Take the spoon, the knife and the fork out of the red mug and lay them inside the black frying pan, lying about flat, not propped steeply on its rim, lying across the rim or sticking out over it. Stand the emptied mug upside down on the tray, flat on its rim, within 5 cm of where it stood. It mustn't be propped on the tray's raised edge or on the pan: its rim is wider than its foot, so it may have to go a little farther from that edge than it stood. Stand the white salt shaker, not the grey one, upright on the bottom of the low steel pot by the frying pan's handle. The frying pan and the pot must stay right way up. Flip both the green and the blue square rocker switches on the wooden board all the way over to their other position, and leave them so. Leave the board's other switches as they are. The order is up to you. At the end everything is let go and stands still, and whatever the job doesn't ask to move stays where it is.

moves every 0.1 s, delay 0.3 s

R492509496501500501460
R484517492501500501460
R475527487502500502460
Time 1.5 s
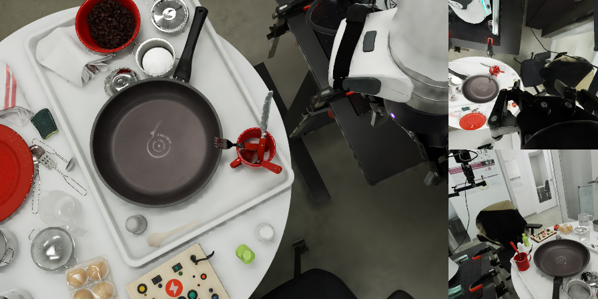C579 R553633271519595476550469419088e616553377

R469534484502500503460
R465537482503499503460
R469531486503499503460
R468529486503498503460
R466528484503498504462
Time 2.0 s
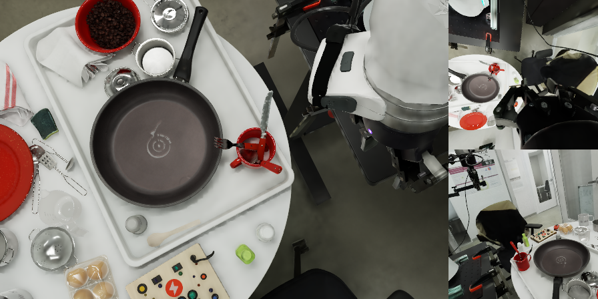C579 R547641267517595476549470418048e611550372

R463529481503498504471
R469524483502498503480
R468525482502498503490
R466527481502498503500
R463530480503499504500
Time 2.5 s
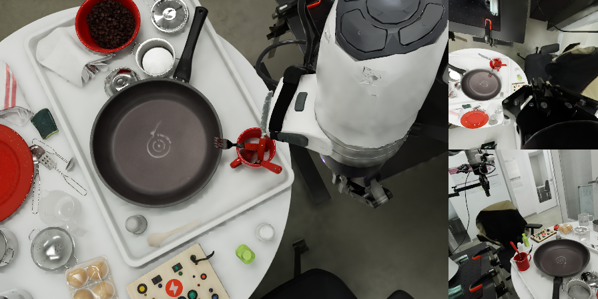C579 R537653262515597479550474417001e600545360

R468525483503498503500
R467527482503499502500
R466528480502499503500
R463530479502499503500
R469525482502499503500
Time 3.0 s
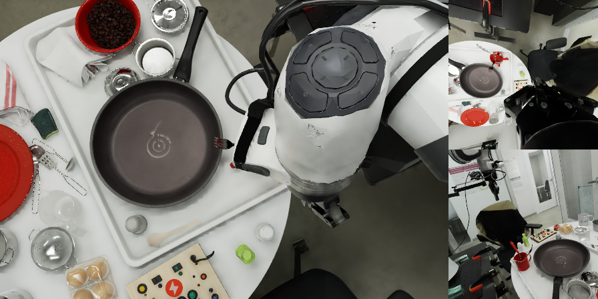C579 R528662258512597481550478416000e590544350

R468527481502500502500
R466528479502500503500
R463531478502501503500
R469526481502501502500
R468528480502501502500
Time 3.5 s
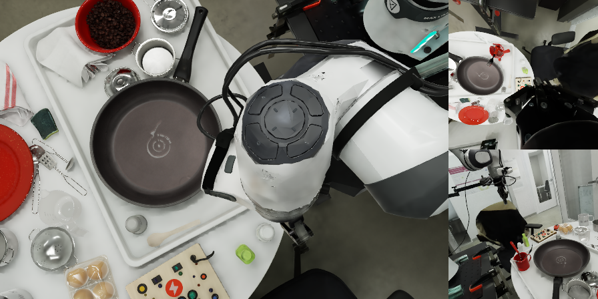C579 R517673253509598483552481417000e576546339

R466529480502502503500
R462531478502502503500
R467526482502502503500
R466528481502502503500
R465529480502502503500
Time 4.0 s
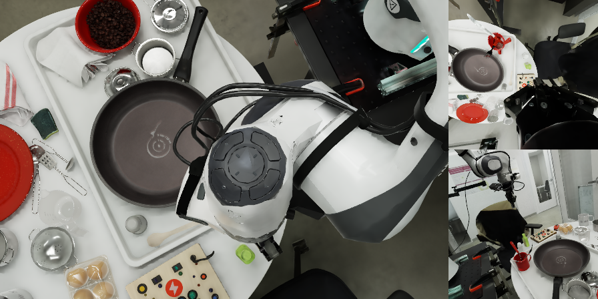C579 R508684247506599486552485416000e563550330

R463532478502502503500
R468527481502501503500
R467529480502501503500
R466530479502501504500
R463532478502502504500
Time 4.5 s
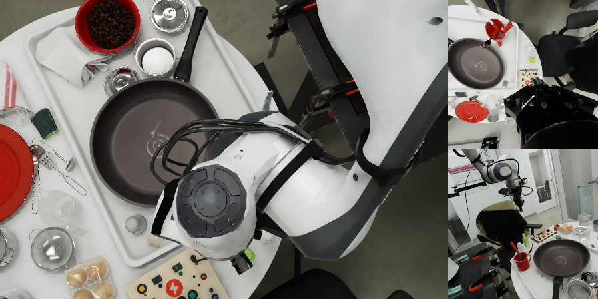C579 R499693243504599488552487416000e553557323

R468527480502502504500
R466529480502501504500
R464530479502501504500
R461532478502501505500
R466527481502502504500
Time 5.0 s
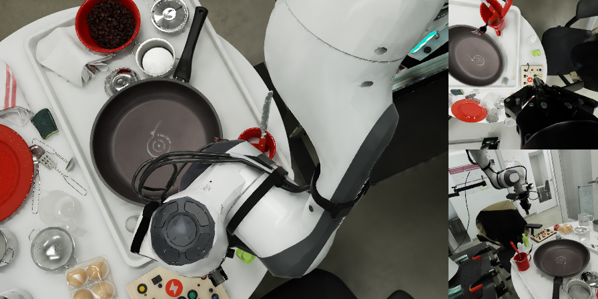C579 R489704238502599490552490415000e545566315

R466529480503502504500
R465530480503501505500
R462532479503501505500
R467527482503501504500
R467530482503501504500
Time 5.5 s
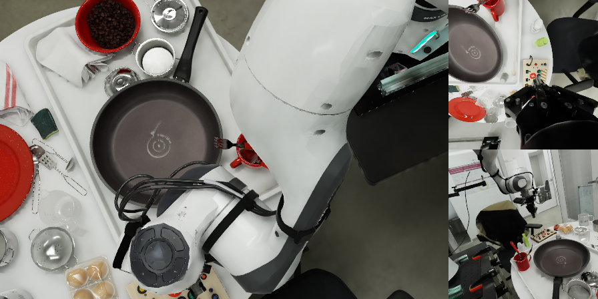C579 R479715232499600491552493415000e539577308

R467532483503501503500
R465535482504501503500
R471529485504501503500
R473533486503501503500
R475536488503501503500
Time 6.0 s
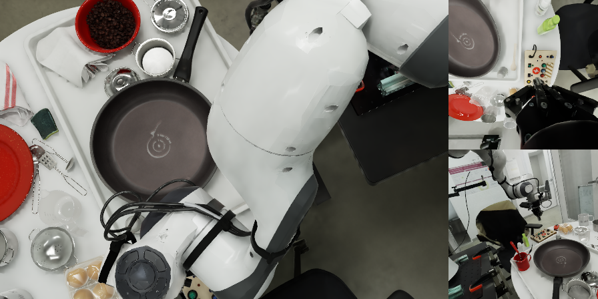C579 R469727227496600493552496414000e534591301

R476537489503501503500
R478534490503501503500
R481530491502501502500
R483524492502501502500
R485519494502501502500
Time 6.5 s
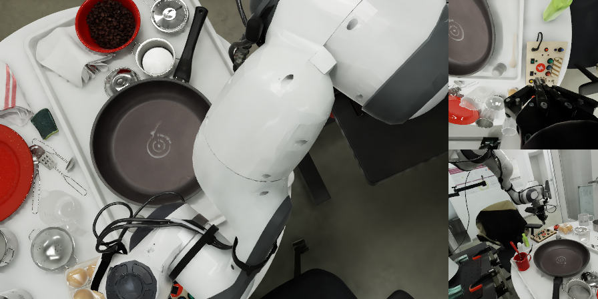C579 R463740223494600494551498414000e530605297

R487515495502501502500
R488511497
R490509497
R490508498
R491508498
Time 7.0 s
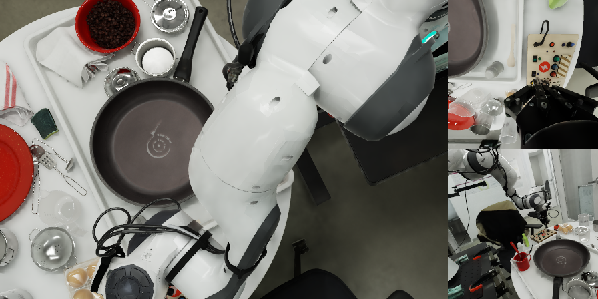C579 R460748222494600494551498414000e529615296

R491509498
R492506499
R492503499
R493500500
R493499500
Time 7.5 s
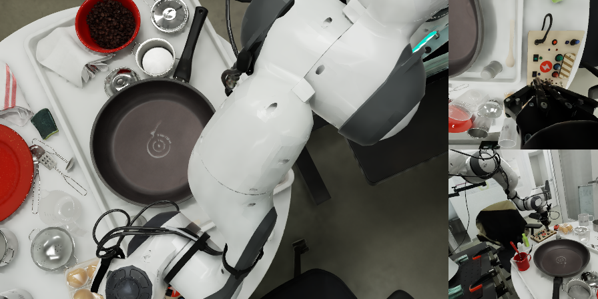C579 R459751221494600494551498414000e529619295

R494498501
R494498501
R495499501
R497500500
hold
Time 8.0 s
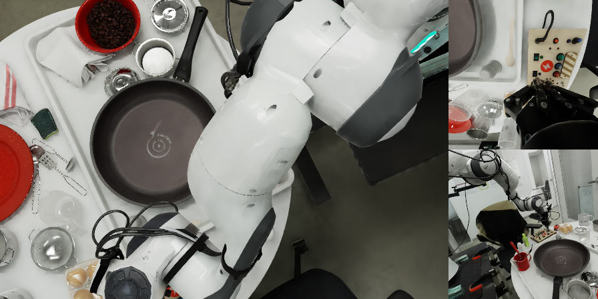C579 R458752221493600494551498414000e529621295

hold
R500504500
R500507500
R500514499
R499519497
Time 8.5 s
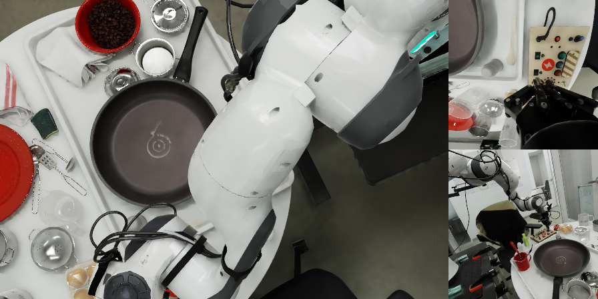C579 R457752221492600496550500414000e529622295

R499517497
R499517496500499500500
R498515496
R498512496
R497511497
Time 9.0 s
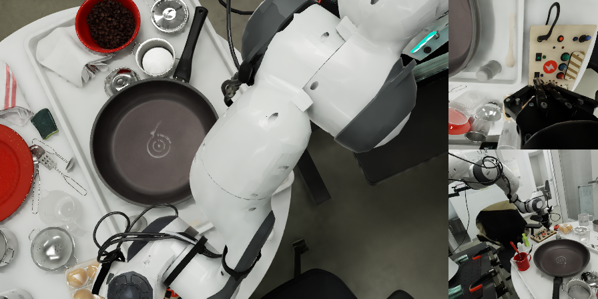C579 R458757221493600496551500414000e529627295

R497510498
R498509498
R498509499
R500500500
hold
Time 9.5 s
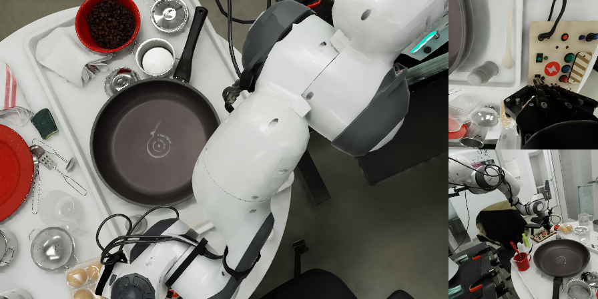C579 R458761220493600497551501414000e530632295

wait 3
R500497500
R500495500
R500489500
R500484500
R501475501
R503468503
R515472510
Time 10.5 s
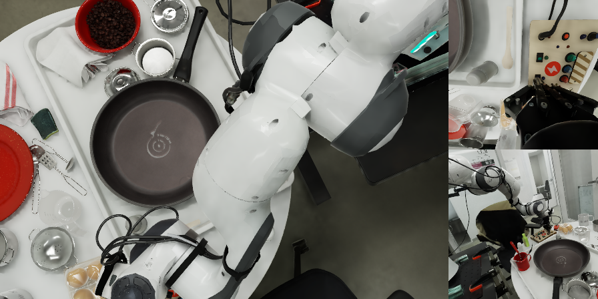C579 R457761220492600496551501414000e530631295

R525478517
R536488524
R541495527
R536496525
R527500521
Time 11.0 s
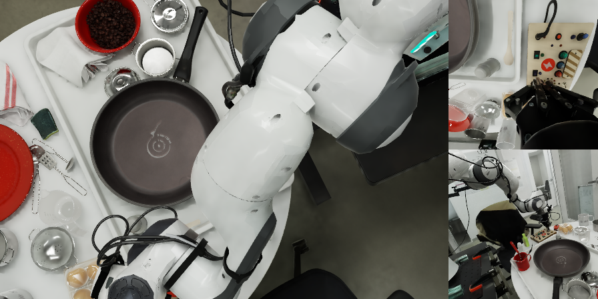C579 R459755220492600495551500414000e530624294

R520503517
R513501513
R509504509
R506505506
R504505504
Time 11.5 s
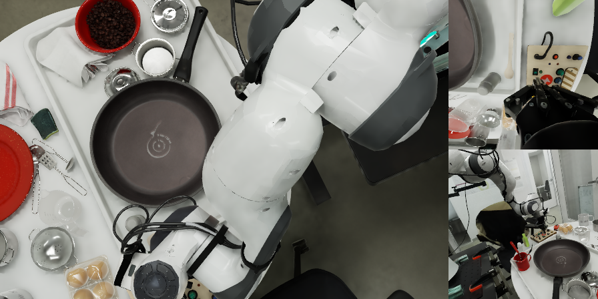C579 R468758225493600496552500414000e531617294

R503507502
R502508501
R502509501
R501510500
R500509499
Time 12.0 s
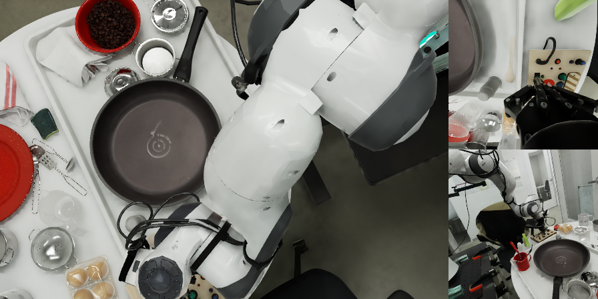C579 R469760227494600497552501414000e531618294

R499509498
R499508497
R499507498
R500507498
R500506498
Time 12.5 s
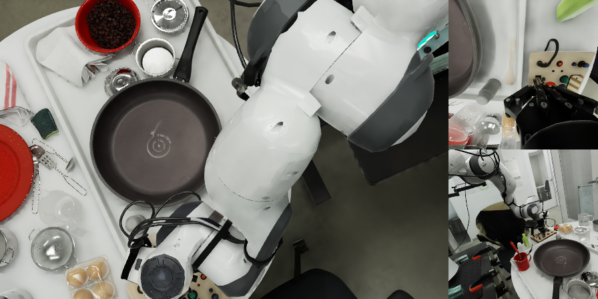C579 R469762227494600497552501414000e531619293

R500506498
R500506498
R500506498
R500506498
R500506499
R501506499
R501506499
R501506499
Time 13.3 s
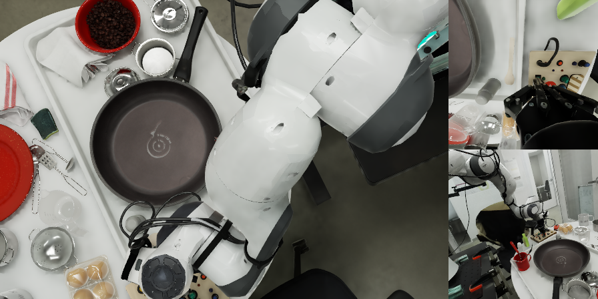C579 R469762227493600496551501414000e531619293

R501506499
R501504499
R501502499
R501494500
R502487500
R505470502
R509453504
R513435507500500499540
R518423511501500499540
R528423518502501498540
R537429524502502497540
R549446531503503496540
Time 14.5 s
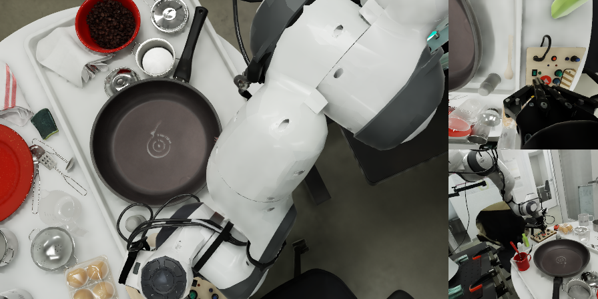C579 R468752224491599494552500414011e532611294

R556461535504503495540
R556472534503504495532
R557479533502504496524
R556483532502504496515
R557484532502504496506
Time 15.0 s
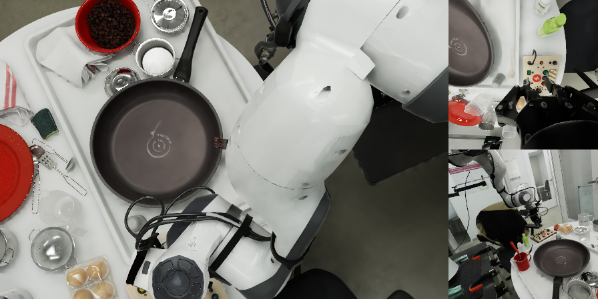C579 R478737228492600496550500413051e537594296

R546484527501504497500
R545483527501504497500
R547483527501504497500
R551484529501505496500
R543484525501504497500
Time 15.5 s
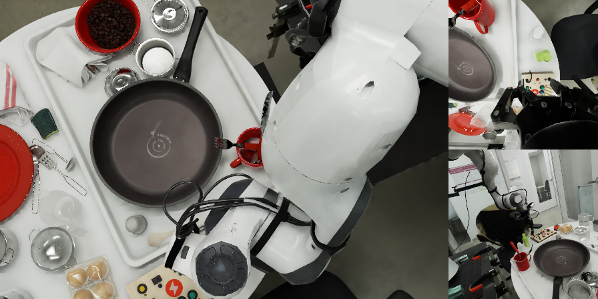C579 R496736235496600499546501411071e544585296

R542491524500503497500
R539497523500503497500
R538502523500503497500
R532500519500502498500
R526502514
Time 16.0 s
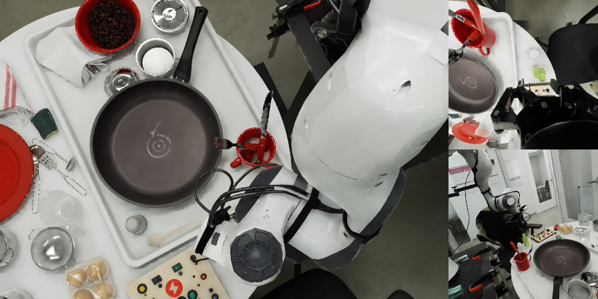C579 R509737241498600500543501410071e548581296

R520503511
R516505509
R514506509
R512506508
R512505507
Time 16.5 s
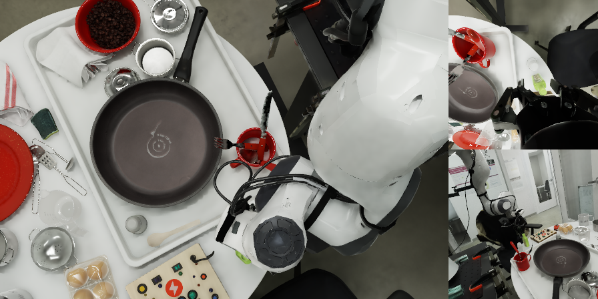C579 R517741245499600500542501409071e550581295

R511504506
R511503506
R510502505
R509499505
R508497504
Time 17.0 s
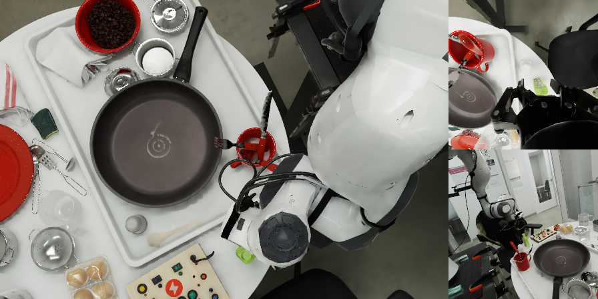C579 R519745246499600500542501409071e549584293

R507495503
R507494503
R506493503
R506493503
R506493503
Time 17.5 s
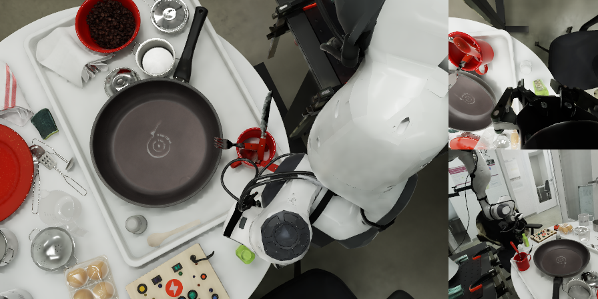C579 R519747246499600500542501409071e549585292

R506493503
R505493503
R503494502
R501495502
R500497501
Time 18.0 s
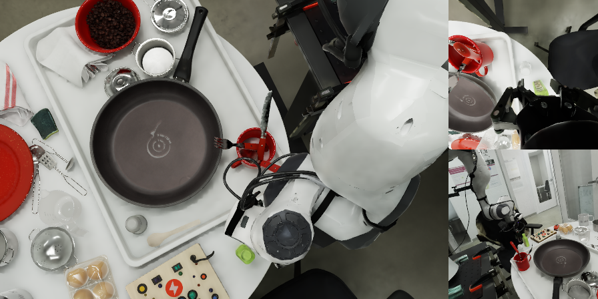C579 R521746247499600500540500408071e550584292

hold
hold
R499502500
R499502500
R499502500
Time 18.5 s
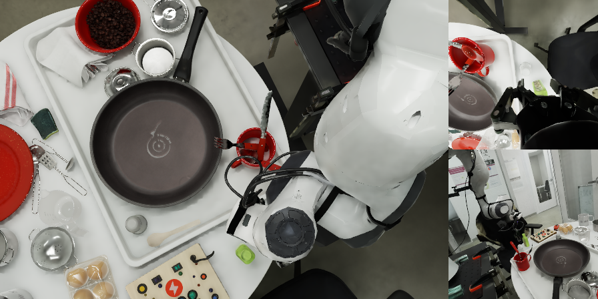C579 R521745247499600500541500409071e550583293

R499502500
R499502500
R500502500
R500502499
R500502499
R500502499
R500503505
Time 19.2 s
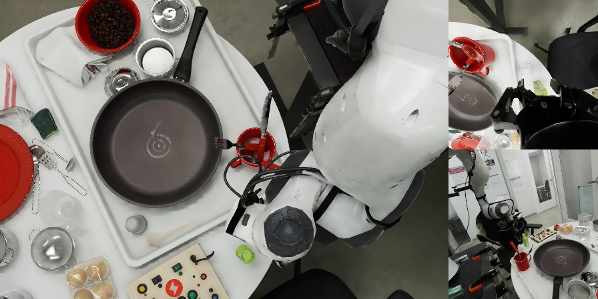C579 R521745247500600500541500409071e550583293

R500505511
R500509519
R500512525
R500515520
R500517513
R500519505
R500521500
R499522497
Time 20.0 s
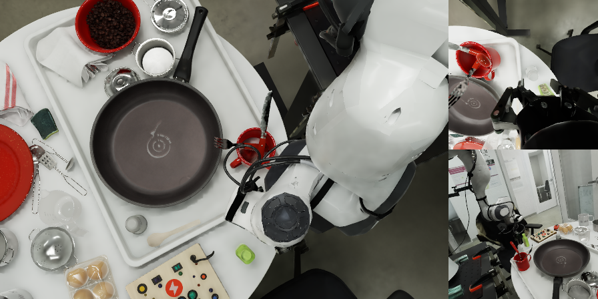C579 R521748254501600501541501409071e548584294

R497522495
R496520494
R496517493
R496515493
R496514494
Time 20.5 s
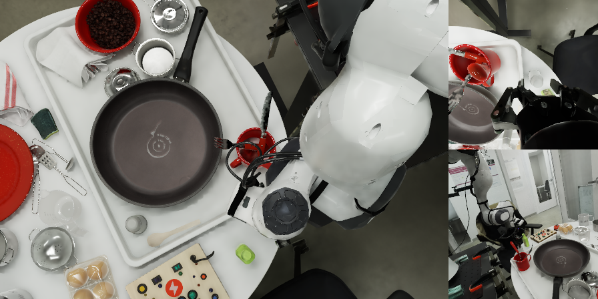C579 R522754256501600501541501409071e546589292

R496513494
R496513495
R496510495
R496508495
R496505495
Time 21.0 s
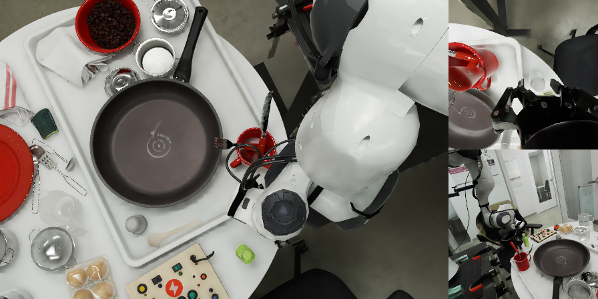C579 R522759256501600501541501409071e545593290

R496504495
R496503495
R496503495
R497503496
R498503498
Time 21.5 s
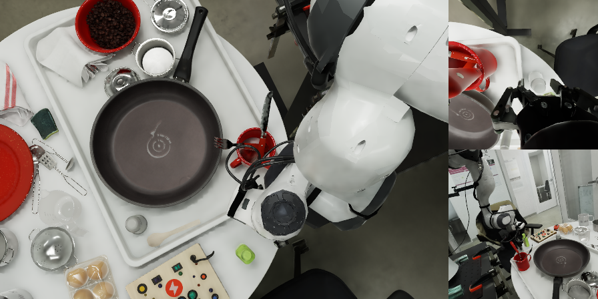C579 R522760255501600501541501409071e545595290

R499502499
hold
hold
hold
hold
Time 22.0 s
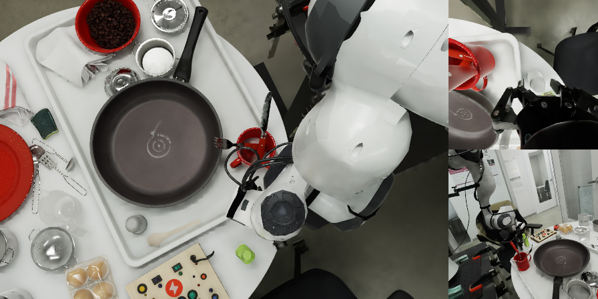C579 R521761254500600500541500409071e544596289

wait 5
R500499501501500500460
R500499501501500500460
R500499501501500500460
R500499501501500500460
R500499501501500500460
R500499501501500500460
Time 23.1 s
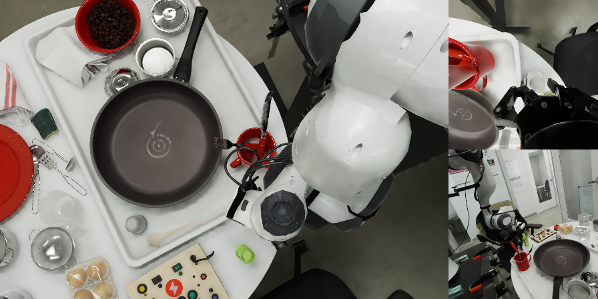C579 R521761254500600500541500409049e544596289

R500499501501500500462
R500499501501500500462
R500496501501500500462
R500493501
R500479501
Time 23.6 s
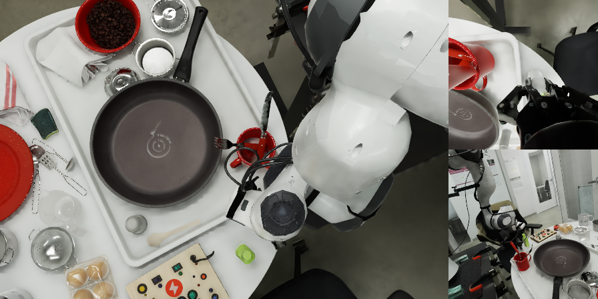C579 R521761254500600500541500409038e544596289

R500465500
R497444500
R495428501
R483425504
R473429507
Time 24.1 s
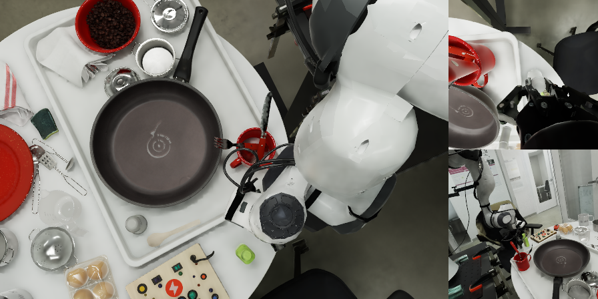C579 R520756253500600500541500409038e546590292

R466449518
R463470528
R462486535
R475496529
R476500527
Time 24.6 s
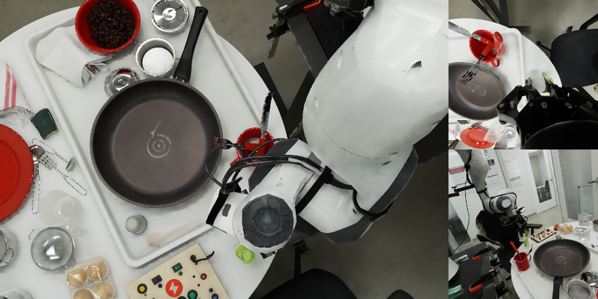C579 R509734253499600501541501409038e548576300

R476499526
R471499528
R474499524
R471499525
R468499525
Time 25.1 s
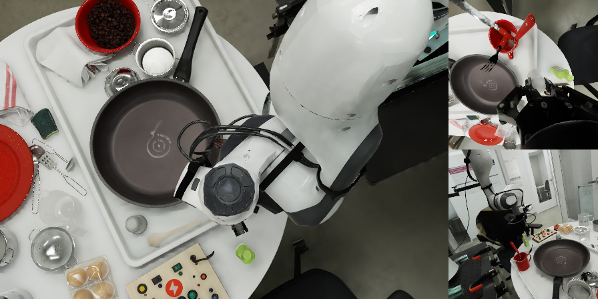C579 R498733264500600501540501408038e543574307

R464499526
R470499521
R470500523
R470502525
R468503529
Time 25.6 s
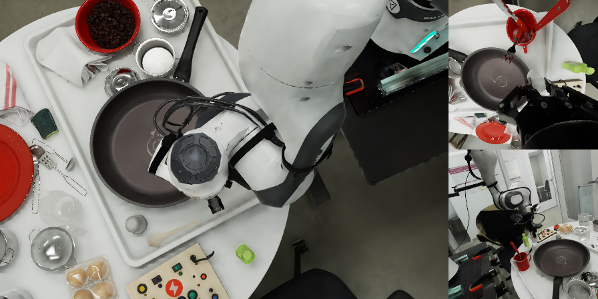C579 R488732273500600501540501408038e538574312

R474504523
R475505526
R476506529
R475507534
R480507526
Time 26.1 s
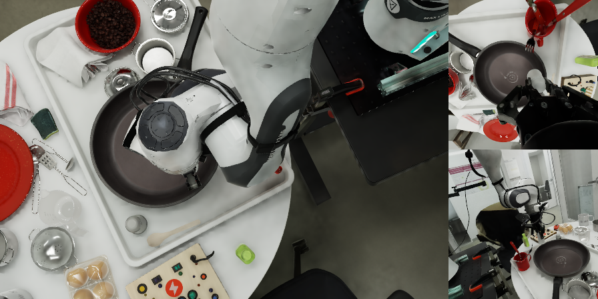C579 R476732285500600501540501408038e533574318

R482507529
R484508532
R484508537
R487508530
R488508533
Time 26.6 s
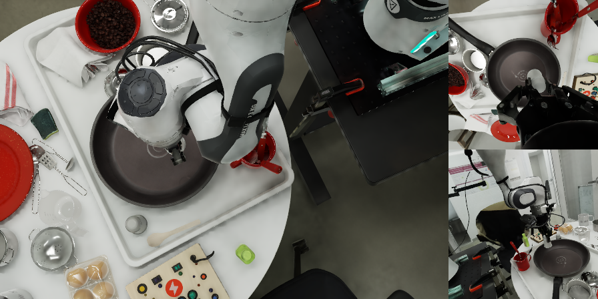C579 R470732296500600501539501408038e529575323

R489508535
R489508540
R492507533
R492507535
R491507536
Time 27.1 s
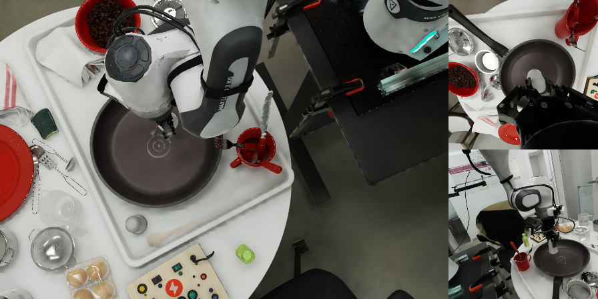C579 R465734311501600502539501408038e526575331

R490507540498498502490
R491507532498498502490
R491507534498498502490
R490507536499498502490
R488508540499498503490
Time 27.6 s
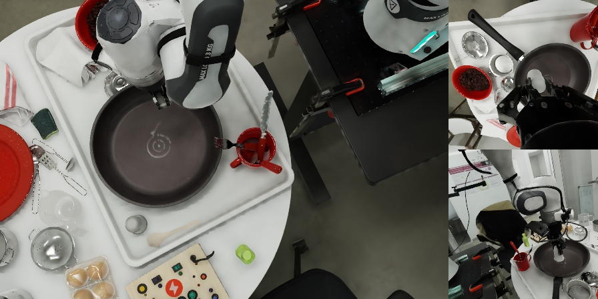C579 R463735325502600501539500408038e523576337

R489507532499498503490
R488509534499498503490
R487510533499498503490
R486510531499498503490
R486510529499498503490
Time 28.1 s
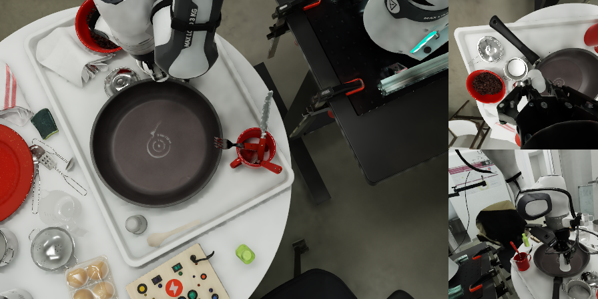C579 R460736339503600501539500408038e521576346

R488509519499498503490
R489514511499498502490
R491517504
R491519501
R492520501500498503490
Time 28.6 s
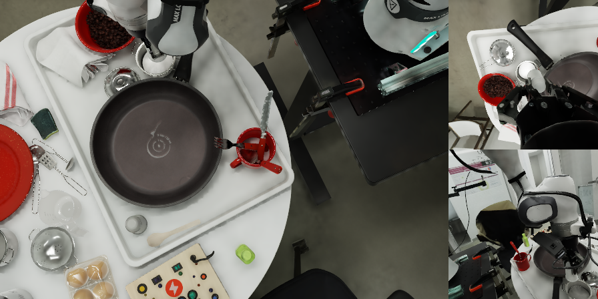C579 R458737351502600501539500408038e519578352

R492518502500499503490
R492517503500499503490
R492516504500499503490
R491516505500499503490
R491513504500499503490
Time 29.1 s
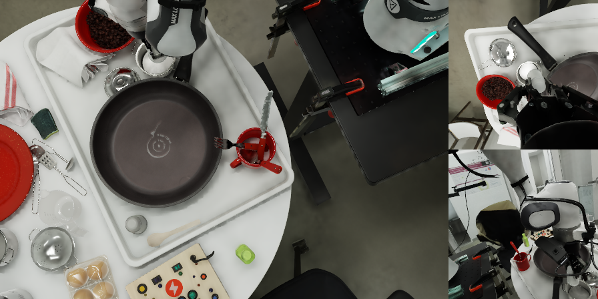C579 R458741352503600501540499408038e517581352

R492510504500498503490
R492508503500498503490
R493506502500498503490
R493505502500498503490
R493505502500498503490
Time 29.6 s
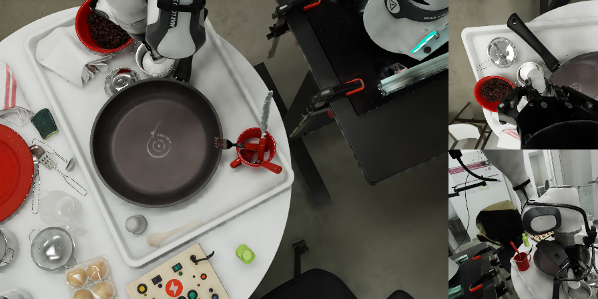C579 R458744352503600501539499408038e516584353

R495505502
R497505501
R498503499
R499501498
R499499497
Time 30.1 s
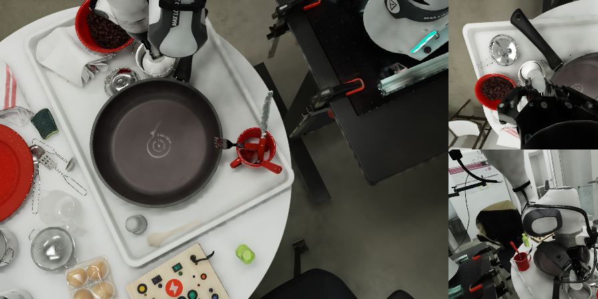C579 R456745353501600501542501409038e515585353

R500498498
R501498499
hold
hold
hold
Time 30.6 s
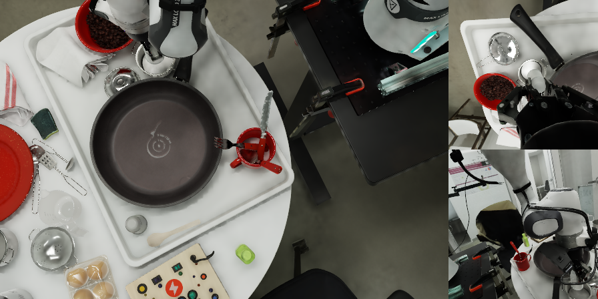C579 R456746353500600500542500409038e515586354

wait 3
R501508504
R500517507
R500518507
R498523506
R496525505
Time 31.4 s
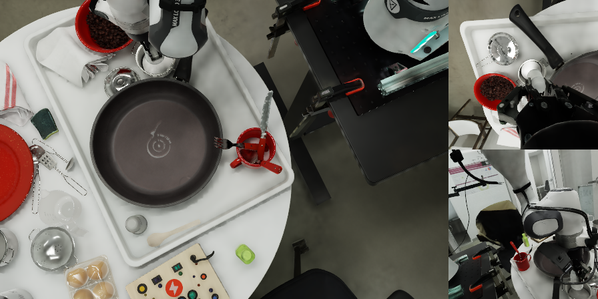C579 R456746353500600500541500409038e514586354

R495525503
R495523503
R494521503
R494517503
R494516503
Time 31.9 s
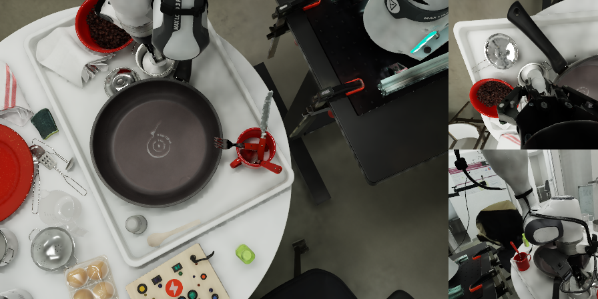C579 R457752354501600500540500409038e512590355

R495515504
R495516504
R495513504
R495511504
R495508504
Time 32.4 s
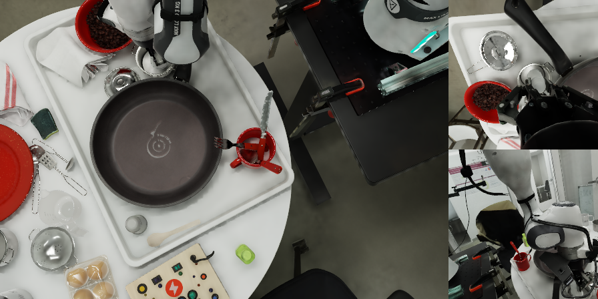C579 R457756354501600500540500409038e511594355

R496506504
R496506504
R496505504
R497505503
R498504502
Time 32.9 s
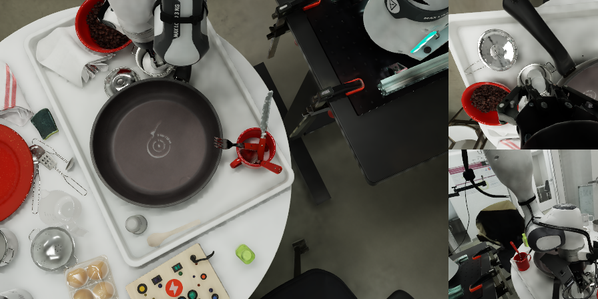C579 R456758354501600500540500408038e510596355

R499503501
hold
hold
hold
hold
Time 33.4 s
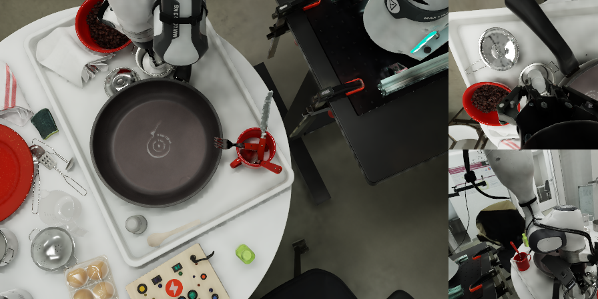C579 R456759355500600501540500408038e510597355

hold
hold
hold
hold
hold
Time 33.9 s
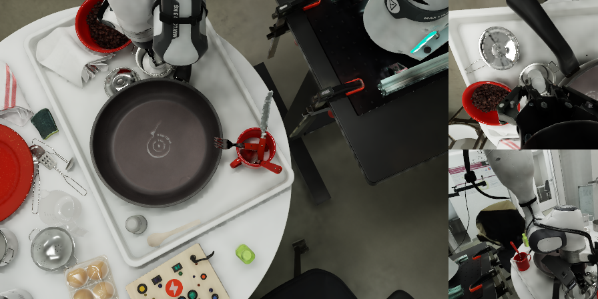C579 R455759355500600501541500409038e509597355

hold
R501501500500501500520
R501501500500501500520
R501501500500501500520
R500500499500501500514
R498494498499501500505
R497489498
R498479498
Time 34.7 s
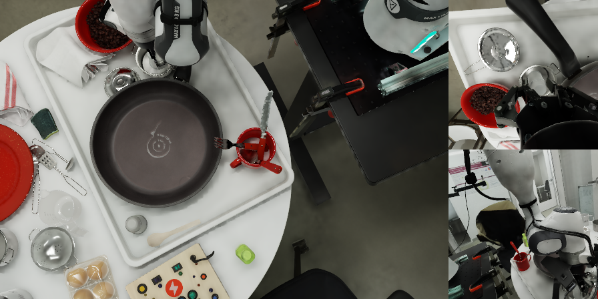C579 R456761355500600501541500409055e509598355

R500471498
R501460498
R504452498
R517454492500497496491
R527458487501494494491
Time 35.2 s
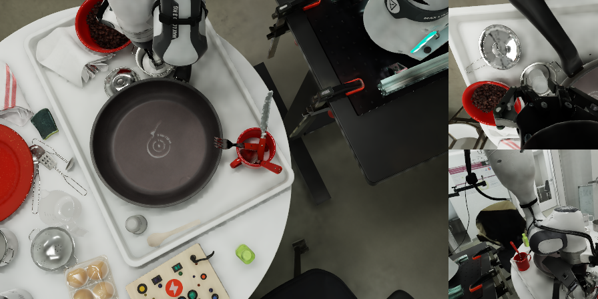C579 R453759355498600501541501409058e510596355

R539462479502489493493
R546464474503485492500
R548464474504484491500
R550463476504483491500
R549462478505483491500
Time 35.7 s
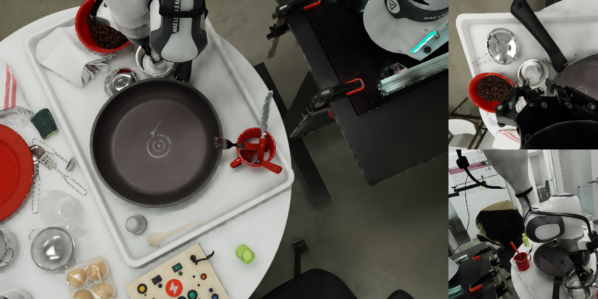C579 R458749350501600502548501412049e514587352

R548462480505483492500
R549464480505483492500
R550466479504483492500
R550468479504483492500
R551471479505483492500
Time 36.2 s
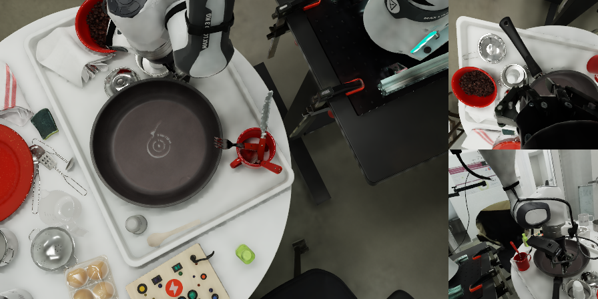C579 R471741339509599508565500424049e520579344

R551474479505483492500
R551476479505483492500
R550478479505484493500
R550480479505484493500
R550481478505484493500
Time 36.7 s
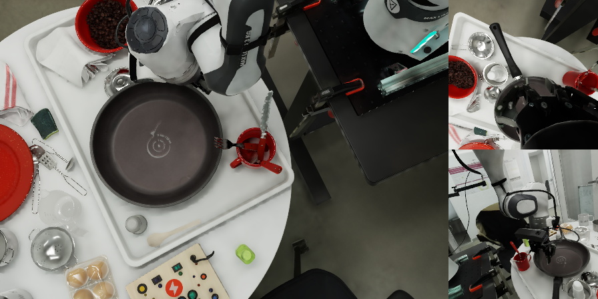C579 R486737328515598514580496440049e527572336

R539483486504489495500
R538483485504489495500
R538483485504489495500
R540483483504489495500
R536483485504490496500
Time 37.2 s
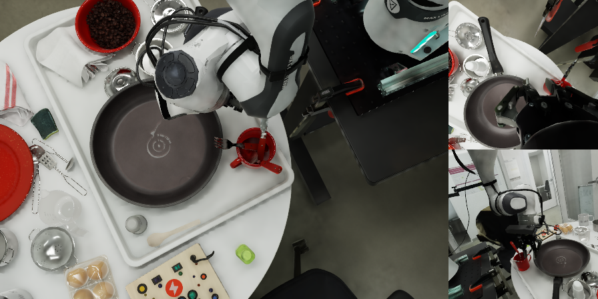C579 R500735319519596521589492456049e532569329

R532483488504491496500
R528483492504493497500
R524484495503494498500
R521484497503495498500
R519484499503496498500
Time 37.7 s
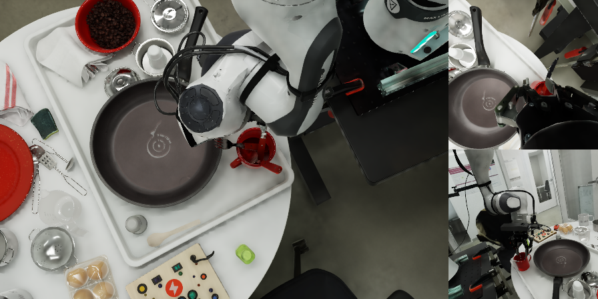C579 R510735311521594527594488468049e535568325

R517484500503497499500
R515485501503497499500
R515485501503497499500
R516485501503497499500
R514485502503498499500
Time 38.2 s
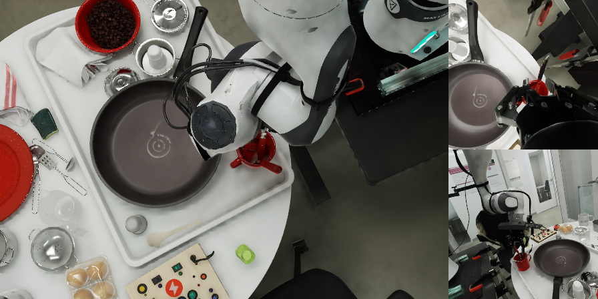C579 R515734308522593528595486473049e536568323

R511485503503499500500
R509485505
R507485506
R507485506
R507485506
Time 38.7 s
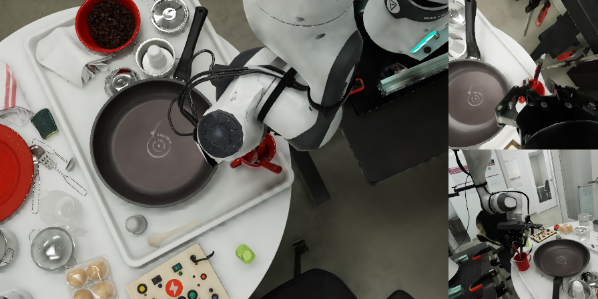C579 R517734307522593530596485476049e537568322

R506486505
R504489503
R502494502
R501498501
hold
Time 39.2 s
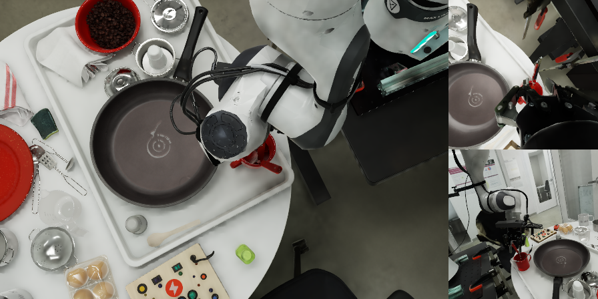C579 R518731308522592532596486476049e539566323

R500504500
R499504499
R499504499
R499504499
R499504499
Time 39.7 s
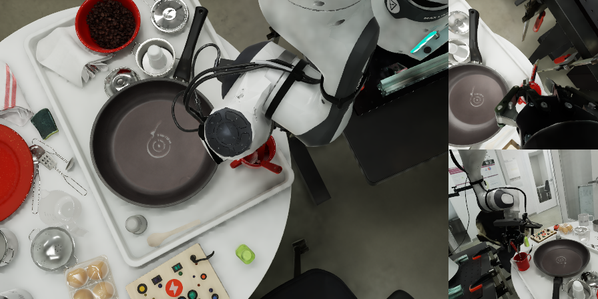C579 R519729309521592532596486475049e540564324

R499504499
R499504499
R498503498
R497502497
R497501497
R498501498
hold
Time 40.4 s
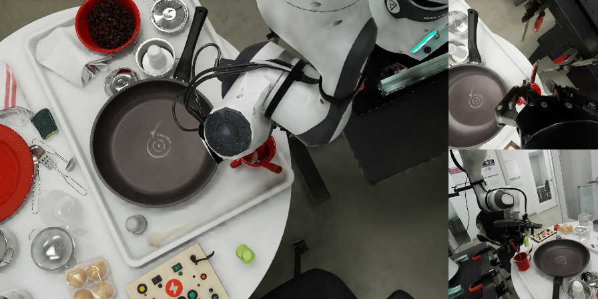C579 R519730309522592532596486475049e540565324

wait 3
R501506502
R502512504500498500500
R503519507
R504523510
R503523510
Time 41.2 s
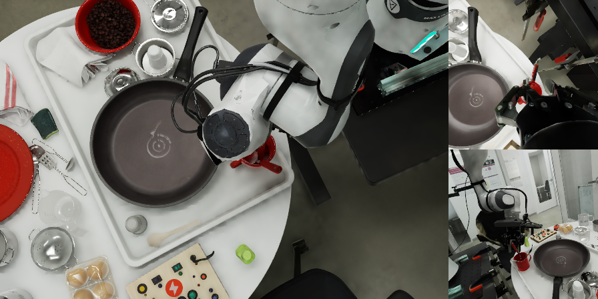C579 R519731308522592532596486476049e539566323

R502521509
R500517507
R499514505
R499511505
R499509504
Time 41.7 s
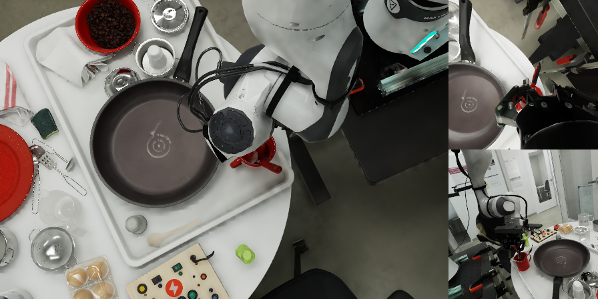C579 R521739311522592531596485477049e535570321

R499509504
R499509504
R498507504
R498505504
R497503503
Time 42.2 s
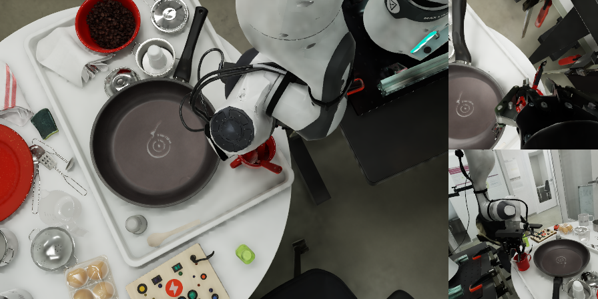C579 R522742312523592531596484477049e532573320

R497501503
R497500502
R497500502
R498500502
hold
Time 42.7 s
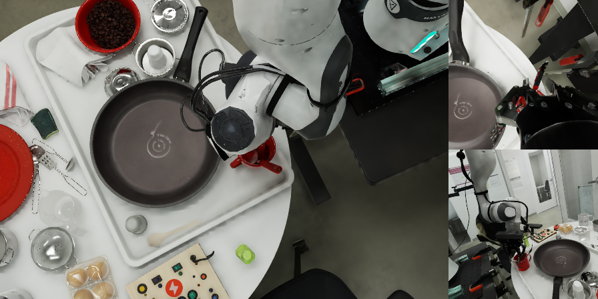C579 R522744312522592531596485477049e532575319

hold
hold
hold
hold
hold
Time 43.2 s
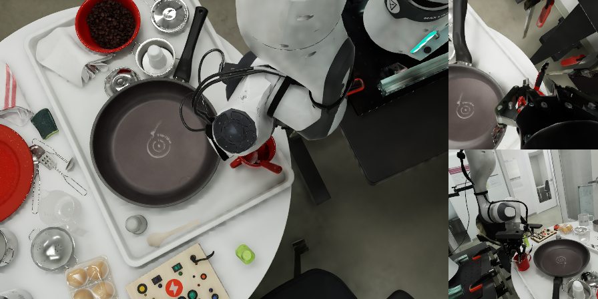C579 R521744313521592532596486477049e533575318

hold
R501500500500500500460
R501500500500500500460
R501500500500500500460
R501500500500500500463
R501500500500500500473
R501500500500500500482
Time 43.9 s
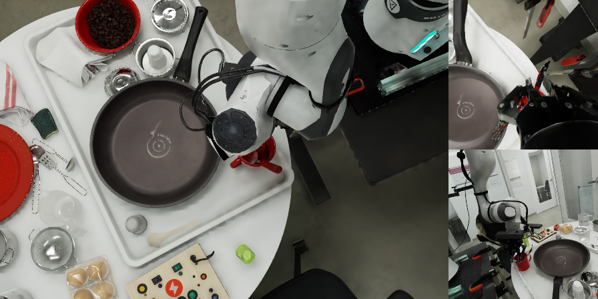C579 R521744313521592533596486477027e533575318

R501500500500500500483
R501500500500500500483
R500497499500500500483
R500494499
R499485497503500500490
R498477495507500500490
R496464493515500500490
R494453490521500499490
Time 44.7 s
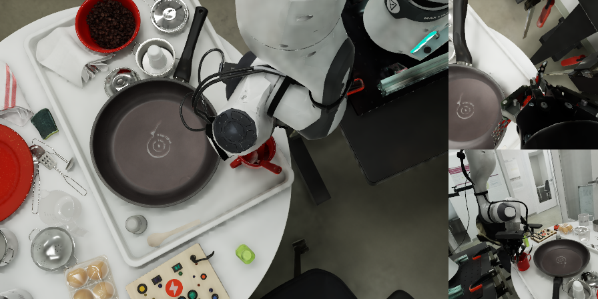C579 R521744313521592533596486477017e534574317

R493446487523500499490
R493443485523500499490
R497436491515501498490
R499429496506501498490
R502421503498501498490
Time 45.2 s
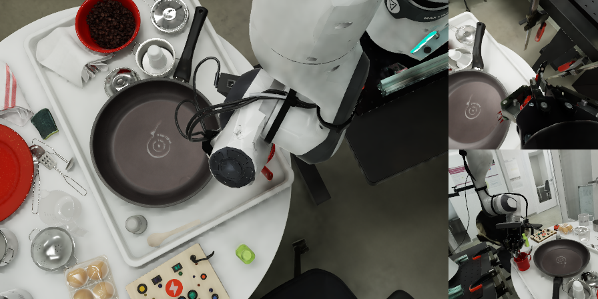C579 R519733312520584551597491476017e539570315

R505413508492500497490
R510431509492500496490
R506441511489499496490
R502451510486497496490
R489471508482496495490
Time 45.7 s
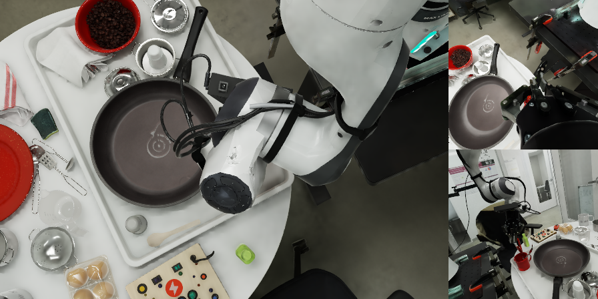C579 R515711310517580557597496476017e550560321

R476487506478495496490
R478497504480496496490
R474506504480495497490
R471511501480495497490
R473511499481495497490
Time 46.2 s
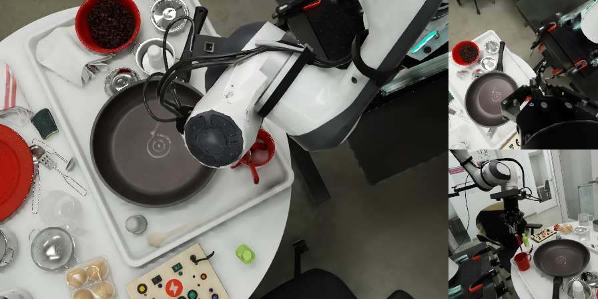C579 R508699313515589543598492481017e559551334

R470516498481495497490
R467522498480494498490
R469522497482494498490
R469528497482494498490
R469533495482494498490
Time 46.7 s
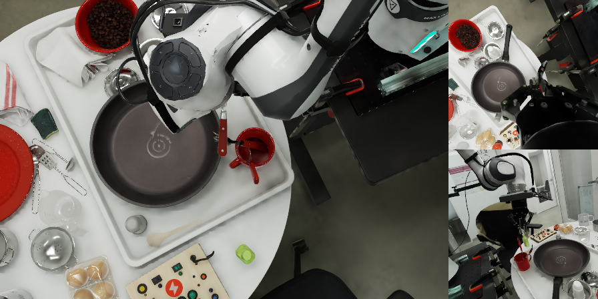C579 R496704314514597521599489489017e554552337

R470536492483494498490
R472541491484494499490
R473544490484495499490
R474547489484495499490
R479536490487496499490
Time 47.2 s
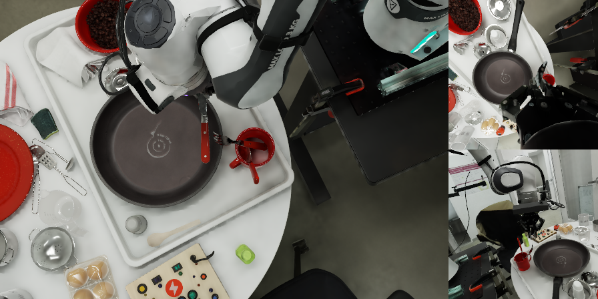C579 R487713315513599504599487496017e544557338

R478537490487496499490
R476537489486496500490
R474541488484495500490
R478533490486496500490
R477536491486496500490
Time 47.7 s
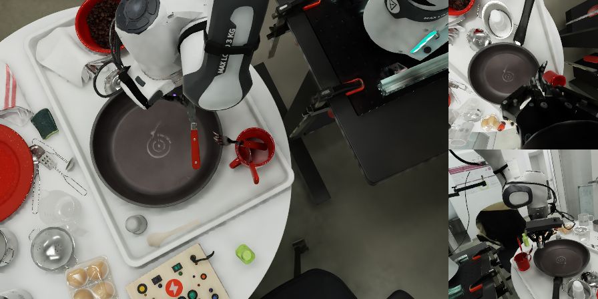C579 R480728314513599491599487501017e530568342

R476538490485497501490
R474542488484496501490
R478533488486497501490
R480536489488498501490
R481535489489498501490
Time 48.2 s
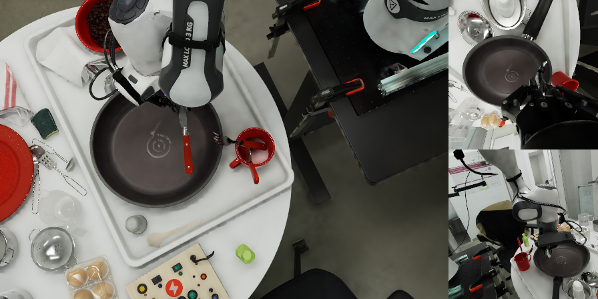C579 R474741314514597478599487507017e518580350

R483533488490498501490
R484527489491498501490
R487523490493498501490
R489519492494498502490
R490516492495499502490
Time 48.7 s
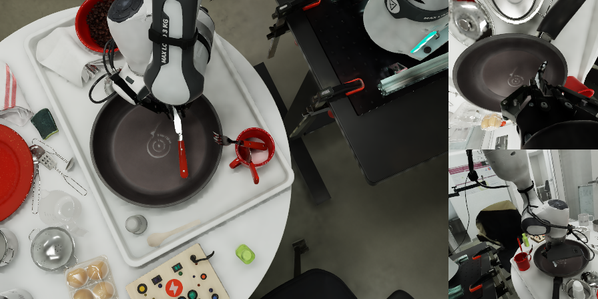C579 R470755313515594469599487510017e510595358

R492513492496499502490
R492511493496499501490
R493508494496498501490
R492507494496498502490
R493507495497498502490
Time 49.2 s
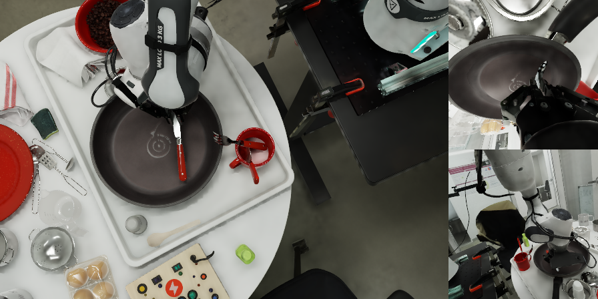C579 R469762312515593467599488510017e508603360

R493507495497498502490
R494505495497498501490
R494503496497498501490
R494501496497498501490
R494499496497498501490
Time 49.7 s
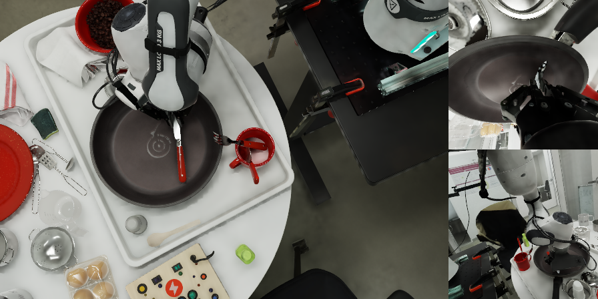C579 R469765312515593466599488510017e507605360

R495499496497498501490
R495498496497498501490
R496498496497498501490
R498499497
R499499498
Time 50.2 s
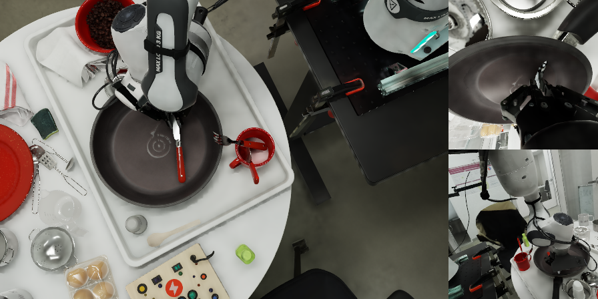C579 R468766312514593466599489511017e507606360

hold
hold
R501499499
hold
hold
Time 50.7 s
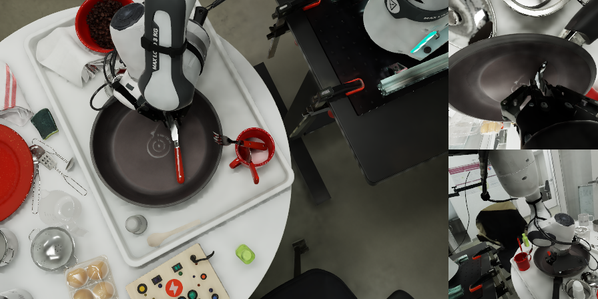C579 R467765311514592464599490512017e507607361

hold
hold
hold
R500499500501500500516
R500499500501500500516
R500499500501500500516
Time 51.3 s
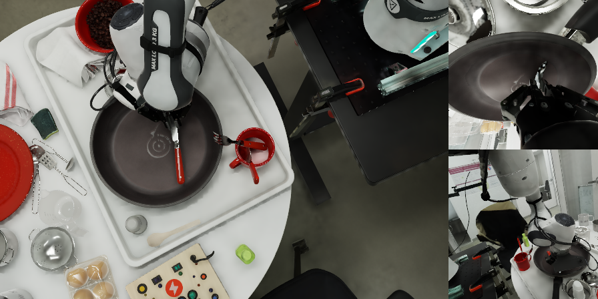C579 R467765311514592464599490512017e507607361

R500499500501500500509
R500497500
R500495501
R500486501
R500477502
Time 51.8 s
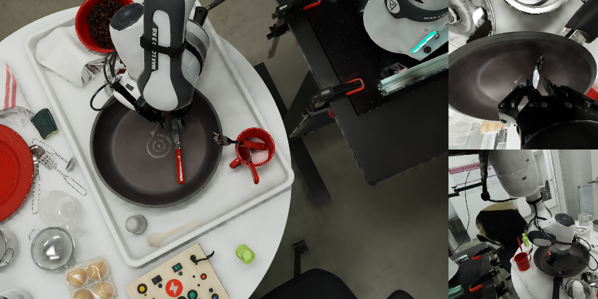C579 R467765310514592464599490513033e507606361

R502467502
R504459502
R508461502503504497517
R512466502505508496516
R516468502509514493514
R518468501513518491505
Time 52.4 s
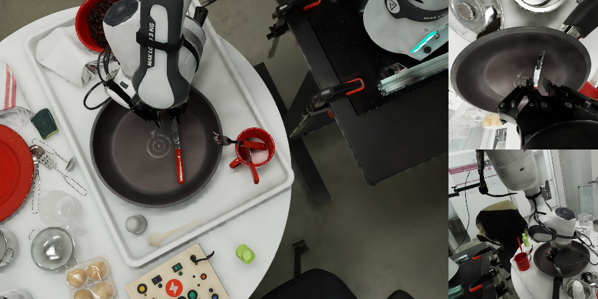C579 R465757310514592464599490513035e509601359

R519466501516521490500
R518463501517522490500
R518461502517523490500
R518460504517524490500
R517461506517524490500
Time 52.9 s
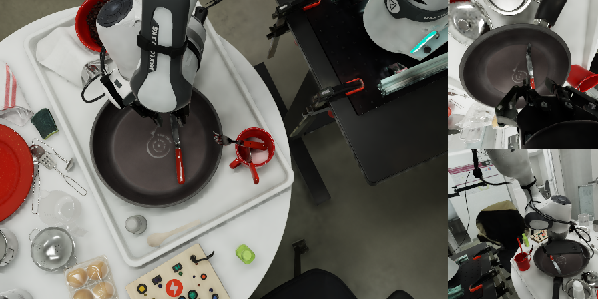C579 R468749308516594470598481494049e512591352

R517462507517525490500
R517464507517525490500
R518465506517525491500
R519469505515525493500
R520473505515525496500
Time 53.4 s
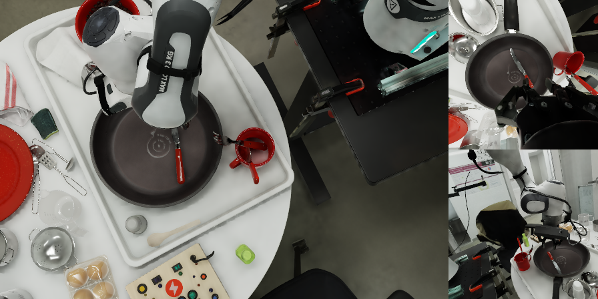C579 R472735306523596483588472461049e521578338

R522480505513526500500
R524485504511526503500
R526491502509527507500
R526495502508527510500
R527496502508528512500
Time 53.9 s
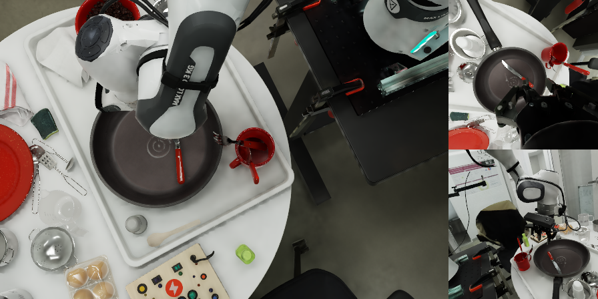C579 R477727304526596490572474436049e529572331

R527496502508528513500
R526495501508528514500
R525494500507527514500
R525494500507527514500
R524494500506527514500
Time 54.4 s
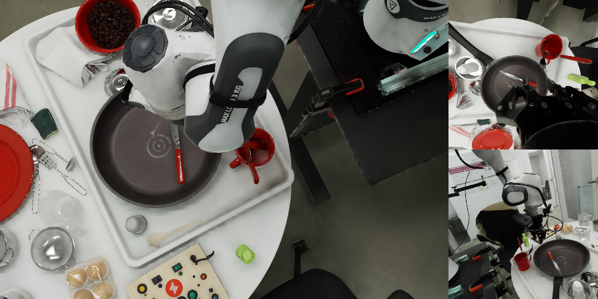C579 R486727300510599493547489412049e537567325

R517494503505520510500
R515494503504518510500
R511494504504518509500
R510494505503517509500
R508495505503513507500
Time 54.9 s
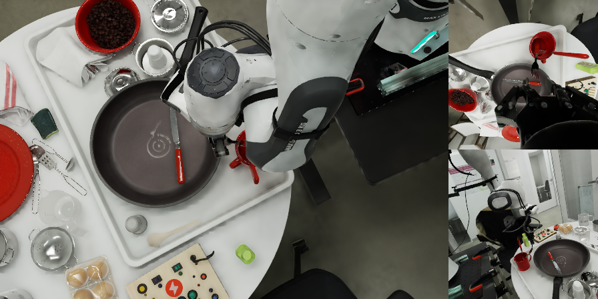C579 R494727297496600499522500403049e545565316

R507499505502510507500
R505502506502510506500
R504505507502510506500
R504507507503509506500
R503508506503509506500
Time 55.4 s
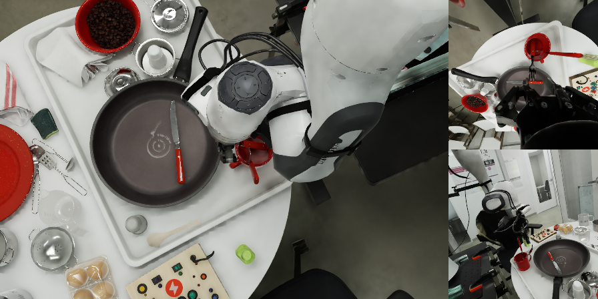C579 R497726296489599502508503400049e551566310

R501506506503506505500
R499504506502504504500
R497502507502503503500
R496501508501503503500
R496501507501503503500
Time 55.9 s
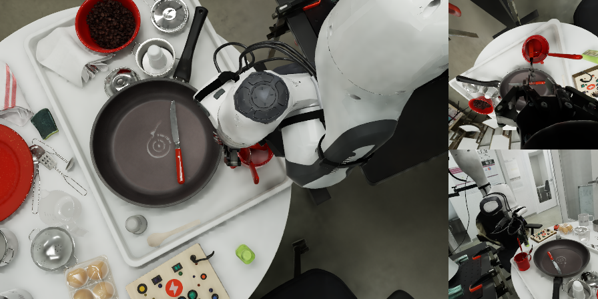C579 R500728295486599505500505400049e553567306

R496501506501503503500
R498501506501502502500
R499501505
R500501503
hold
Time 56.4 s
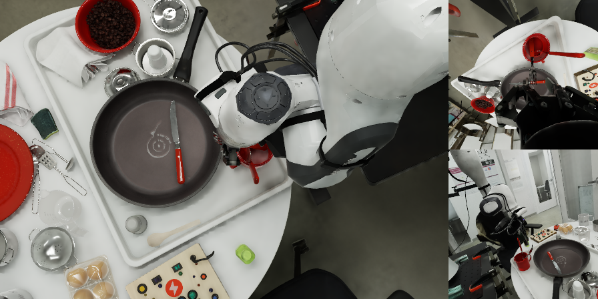C579 R498728296484599506498506400049e554568305

hold
hold
hold
R500506500
R499512500
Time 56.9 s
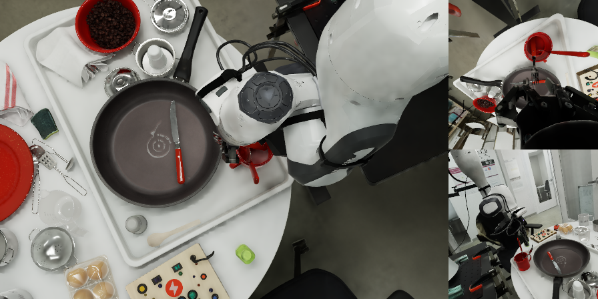C579 R498728297483598507497506400049e553569304

R497521501
R496527501
R494528500
R492527498
R492524496
R492520495
R493517494
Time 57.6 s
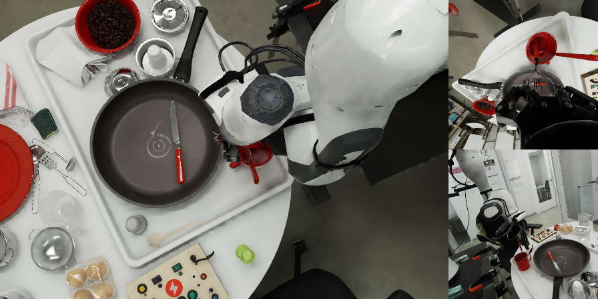C579 R498735299483598508497507400049e548573303

R494515494
R495514494
R495514494
R495513495
R495510495
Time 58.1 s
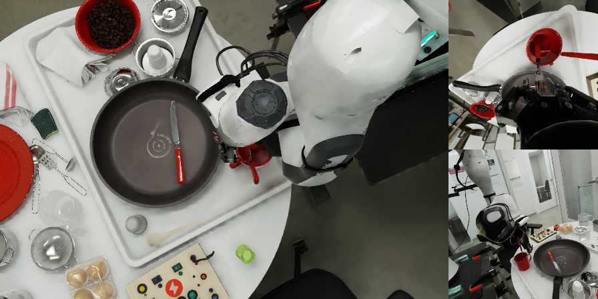C579 R497740299483598508497508400049e543578302

R496507495
R496505494
R497504494
R497504494
R497504496
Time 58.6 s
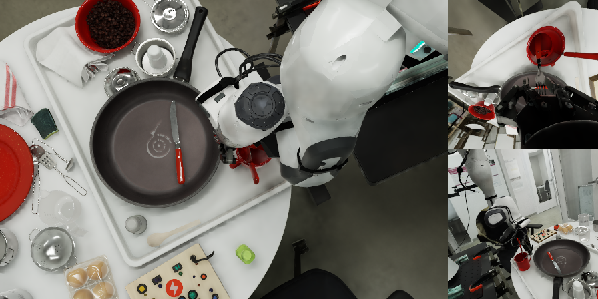C579 R497742300483598508497508400049e541580302

R498503498
R499502500
hold
hold
hold
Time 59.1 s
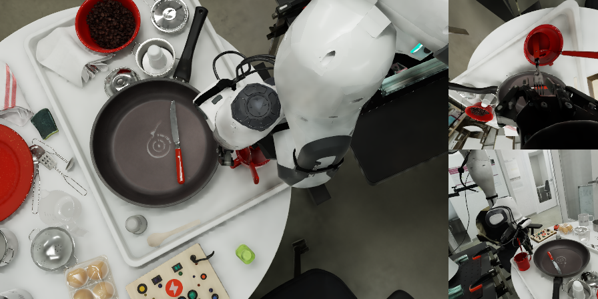C579 R496743298484598507497506400049e540581303

hold
R500499500500499500460
R500499500500499500460
R500499500500499500460
R500499500500500500463
R500499501500500500472
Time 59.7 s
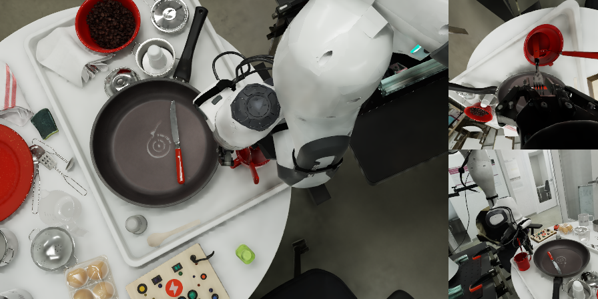C579 R496743298484598506497506400042e539581303

R500499501500500500476
R500499501500500500476
R500499501500500500476
R500497500
R499494499
R497484497
R495474495
R493462492500499499490
R495452489501498498490
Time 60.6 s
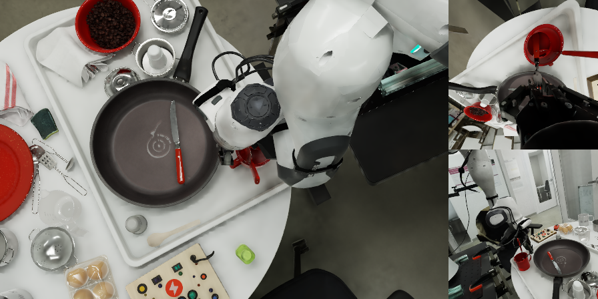C579 R496743298483598506498506400024e541580303

R501448483503492495490
R506448478505486493490
R511450475506481491490
R512453475508478490490
R507459478508477490490
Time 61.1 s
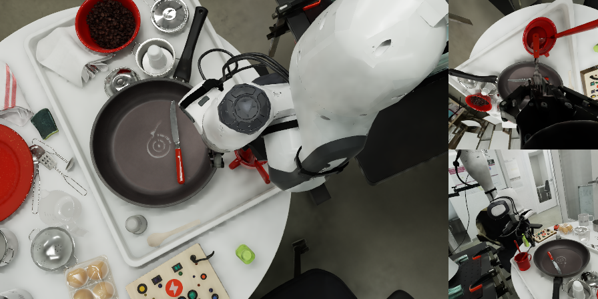C579 R490730294484598508505509401024e551573302

R501465480509477490490
R489478485509477490490
R479490489509477490490
R471501493509476490490
R464510495510476490490
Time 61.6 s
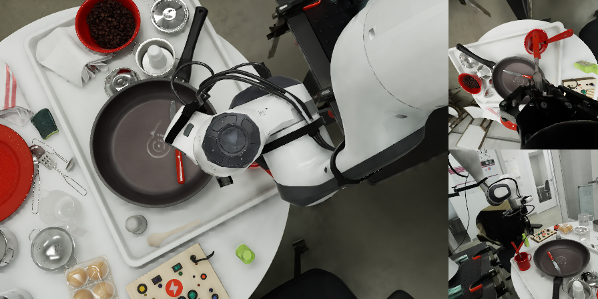C579 R492717285491599514536517408024e563566302

R461516495511476490490
R461520494511475490490
R461522492511475490490
R462522491511475490490
R465524491511475491490
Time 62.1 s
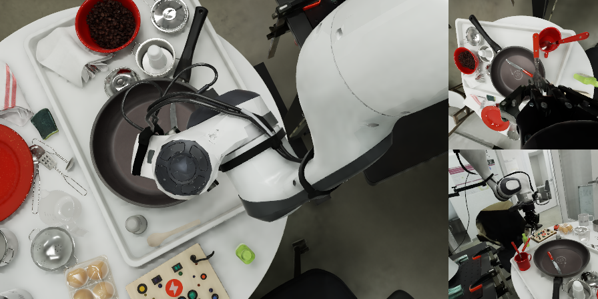C579 R480718284497597523565519426024e557570301

R468526492510475491490
R475531494510475491490
R481535496510476490490
R485538498511476490490
R487539499511475490490
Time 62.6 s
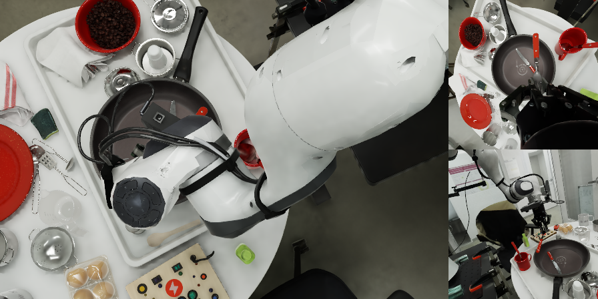C579 R469725283498595532585518451024e548581296

R488540499511475491490
R488540499510475491490
R488540499510476491490
R488539499510476491490
R489540498509480493490
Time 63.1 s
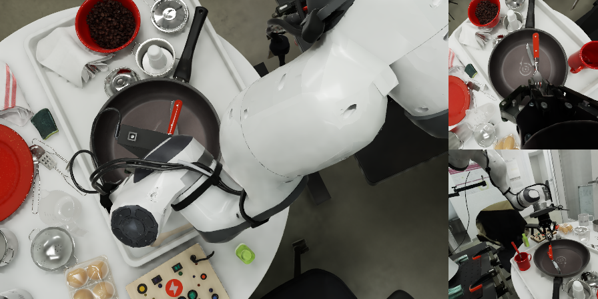C579 R464740285496590543598511486024e541596292

R491538497507485494490
R493533496505489496490
R494528495504494497490
R495522494503497499490
R496518494
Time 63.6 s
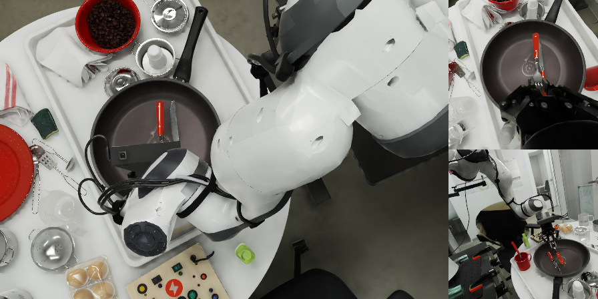C579 R462753287493587549599502510024e537608290

R497514494
R498512494
R499510494
R499509494
R500509495
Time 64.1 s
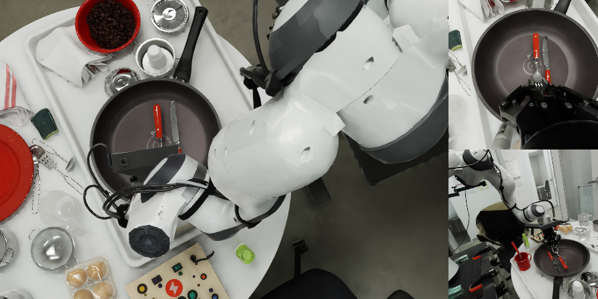C579 R461762287492586550599501515024e536616289

R500509495
R500506495
R500504495
R500502495
R500500495
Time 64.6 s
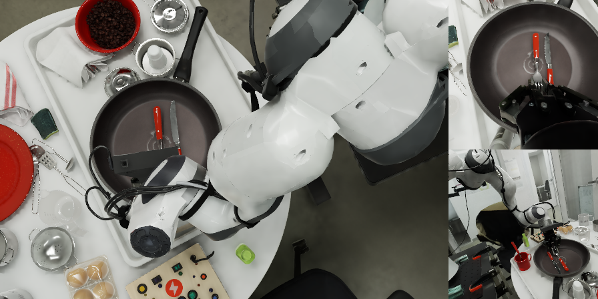C579 R461765287492586551599500515024e535619290

R500500495
R500500497
hold
hold
hold
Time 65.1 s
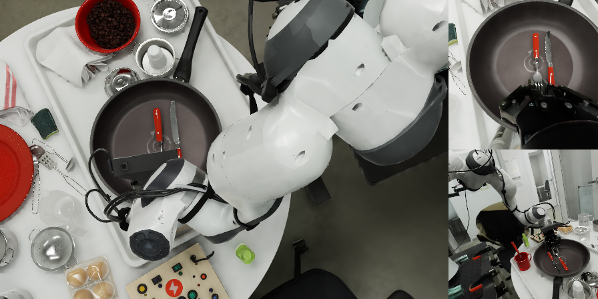C579 R461765286492586551599500515024e535620290

hold
hold
hold
hold
R500499500500499500516
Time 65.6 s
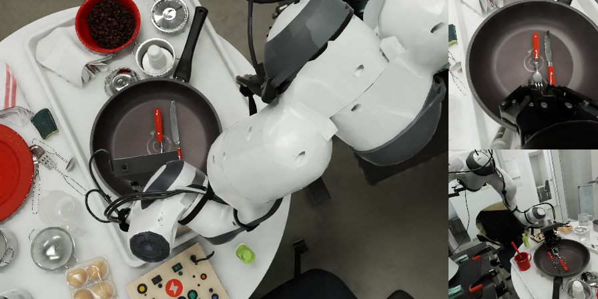C579 R461766286492585552599500514024e535621290

R500499500500499500516
R501499500500500500516
R501499499499500500509
R501497499
R501495499
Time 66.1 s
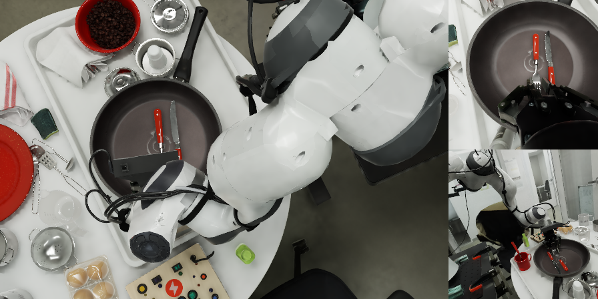C579 R460765286492585552599500514039e535621290

R501486499
R501477499
R501466500
R503458503
R509455505498499500510
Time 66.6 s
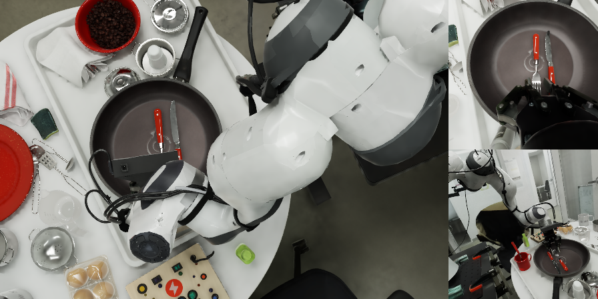C579 R460764285492585551599501514040e535619290

R514455506495498500510
R522446506489496502508
R529436505483494504500
R535426507480493505500
R534439510485495502500
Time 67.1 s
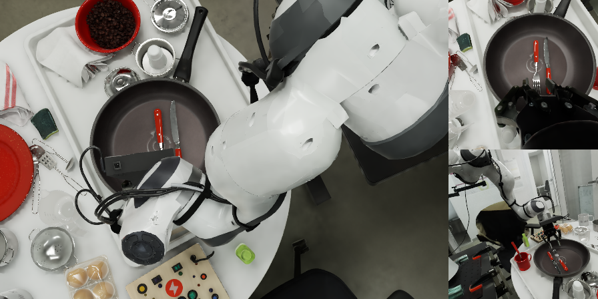C579 R459752283490588547599504514050e537607292

R537436511484494502500
R538437509482493502500
R540435508480492503500
R547441508480492500500
R551449508480492496500
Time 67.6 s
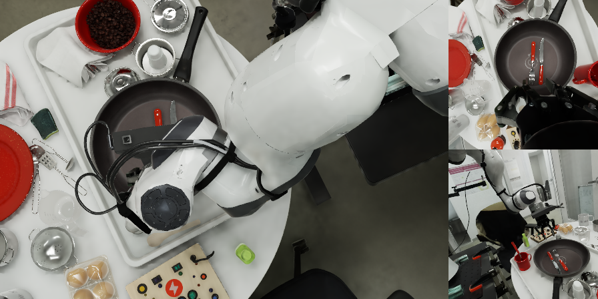C579 R465734282482594528598513517050e542585298

R557466507481492491500
R558479507482493488500
R543487508486495490500
R540496508488495490500
R542502506489494488500
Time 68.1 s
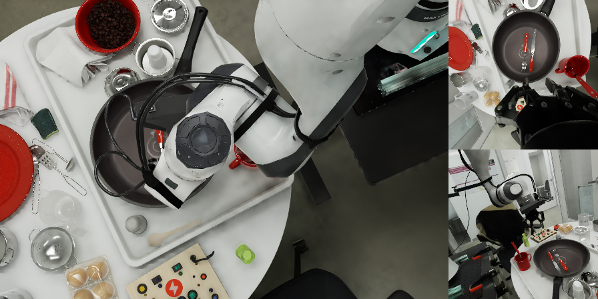C579 R482719281486599502597513521050e545566316

R539505504490495489500
R539507504490495489500
R536508505491495489500
R534509505492495490500
R530510505493496491500
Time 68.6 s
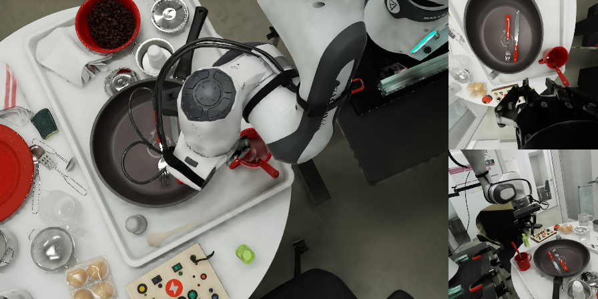C579 R494719280500599489597502524050e540562329

R526510505495496492500
R523509504496497493500
R520508504496497494500
R518507504497498495500
R517507505497498495500
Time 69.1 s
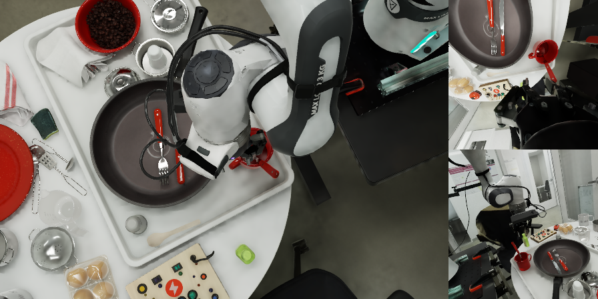C579 R505721280513597480596493529050e535564339

R516506505497498495500
R516506505497498495500
R514506505498498496500
R512505506498498497500
R510504506
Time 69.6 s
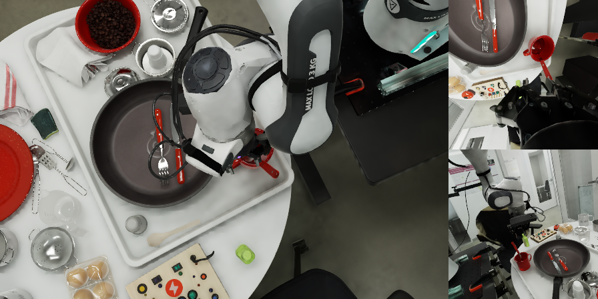C579 R509723280518596477595490530050e532565342

R508503506
R507503506
R507503506
R506502505
R504502503
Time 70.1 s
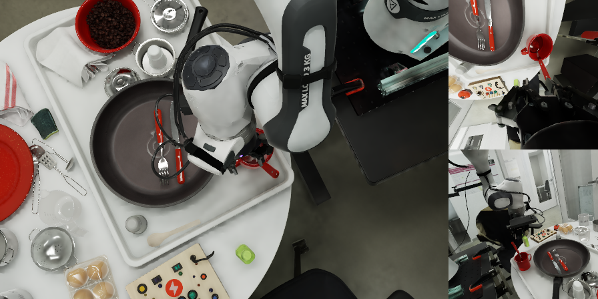C579 R510723280520595475594488531050e530566344

R501501502
hold
hold
hold
R501501500501496500500
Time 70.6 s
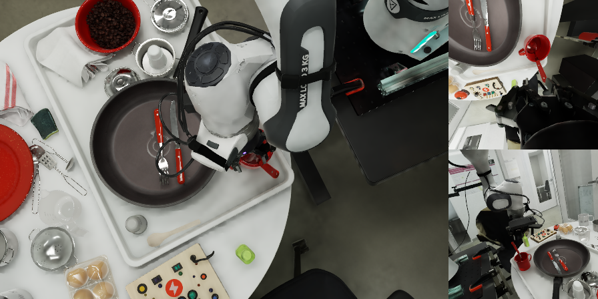C579 R512724281521595475594487532050e530566344

R503502500501492500500
R507505501501484500500
R509507501501478500500
R509510501502473500500
R508511501502472499500
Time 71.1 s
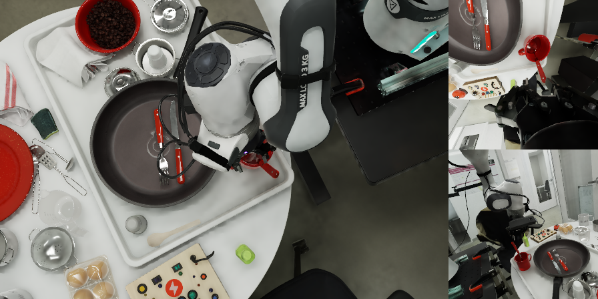C579 R513724281522594476592487536050e530566344

R507513500502472499500
R506514500502472499500
R504517499502479500500
R503520499502485500500
R502523499502491500500
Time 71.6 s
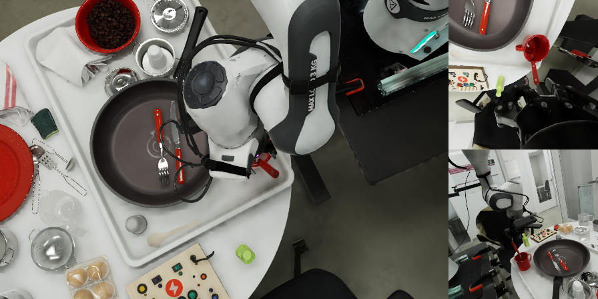C579 R519726282531594485574486566050e530568341

R502526499502495500500
R501527498501497501500
R500527497
R500525497
R499522497
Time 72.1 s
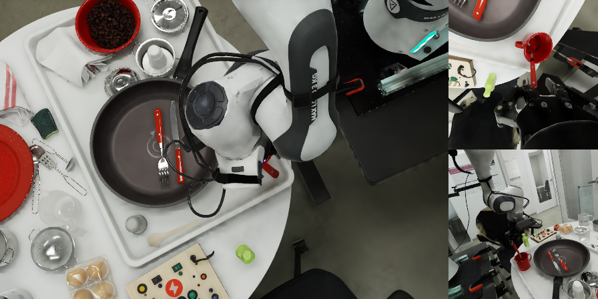C579 R522732281533594490566484573050e527572338

R497518497
R496516497
R496515497
R497515497
R497515498
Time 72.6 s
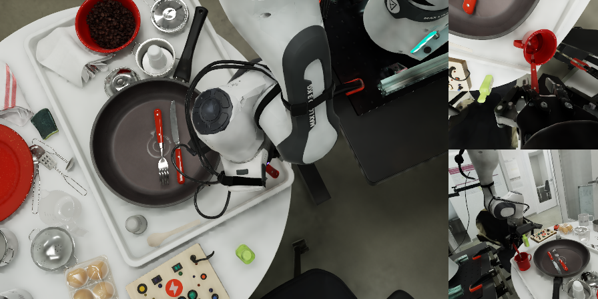C579 R524738281534594490566485574050e523576335

R496512498
R495510498
R494508498
R494506499
R494506499
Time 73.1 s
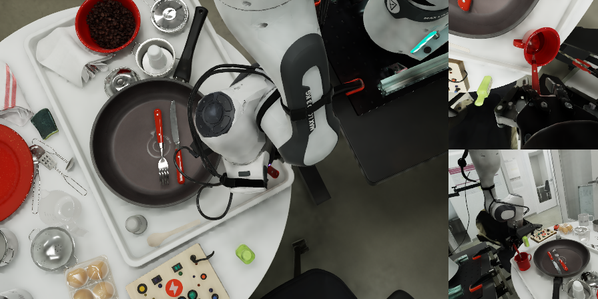C579 R525741281534594490565485574050e522579334

R494506499
R496505499
R498504498
R499502499
hold
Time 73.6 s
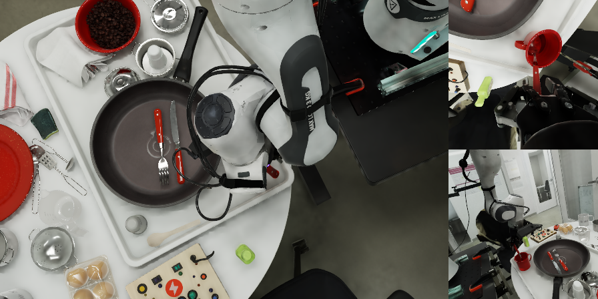C579 R524742281532594490565486575050e522579333

hold
hold
R500499500500500500460
R501499500500500500460
R501499500500500500460
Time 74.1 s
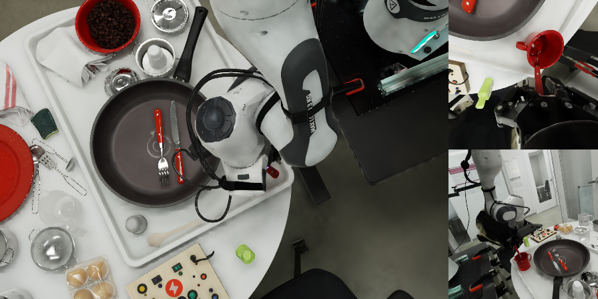C579 R523743280532594491565485574050e521580332

R501499500500500500462
R501499500500500500472
R501499500500500500481
R501499500500500500483
R501499500500500500483
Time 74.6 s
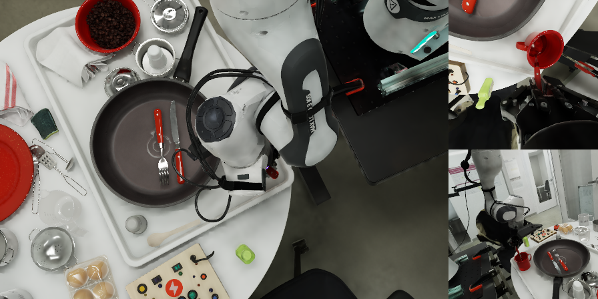C579 R523743280532594491565485574018e521580332

R502497500500500500483
R503494500
R507485499
R512476498
R516464497
R519455498501501500490
R515453498506505504490
R511454498511509507490
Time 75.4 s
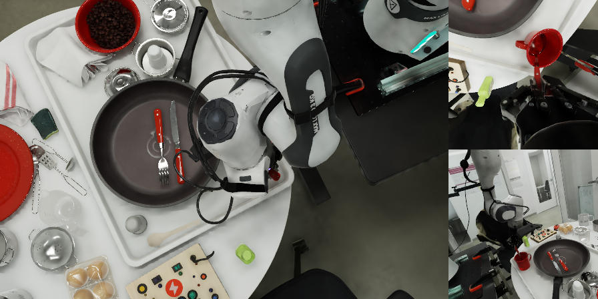C579 R525740278532594490565486574017e524577332

R507457496515512510490
R505459492518514512490
R498462492519515514490
R491465493518515514490
R475476500516513512490
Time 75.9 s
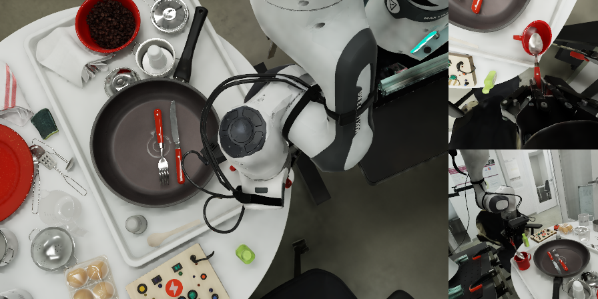C579 R528729274524597496572485567017e534568329

R460487506513511510490
R457496510510509507490
R453503513509508505490
R453508512508507504490
R453512510508506503490
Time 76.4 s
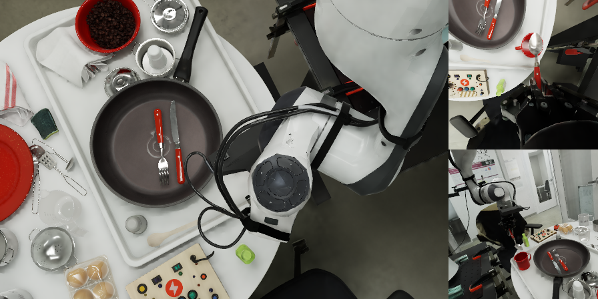C579 R521719272508599512585487551017e549560320

R464512507507504502490
R464513506507504502490
R461513506507504502490
R456513507508505503490
R464511506507504502490
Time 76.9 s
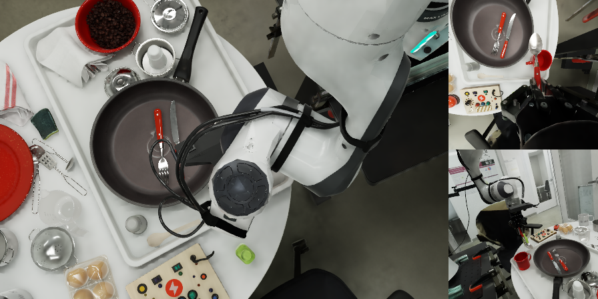C579 R505721276503598518589489544017e546564318

R463514507507504502490
R461517507507504503490
R456519508508505503490
R465516506507504502490
R465520506507505502490
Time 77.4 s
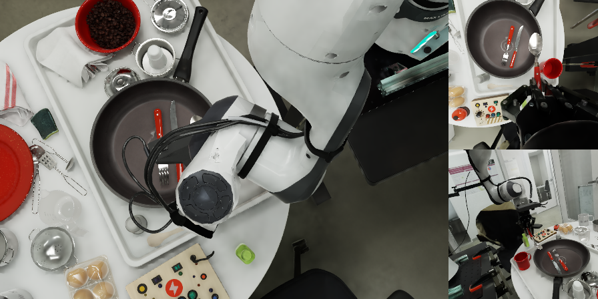C579 R491724278500597524592491538017e541569314

R465524506508505503490
R461528507509505504490
R469524506507504503490
R468527506507504503490
R466529507508505503490
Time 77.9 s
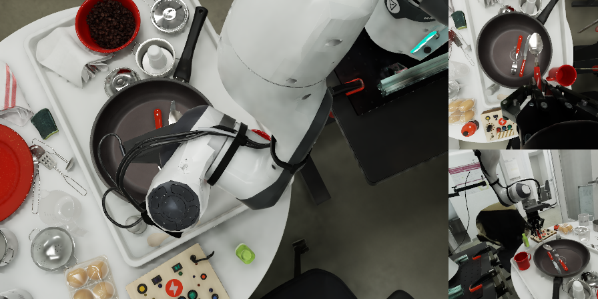C579 R478730281497595530594493532017e536577310

R462531508509506504490
R468527506507505503490
R468530505507505503490
R466531506508505503490
R462533507509506504490
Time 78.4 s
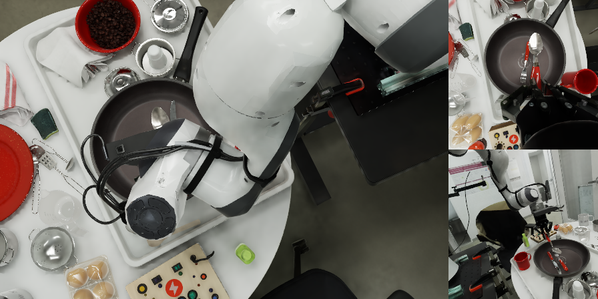C579 R466739283494593536596496526017e531588305

R469528506507505503490
R473533505506504502490
R478534504506504502490
R480535504505504501490
R485529503504503501490
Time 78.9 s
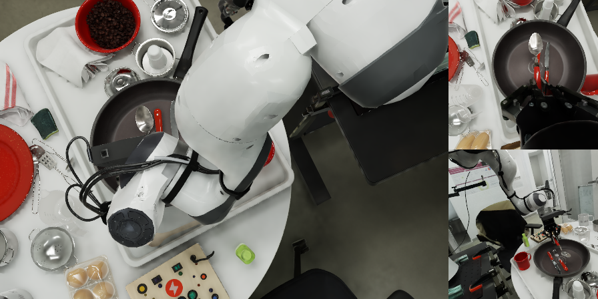C579 R456747285491590542598500521017e528600302

R490527503503502500490
R495524502503502499490
R497521502502502498490
R499519503502502498490
R499517503502502498490
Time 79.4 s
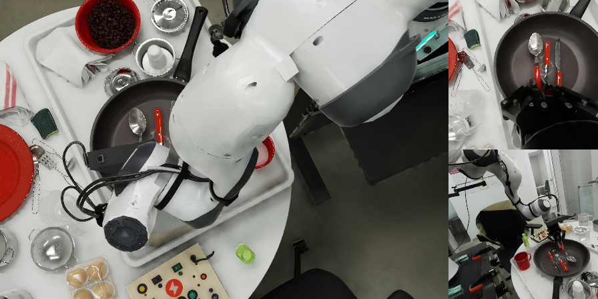C579 R450757285489589545598502519017e525612300

R500515504502502498490
R500514504501502498490
R501514504501503498490
R501513504501503498490
R501511504501503498490
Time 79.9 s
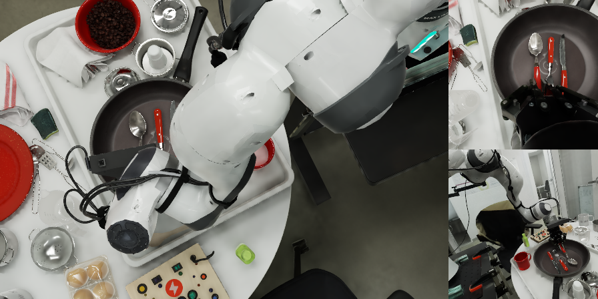C579 R450762285489588546598502520017e525618300

R501509504501502498490
R502508505501502498490
R502507505501502498490
R502507505501502498490
R502507505501502498490
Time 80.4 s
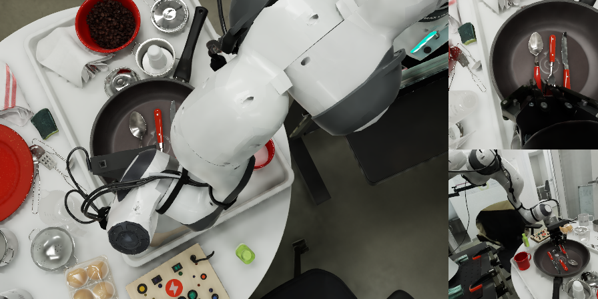C579 R449763285489588546598502520017e525620300

R502507504500502498490
R502505502
R502504501
R502502500
R502501499
R502500499
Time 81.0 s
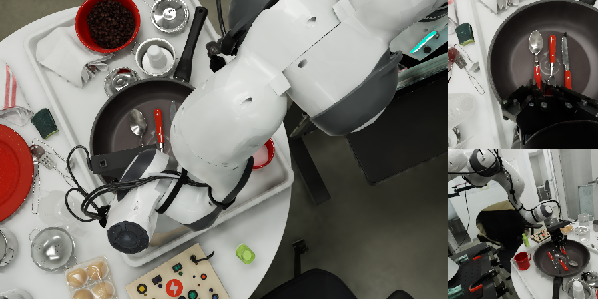C579 R449765286490588547598502518017e524621300

R502499499
R502499499
R502499499
R502499499
R502499499
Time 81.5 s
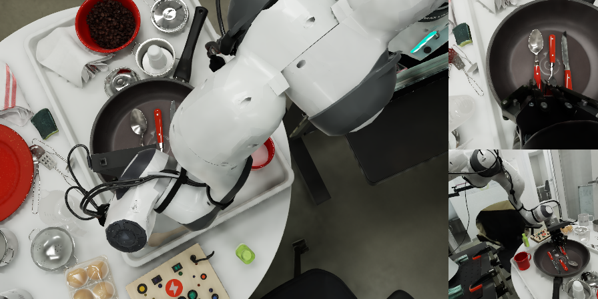C579 R450765286491588547599501517017e524622300

R502499499
hold
hold
hold
hold
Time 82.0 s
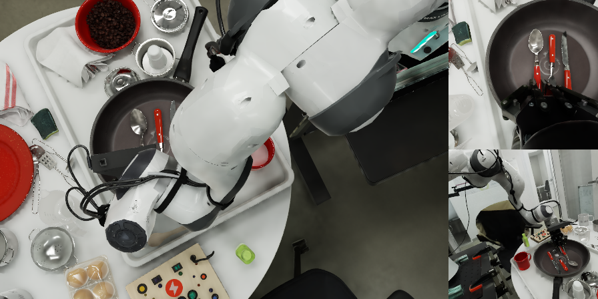C579 R450766286491588547598501518017e524622300

hold
R500498500500500500516
R500498500500500500516
R500498500500500500516
R500498501500500500509
R499496501
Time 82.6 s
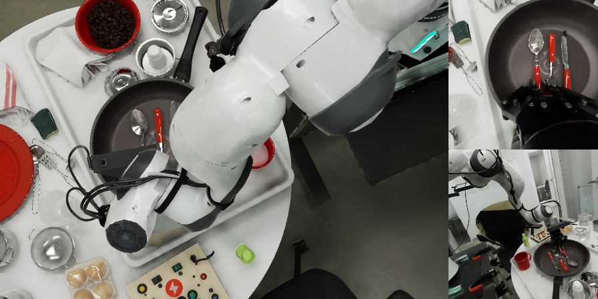C579 R450766286491588547598501518020e524622300

R499493501
R500485501
R501477501
R501468501
R502462502
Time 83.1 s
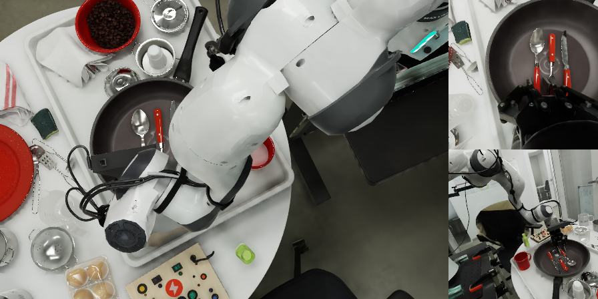C579 R450765286491588546598501518033e524620300

R511462503502498500540
R521464505504495500540
R537459506506490502540
R548452507507486504540
R556447508508484506535
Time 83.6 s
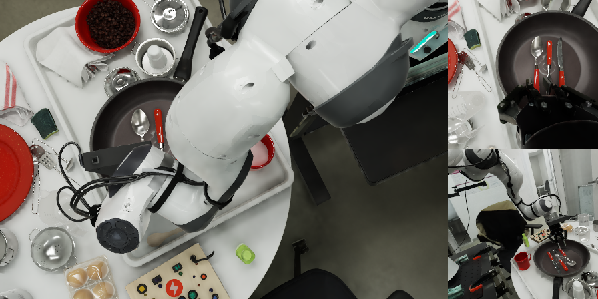C579 R450754285491589545598501518044e527610300

R561444509507484507526
R560453510506485507517
R556463511505487507508
R549473512504488506500
R545483511503489506500
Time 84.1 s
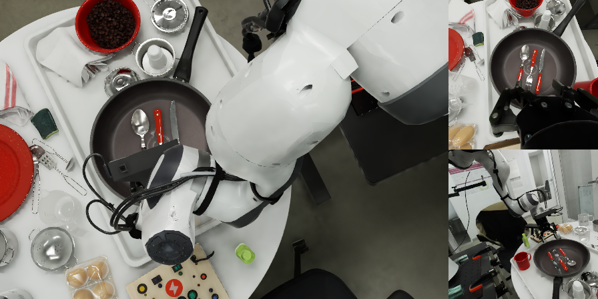C579 R466741284482585550594500535084e536594296

R543489509503489506500
R542492508503489507500
R528493505502492506500
R528494503501492507500
R528494502501491507500
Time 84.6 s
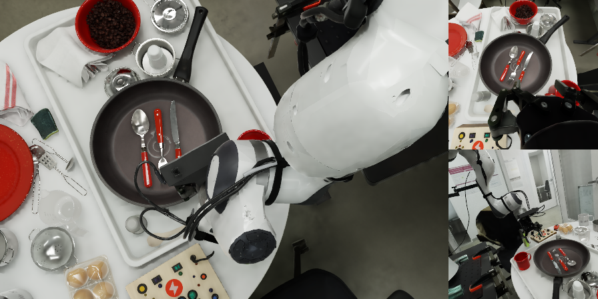C579 R489735287470581551586499551088e551581294

R534494502501490507500
R525494501501493506500
R527494500501492506500
R528495499501491506500
R532495500501489507500
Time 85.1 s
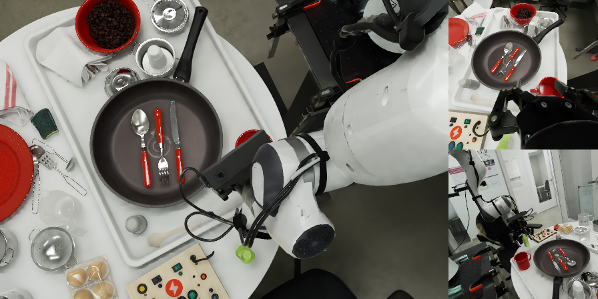C579 R504735288462577551580499560088e561579291

R523495500500492506500
R522503499500490507500
R518509497501490507500
R516514497501489507500
R511514497501491506500
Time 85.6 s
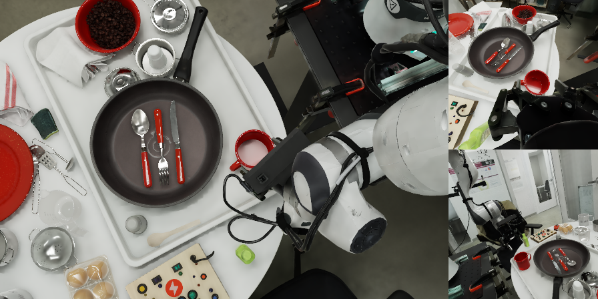C579 R517736289455575549572498569088e570578288

R505518496500492506500
R499519495500493505500
R496519494499494505500
R494519492499494505500
R493518490499495505500
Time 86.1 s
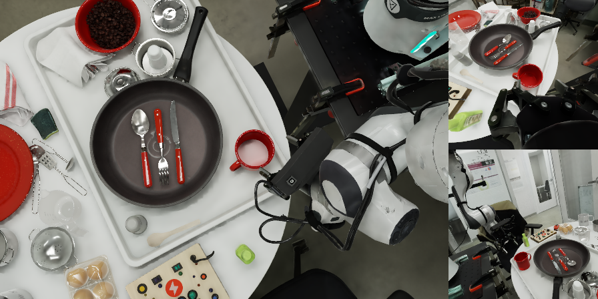C579 R525740291447571546564498577088e576581285

R493517489498495505500
R493516488498495505500
R493516489498495505500
R493514489498496504500
R493511489497497504500
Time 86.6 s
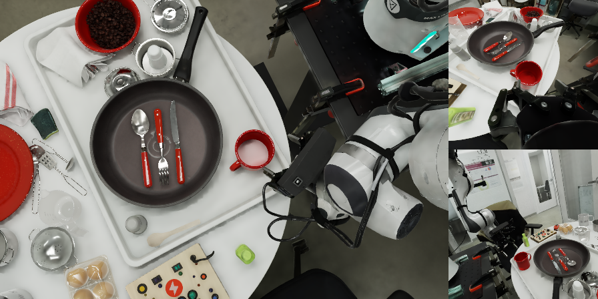C579 R526744291445570545561496579088e579585282

R492509489497498504500
R491507489497498504500
R491506489497498504500
R491505489497498504500
R492505491497499503500
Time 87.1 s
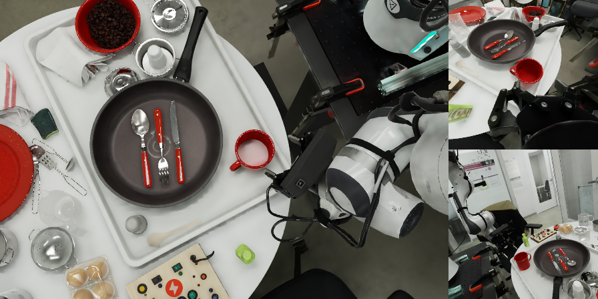C579 R526746291443569545559496581088e580588281

R494503495498499502500
R495502498
R497500500
hold
hold
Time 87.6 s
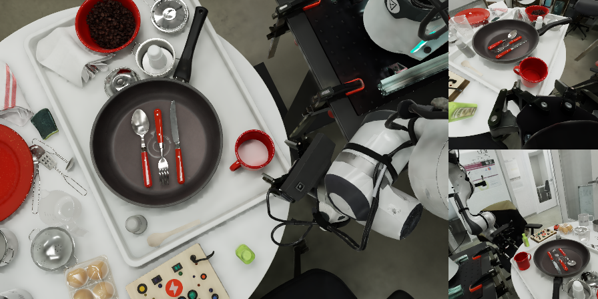C579 R525748289440568542557500582088e580590280

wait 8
R495505503
R490512505500498500500
R484520509
R482525512
R483524510
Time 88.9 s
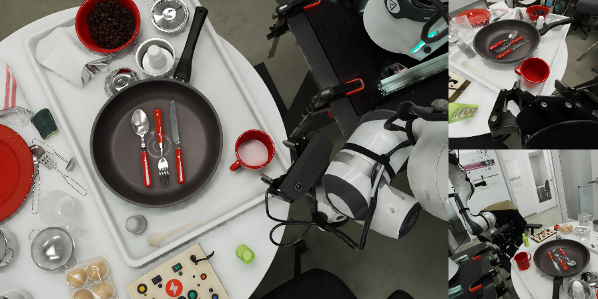C579 R523748289440568541557500582088e581591279

R484524506
R486522503
R487520503
R488518502
R489517502
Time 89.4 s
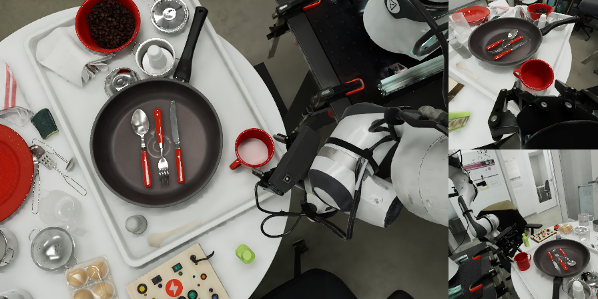C579 R519753293439568540555500583088e580596277

R490516502
R491516502
R491516502
R492514501
R494511499
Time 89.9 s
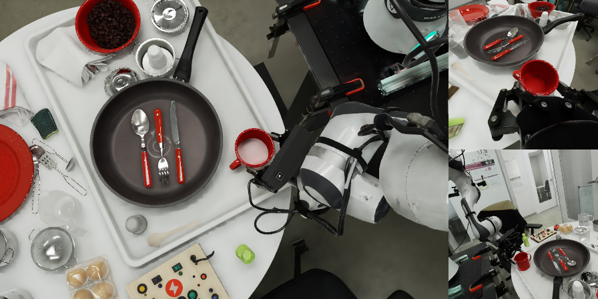C579 R515757295439568540555500583088e578601276

R495509498
R496508498
R497508498
R497508499
R497507499
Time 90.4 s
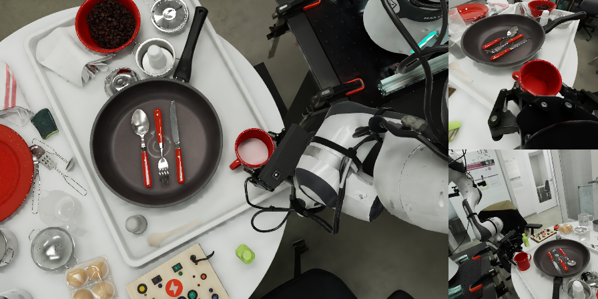C579 R514758295439568540555500583088e578603275

R498506500
R500504499
R502502499
R503500499
R503499499
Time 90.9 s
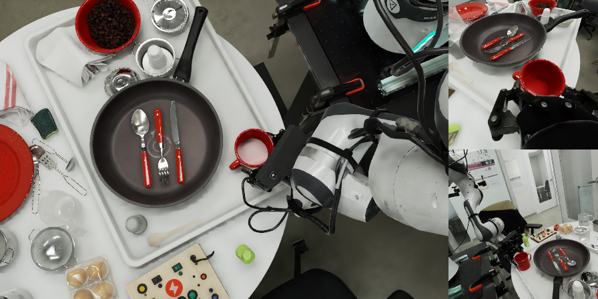C579 R513760295439568540556500583088e577605275

R501499500
R500498500
R500498501
R500498501
R500498501
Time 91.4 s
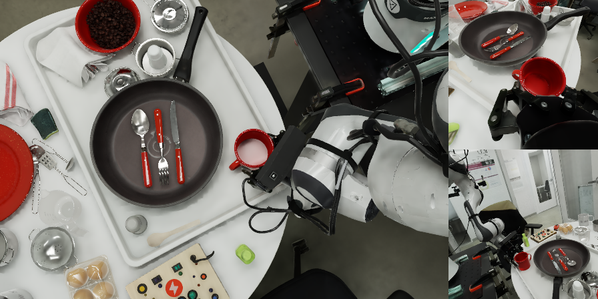C579 R514761295439569540556500583088e577605275

R500498501
R500498501
R498497502
R497496503
R497496503500500500460
R497496503500500500460
R497496502500500500460
R498496502500500500460
R498496501500500500460
R499496501500500500460
R499496501
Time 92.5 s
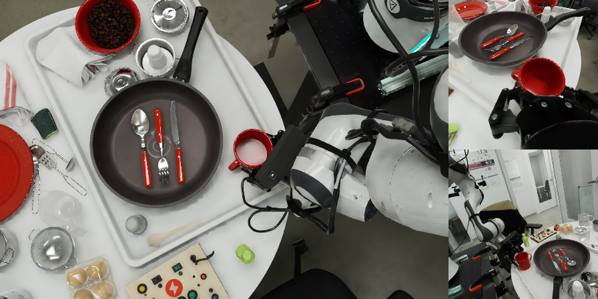C579 R513761295439569540555500583083e576605275

R499497501
R500497501
R500497500
R501498500
hold
hold
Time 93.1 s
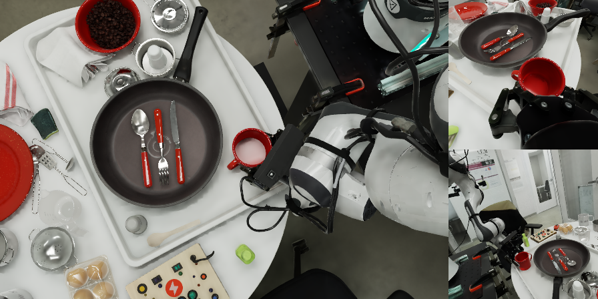C579 R512760296439568540556500583083e576605275

hold
R500498499
R500495499
R500486499498501498490
R501478499496502495490
R501473498492505489490
R502469498488507485490
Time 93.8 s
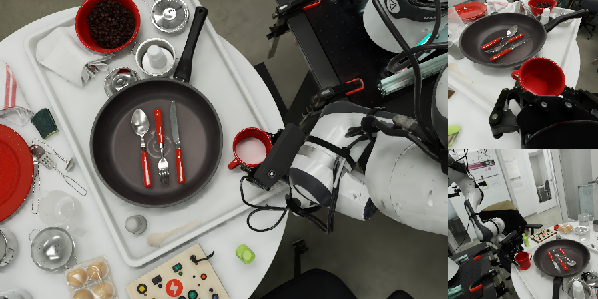C579 R513759296440569540556501583083e575602276

R503475496486509480490
R502480495486510478490
R502486493487510477490
R502490491487509477490
R505493488486510477490
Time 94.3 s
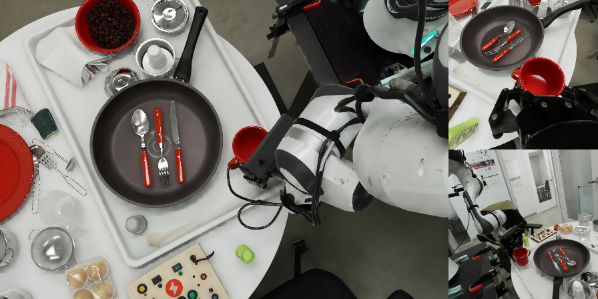C579 R514751294456583533563502578083e567591282

R506495486486510477490
R505495486486509478490
R505495486485509478490
R504496487484509478490
R504498488483509479490
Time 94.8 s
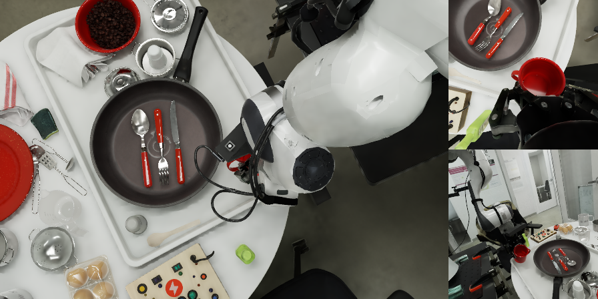C579 R515749291485597521572496569083e544582299

R503502490482510480490
R503506491482510481490
R505511489481510481490
R506515487480510480490
R506517485479511480490
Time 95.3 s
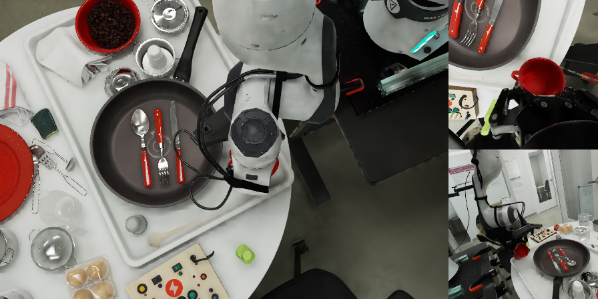C579 R516747288511599501579491561083e523583327

R504517483478511480490
R500517480478511481490
R499516478477512481490
R497517476478511483490
R497517475480510484490
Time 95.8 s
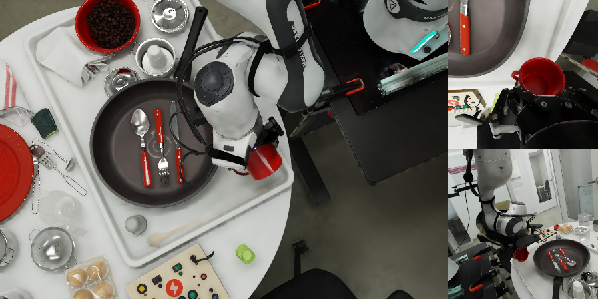C579 R519750289530592477584486553083e512595358

R496517476484508488490
R495516477488506491490
R494514479491504494490
R494510481493502496490
R494509484495501497490
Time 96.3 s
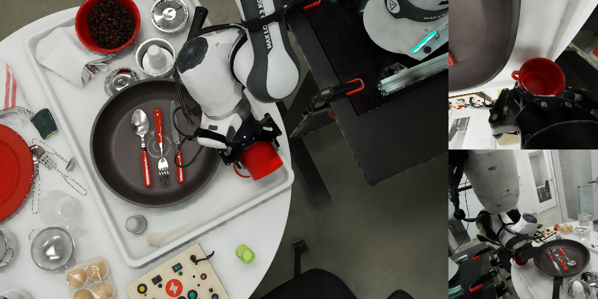C579 R520755287540581457587481546083e510612381

R494509486496501497490
R494510488497501497490
R494508489497501498490
R495506490497500498490
R496505490497500498490
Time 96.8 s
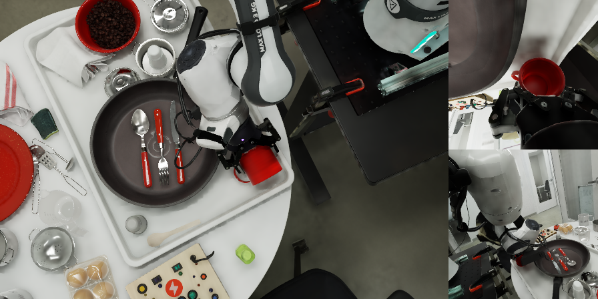C579 R520758285541579454587481546083e511619383

R496504491497500498490
R496504491497500498490
R496504491497500498490
R496503491498500498490
R497502493
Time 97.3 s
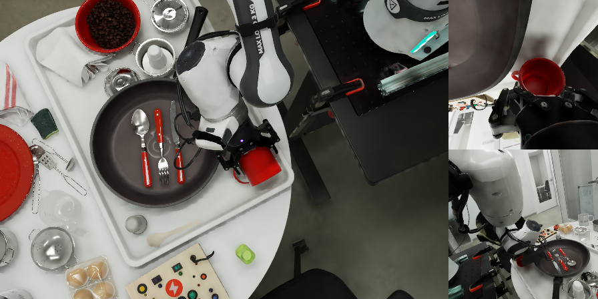C579 R519759285542578453587481546083e510621383

R498502496
R499501499
hold
R500501501
R500501502
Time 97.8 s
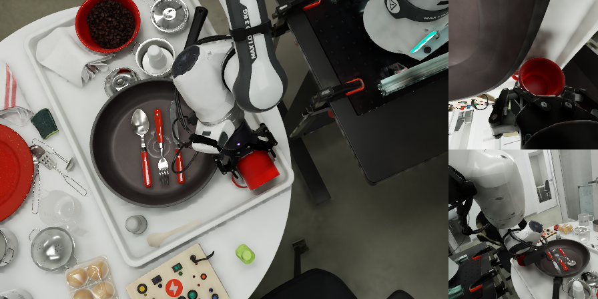C579 R518759282543576452586481546083e510622383

R500501501
R500501501
R500501501
R500501501
R500501501
R500501501
R500501501500500500514
R500501501500500500505
R500501501500500500505
hold
R501497501
R501493501
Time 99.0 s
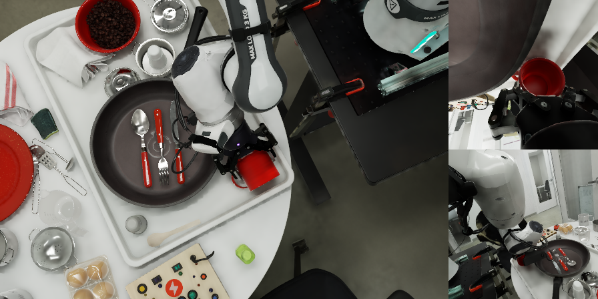C579 R518760282543576452587481546088e510623383

R499486502
R498479503
R497470505
R497462508
R499460510505499503500
R501461510509499506500
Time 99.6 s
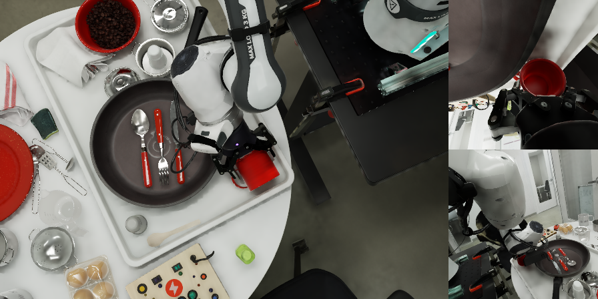C579 R517758282543576451587481546088e511621383

R505467509516498509500
R506472506521498513500
R505477505525498516500
R504479505527497518500
R501478505527497519500
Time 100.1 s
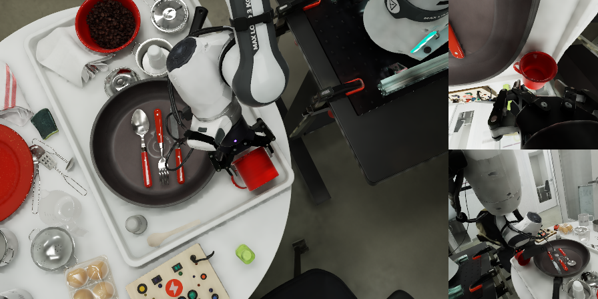C579 R516750283540580455587482546088e511611380

R499476505526497520500
R498477504525498520500
R500478501524499520500
R503481497523499520500
R506484494523499519500
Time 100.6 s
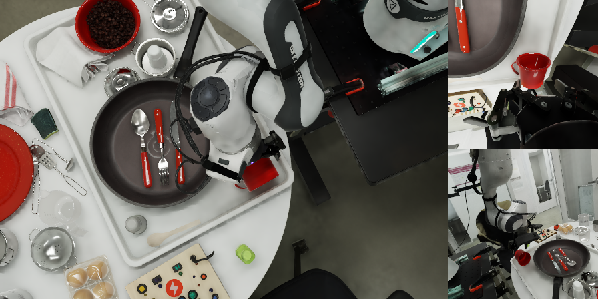C579 R518748282524596488587484546088e516588341

R507488493523500519500
R505490491523500519500
R503492490522500519500
R501494489522499519500
R500497490522499519500
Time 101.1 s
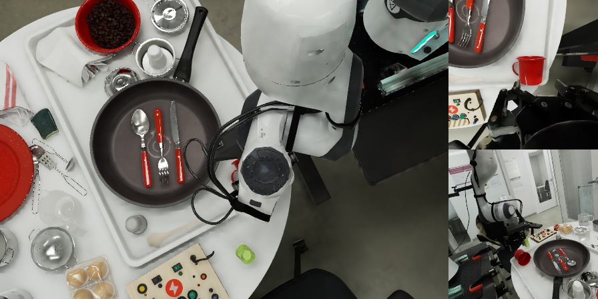C579 R521745278503598518588489546088e536579310

R498501491522499519500
R497508492521499519500
R496513493521499519500
R494514496515500515500
R493515497513500514500
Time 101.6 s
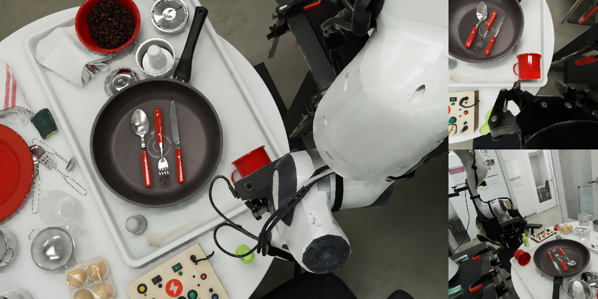C579 R525743274483588545588493547088e551581294

R491514499512501513500
R491512499512501513500
R492510498509501511500
R494510497509500511500
R495509498510500512500
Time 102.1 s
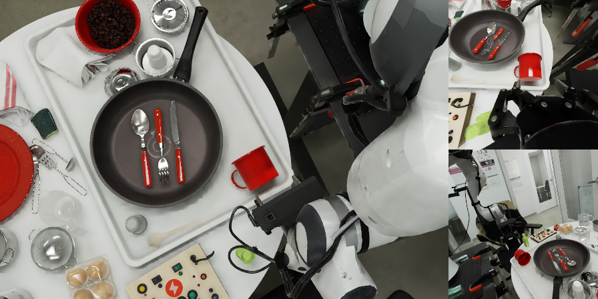C579 R525746272471574560587495549088e559591284

R496509498510501512500
R497508498506501510500
R497506499503502507500
R496503501501503505500
R495500502500503504500
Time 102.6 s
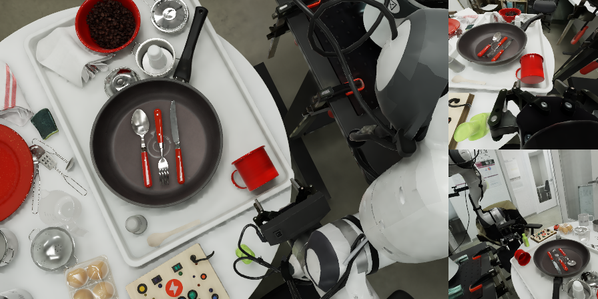C579 R525749271462563568586497551088e562599279

R495498502500503504500
R497499503500503504500
R499499503499503503500
R500501502499502502500
hold
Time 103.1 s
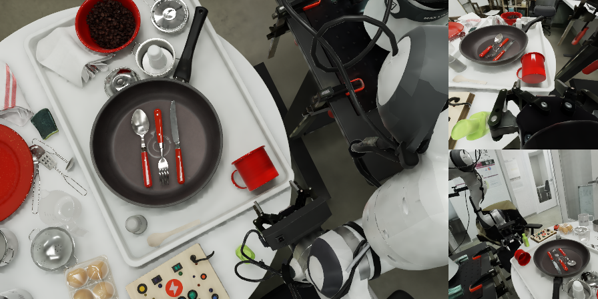C579 R524750271461561569586498550088e564602278

hold
hold
hold
hold
R496505505
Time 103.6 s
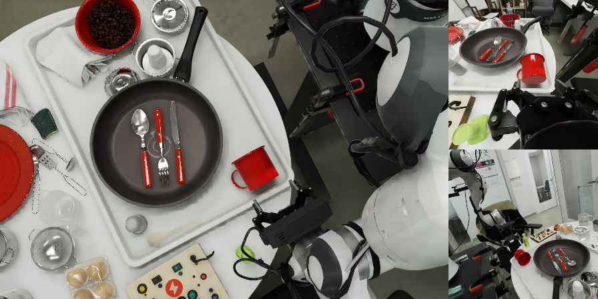C579 R524750271461561569587500549088e563603278

R492510510
R488516517
R487521520
R489520517
R490518515
R491514512499497500500
R492511509498496500500
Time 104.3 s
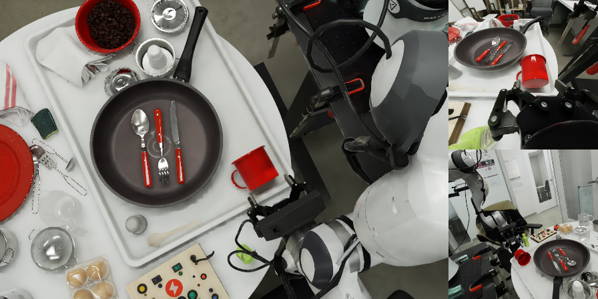C579 R521753276462560571588500547088e562605278

R493510507498496500500
R494509507498497500500
R495506505498497500500
R495506505498497500500
R494506505498497499500
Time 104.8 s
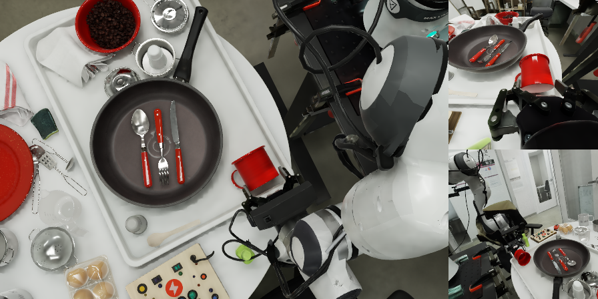C579 R519758280462560571588500547088e561608277

R494507506498497499500
R495506505498497499500
R496505504498497499500
R497503502498497499500
R498502501498497500500
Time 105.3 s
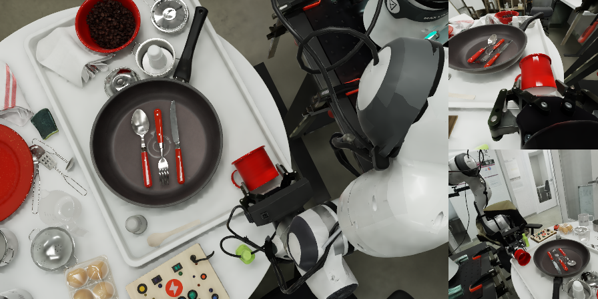C579 R517760282462560571588500547088e560609277

R498502500498497500500
R498502500498497500500
hold
hold
hold
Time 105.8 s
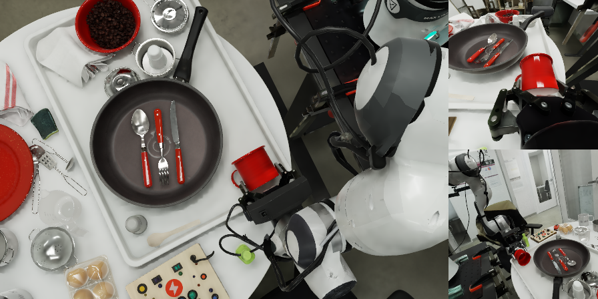C579 R517761283461560570588501548088e560610277

R500498500
R500497500
R501497499
R501497499
R501497500
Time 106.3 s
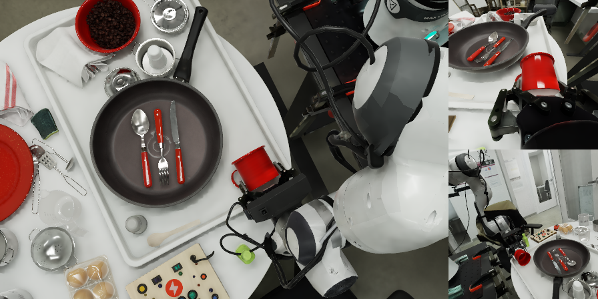C579 R516761283460561569587501549088e560610277

R501498500
hold
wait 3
R501500500500500500460
R501500500500500500460
R500500500500500500460
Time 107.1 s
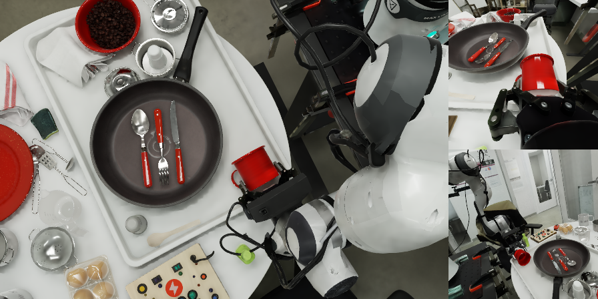C579 R517761283460561569587501549088e560609278

R500500500500500500460
R500500500500500500460
R500500500500500500460
R500498500
R500495500
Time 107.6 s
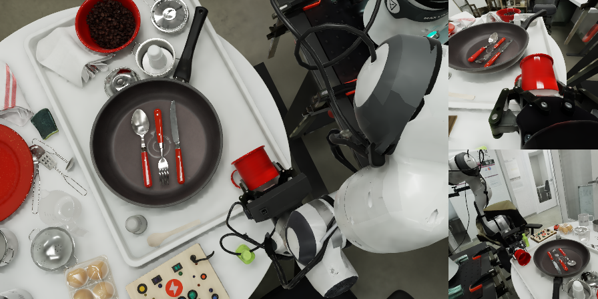C579 R517761283460561569587501549083e559608278

R500485500498500498490
R500475499495500496490
R500467500490500492490
R499461501485500489490
R499463504482499485490
R499467507481499482490
R500473509480499480490
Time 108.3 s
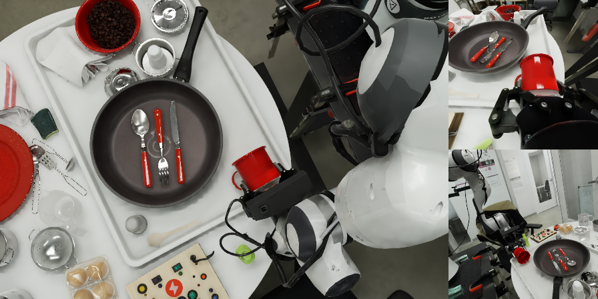C579 R517756281463568563587502549083e557600282

R501477508480499480490
R501480506480498480490
R501481505480498481490
R500482503479498481490
R499482502479498482490
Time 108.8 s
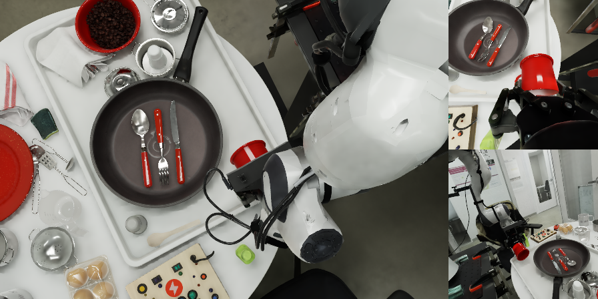C579 R517748283482589542588496548083e547584296

R498485502478498483490
R497488502478498483490
R497494503477498485490
R496499503476499486490
R495504503474499487490
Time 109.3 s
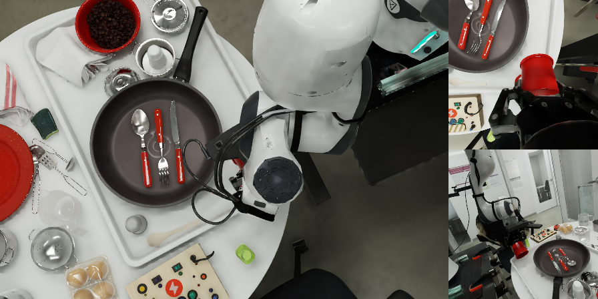C579 R517744284501598518586490550083e535577313

R495509502474499487490
R495514500473499487490
R494516498472500488490
R494516495471501488490
R493516493470501488490
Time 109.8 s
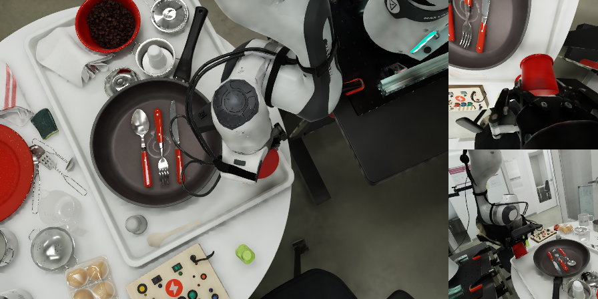C579 R517742287518598490584491554083e521580340

R491518491471500489490
R490520491472500489490
R490525489477500491490
R491528487481500493490
R493525486487500496490
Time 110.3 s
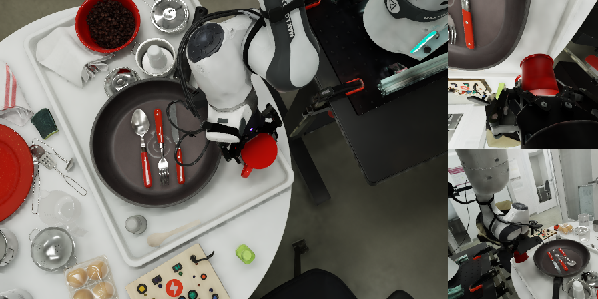C579 R517744290531586460583495555083e513598376

R494524485492499497490
R495521488495498498490
R495520492497497499490
R495520495498497500490
R496519497
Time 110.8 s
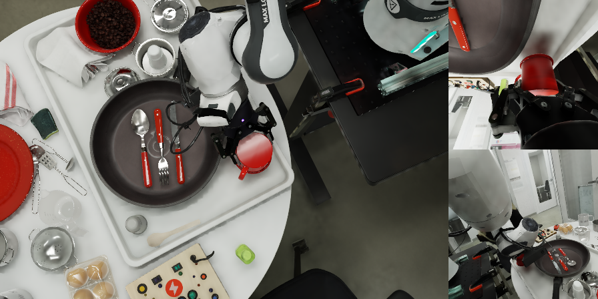C579 R516750289535576445584499554083e517617396

R498520498
R499521499
R499521500
R499519500
R499517500
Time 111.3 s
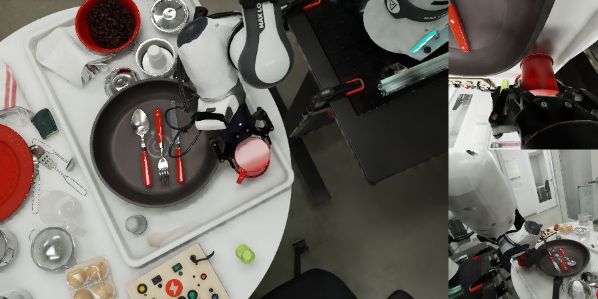C579 R515753287536575444584500554083e516621395

R499515500
R500515501
R500512500
R500508499
R500504499
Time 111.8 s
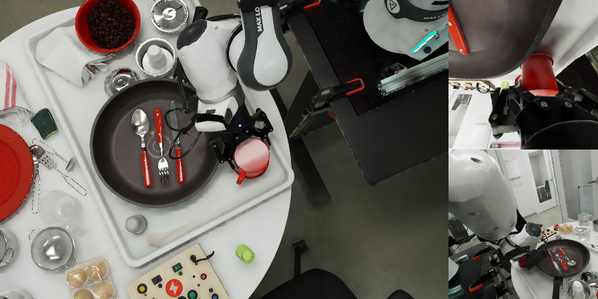C579 R515755288536575444584501555083e516623395

hold
hold
hold
R500500501500500500514
R500500501500500500505
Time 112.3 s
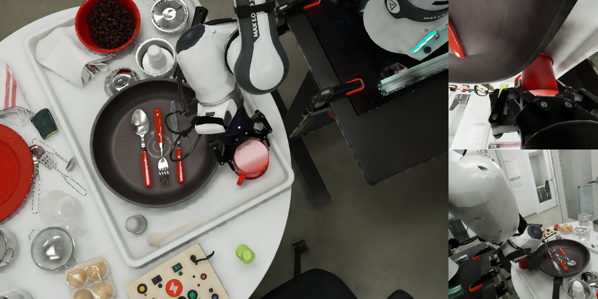C579 R515758287537574444583500556083e515625394

R500500501500500500505
hold
R500496501
R501494501
R501487503
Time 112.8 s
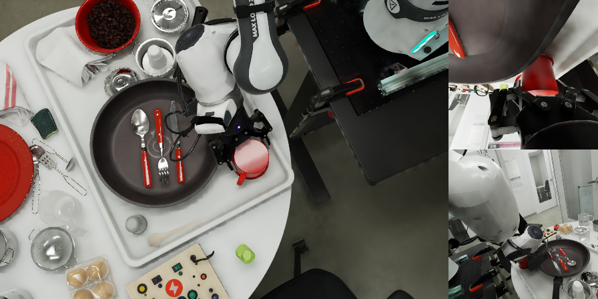C579 R515758287537574444583501556088e516625394

R501480505
R500470508
R501461511
R498450516
R496442519
R493437522
R492435524
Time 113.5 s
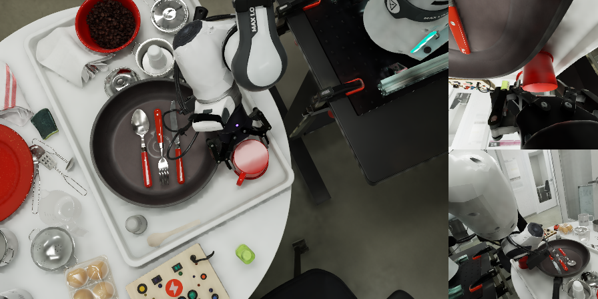C579 R513752288537574443583501556088e518621397

R497452521
R503470516
R508485511
R509492505
R507493503
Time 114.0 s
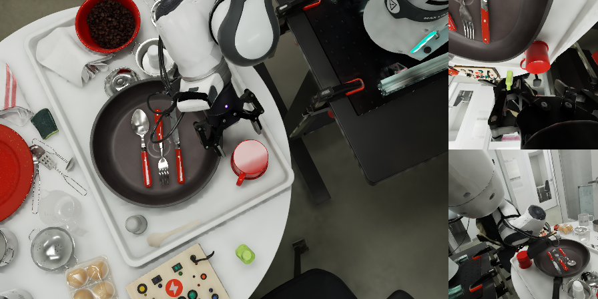C579 R508734293536574443583501555088e524609403

R505494504
R503494504
R501495504
R499496503
R499497502
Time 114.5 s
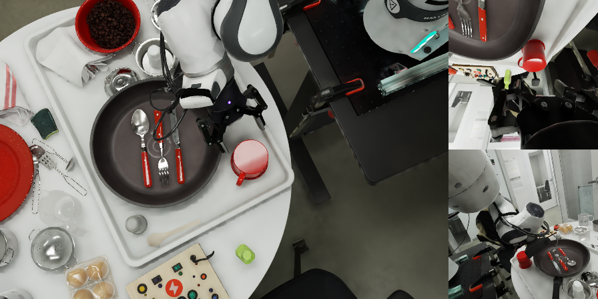C579 R510733294538574444583500556088e525606404

hold
hold
R499501498
R499501498
R499501498
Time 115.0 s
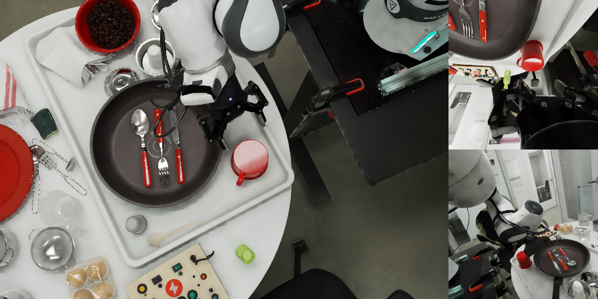C579 R510732295537575445583500556088e526604404

R499501498
R499501498
R499501498
R499501498
R499501498
R499501498
R499501498
R499501498
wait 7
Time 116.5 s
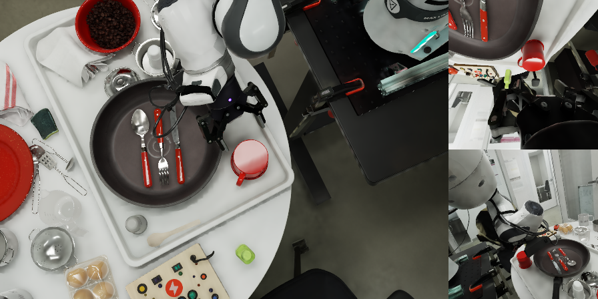C579 R510732294537574444583501556088e526605404

done
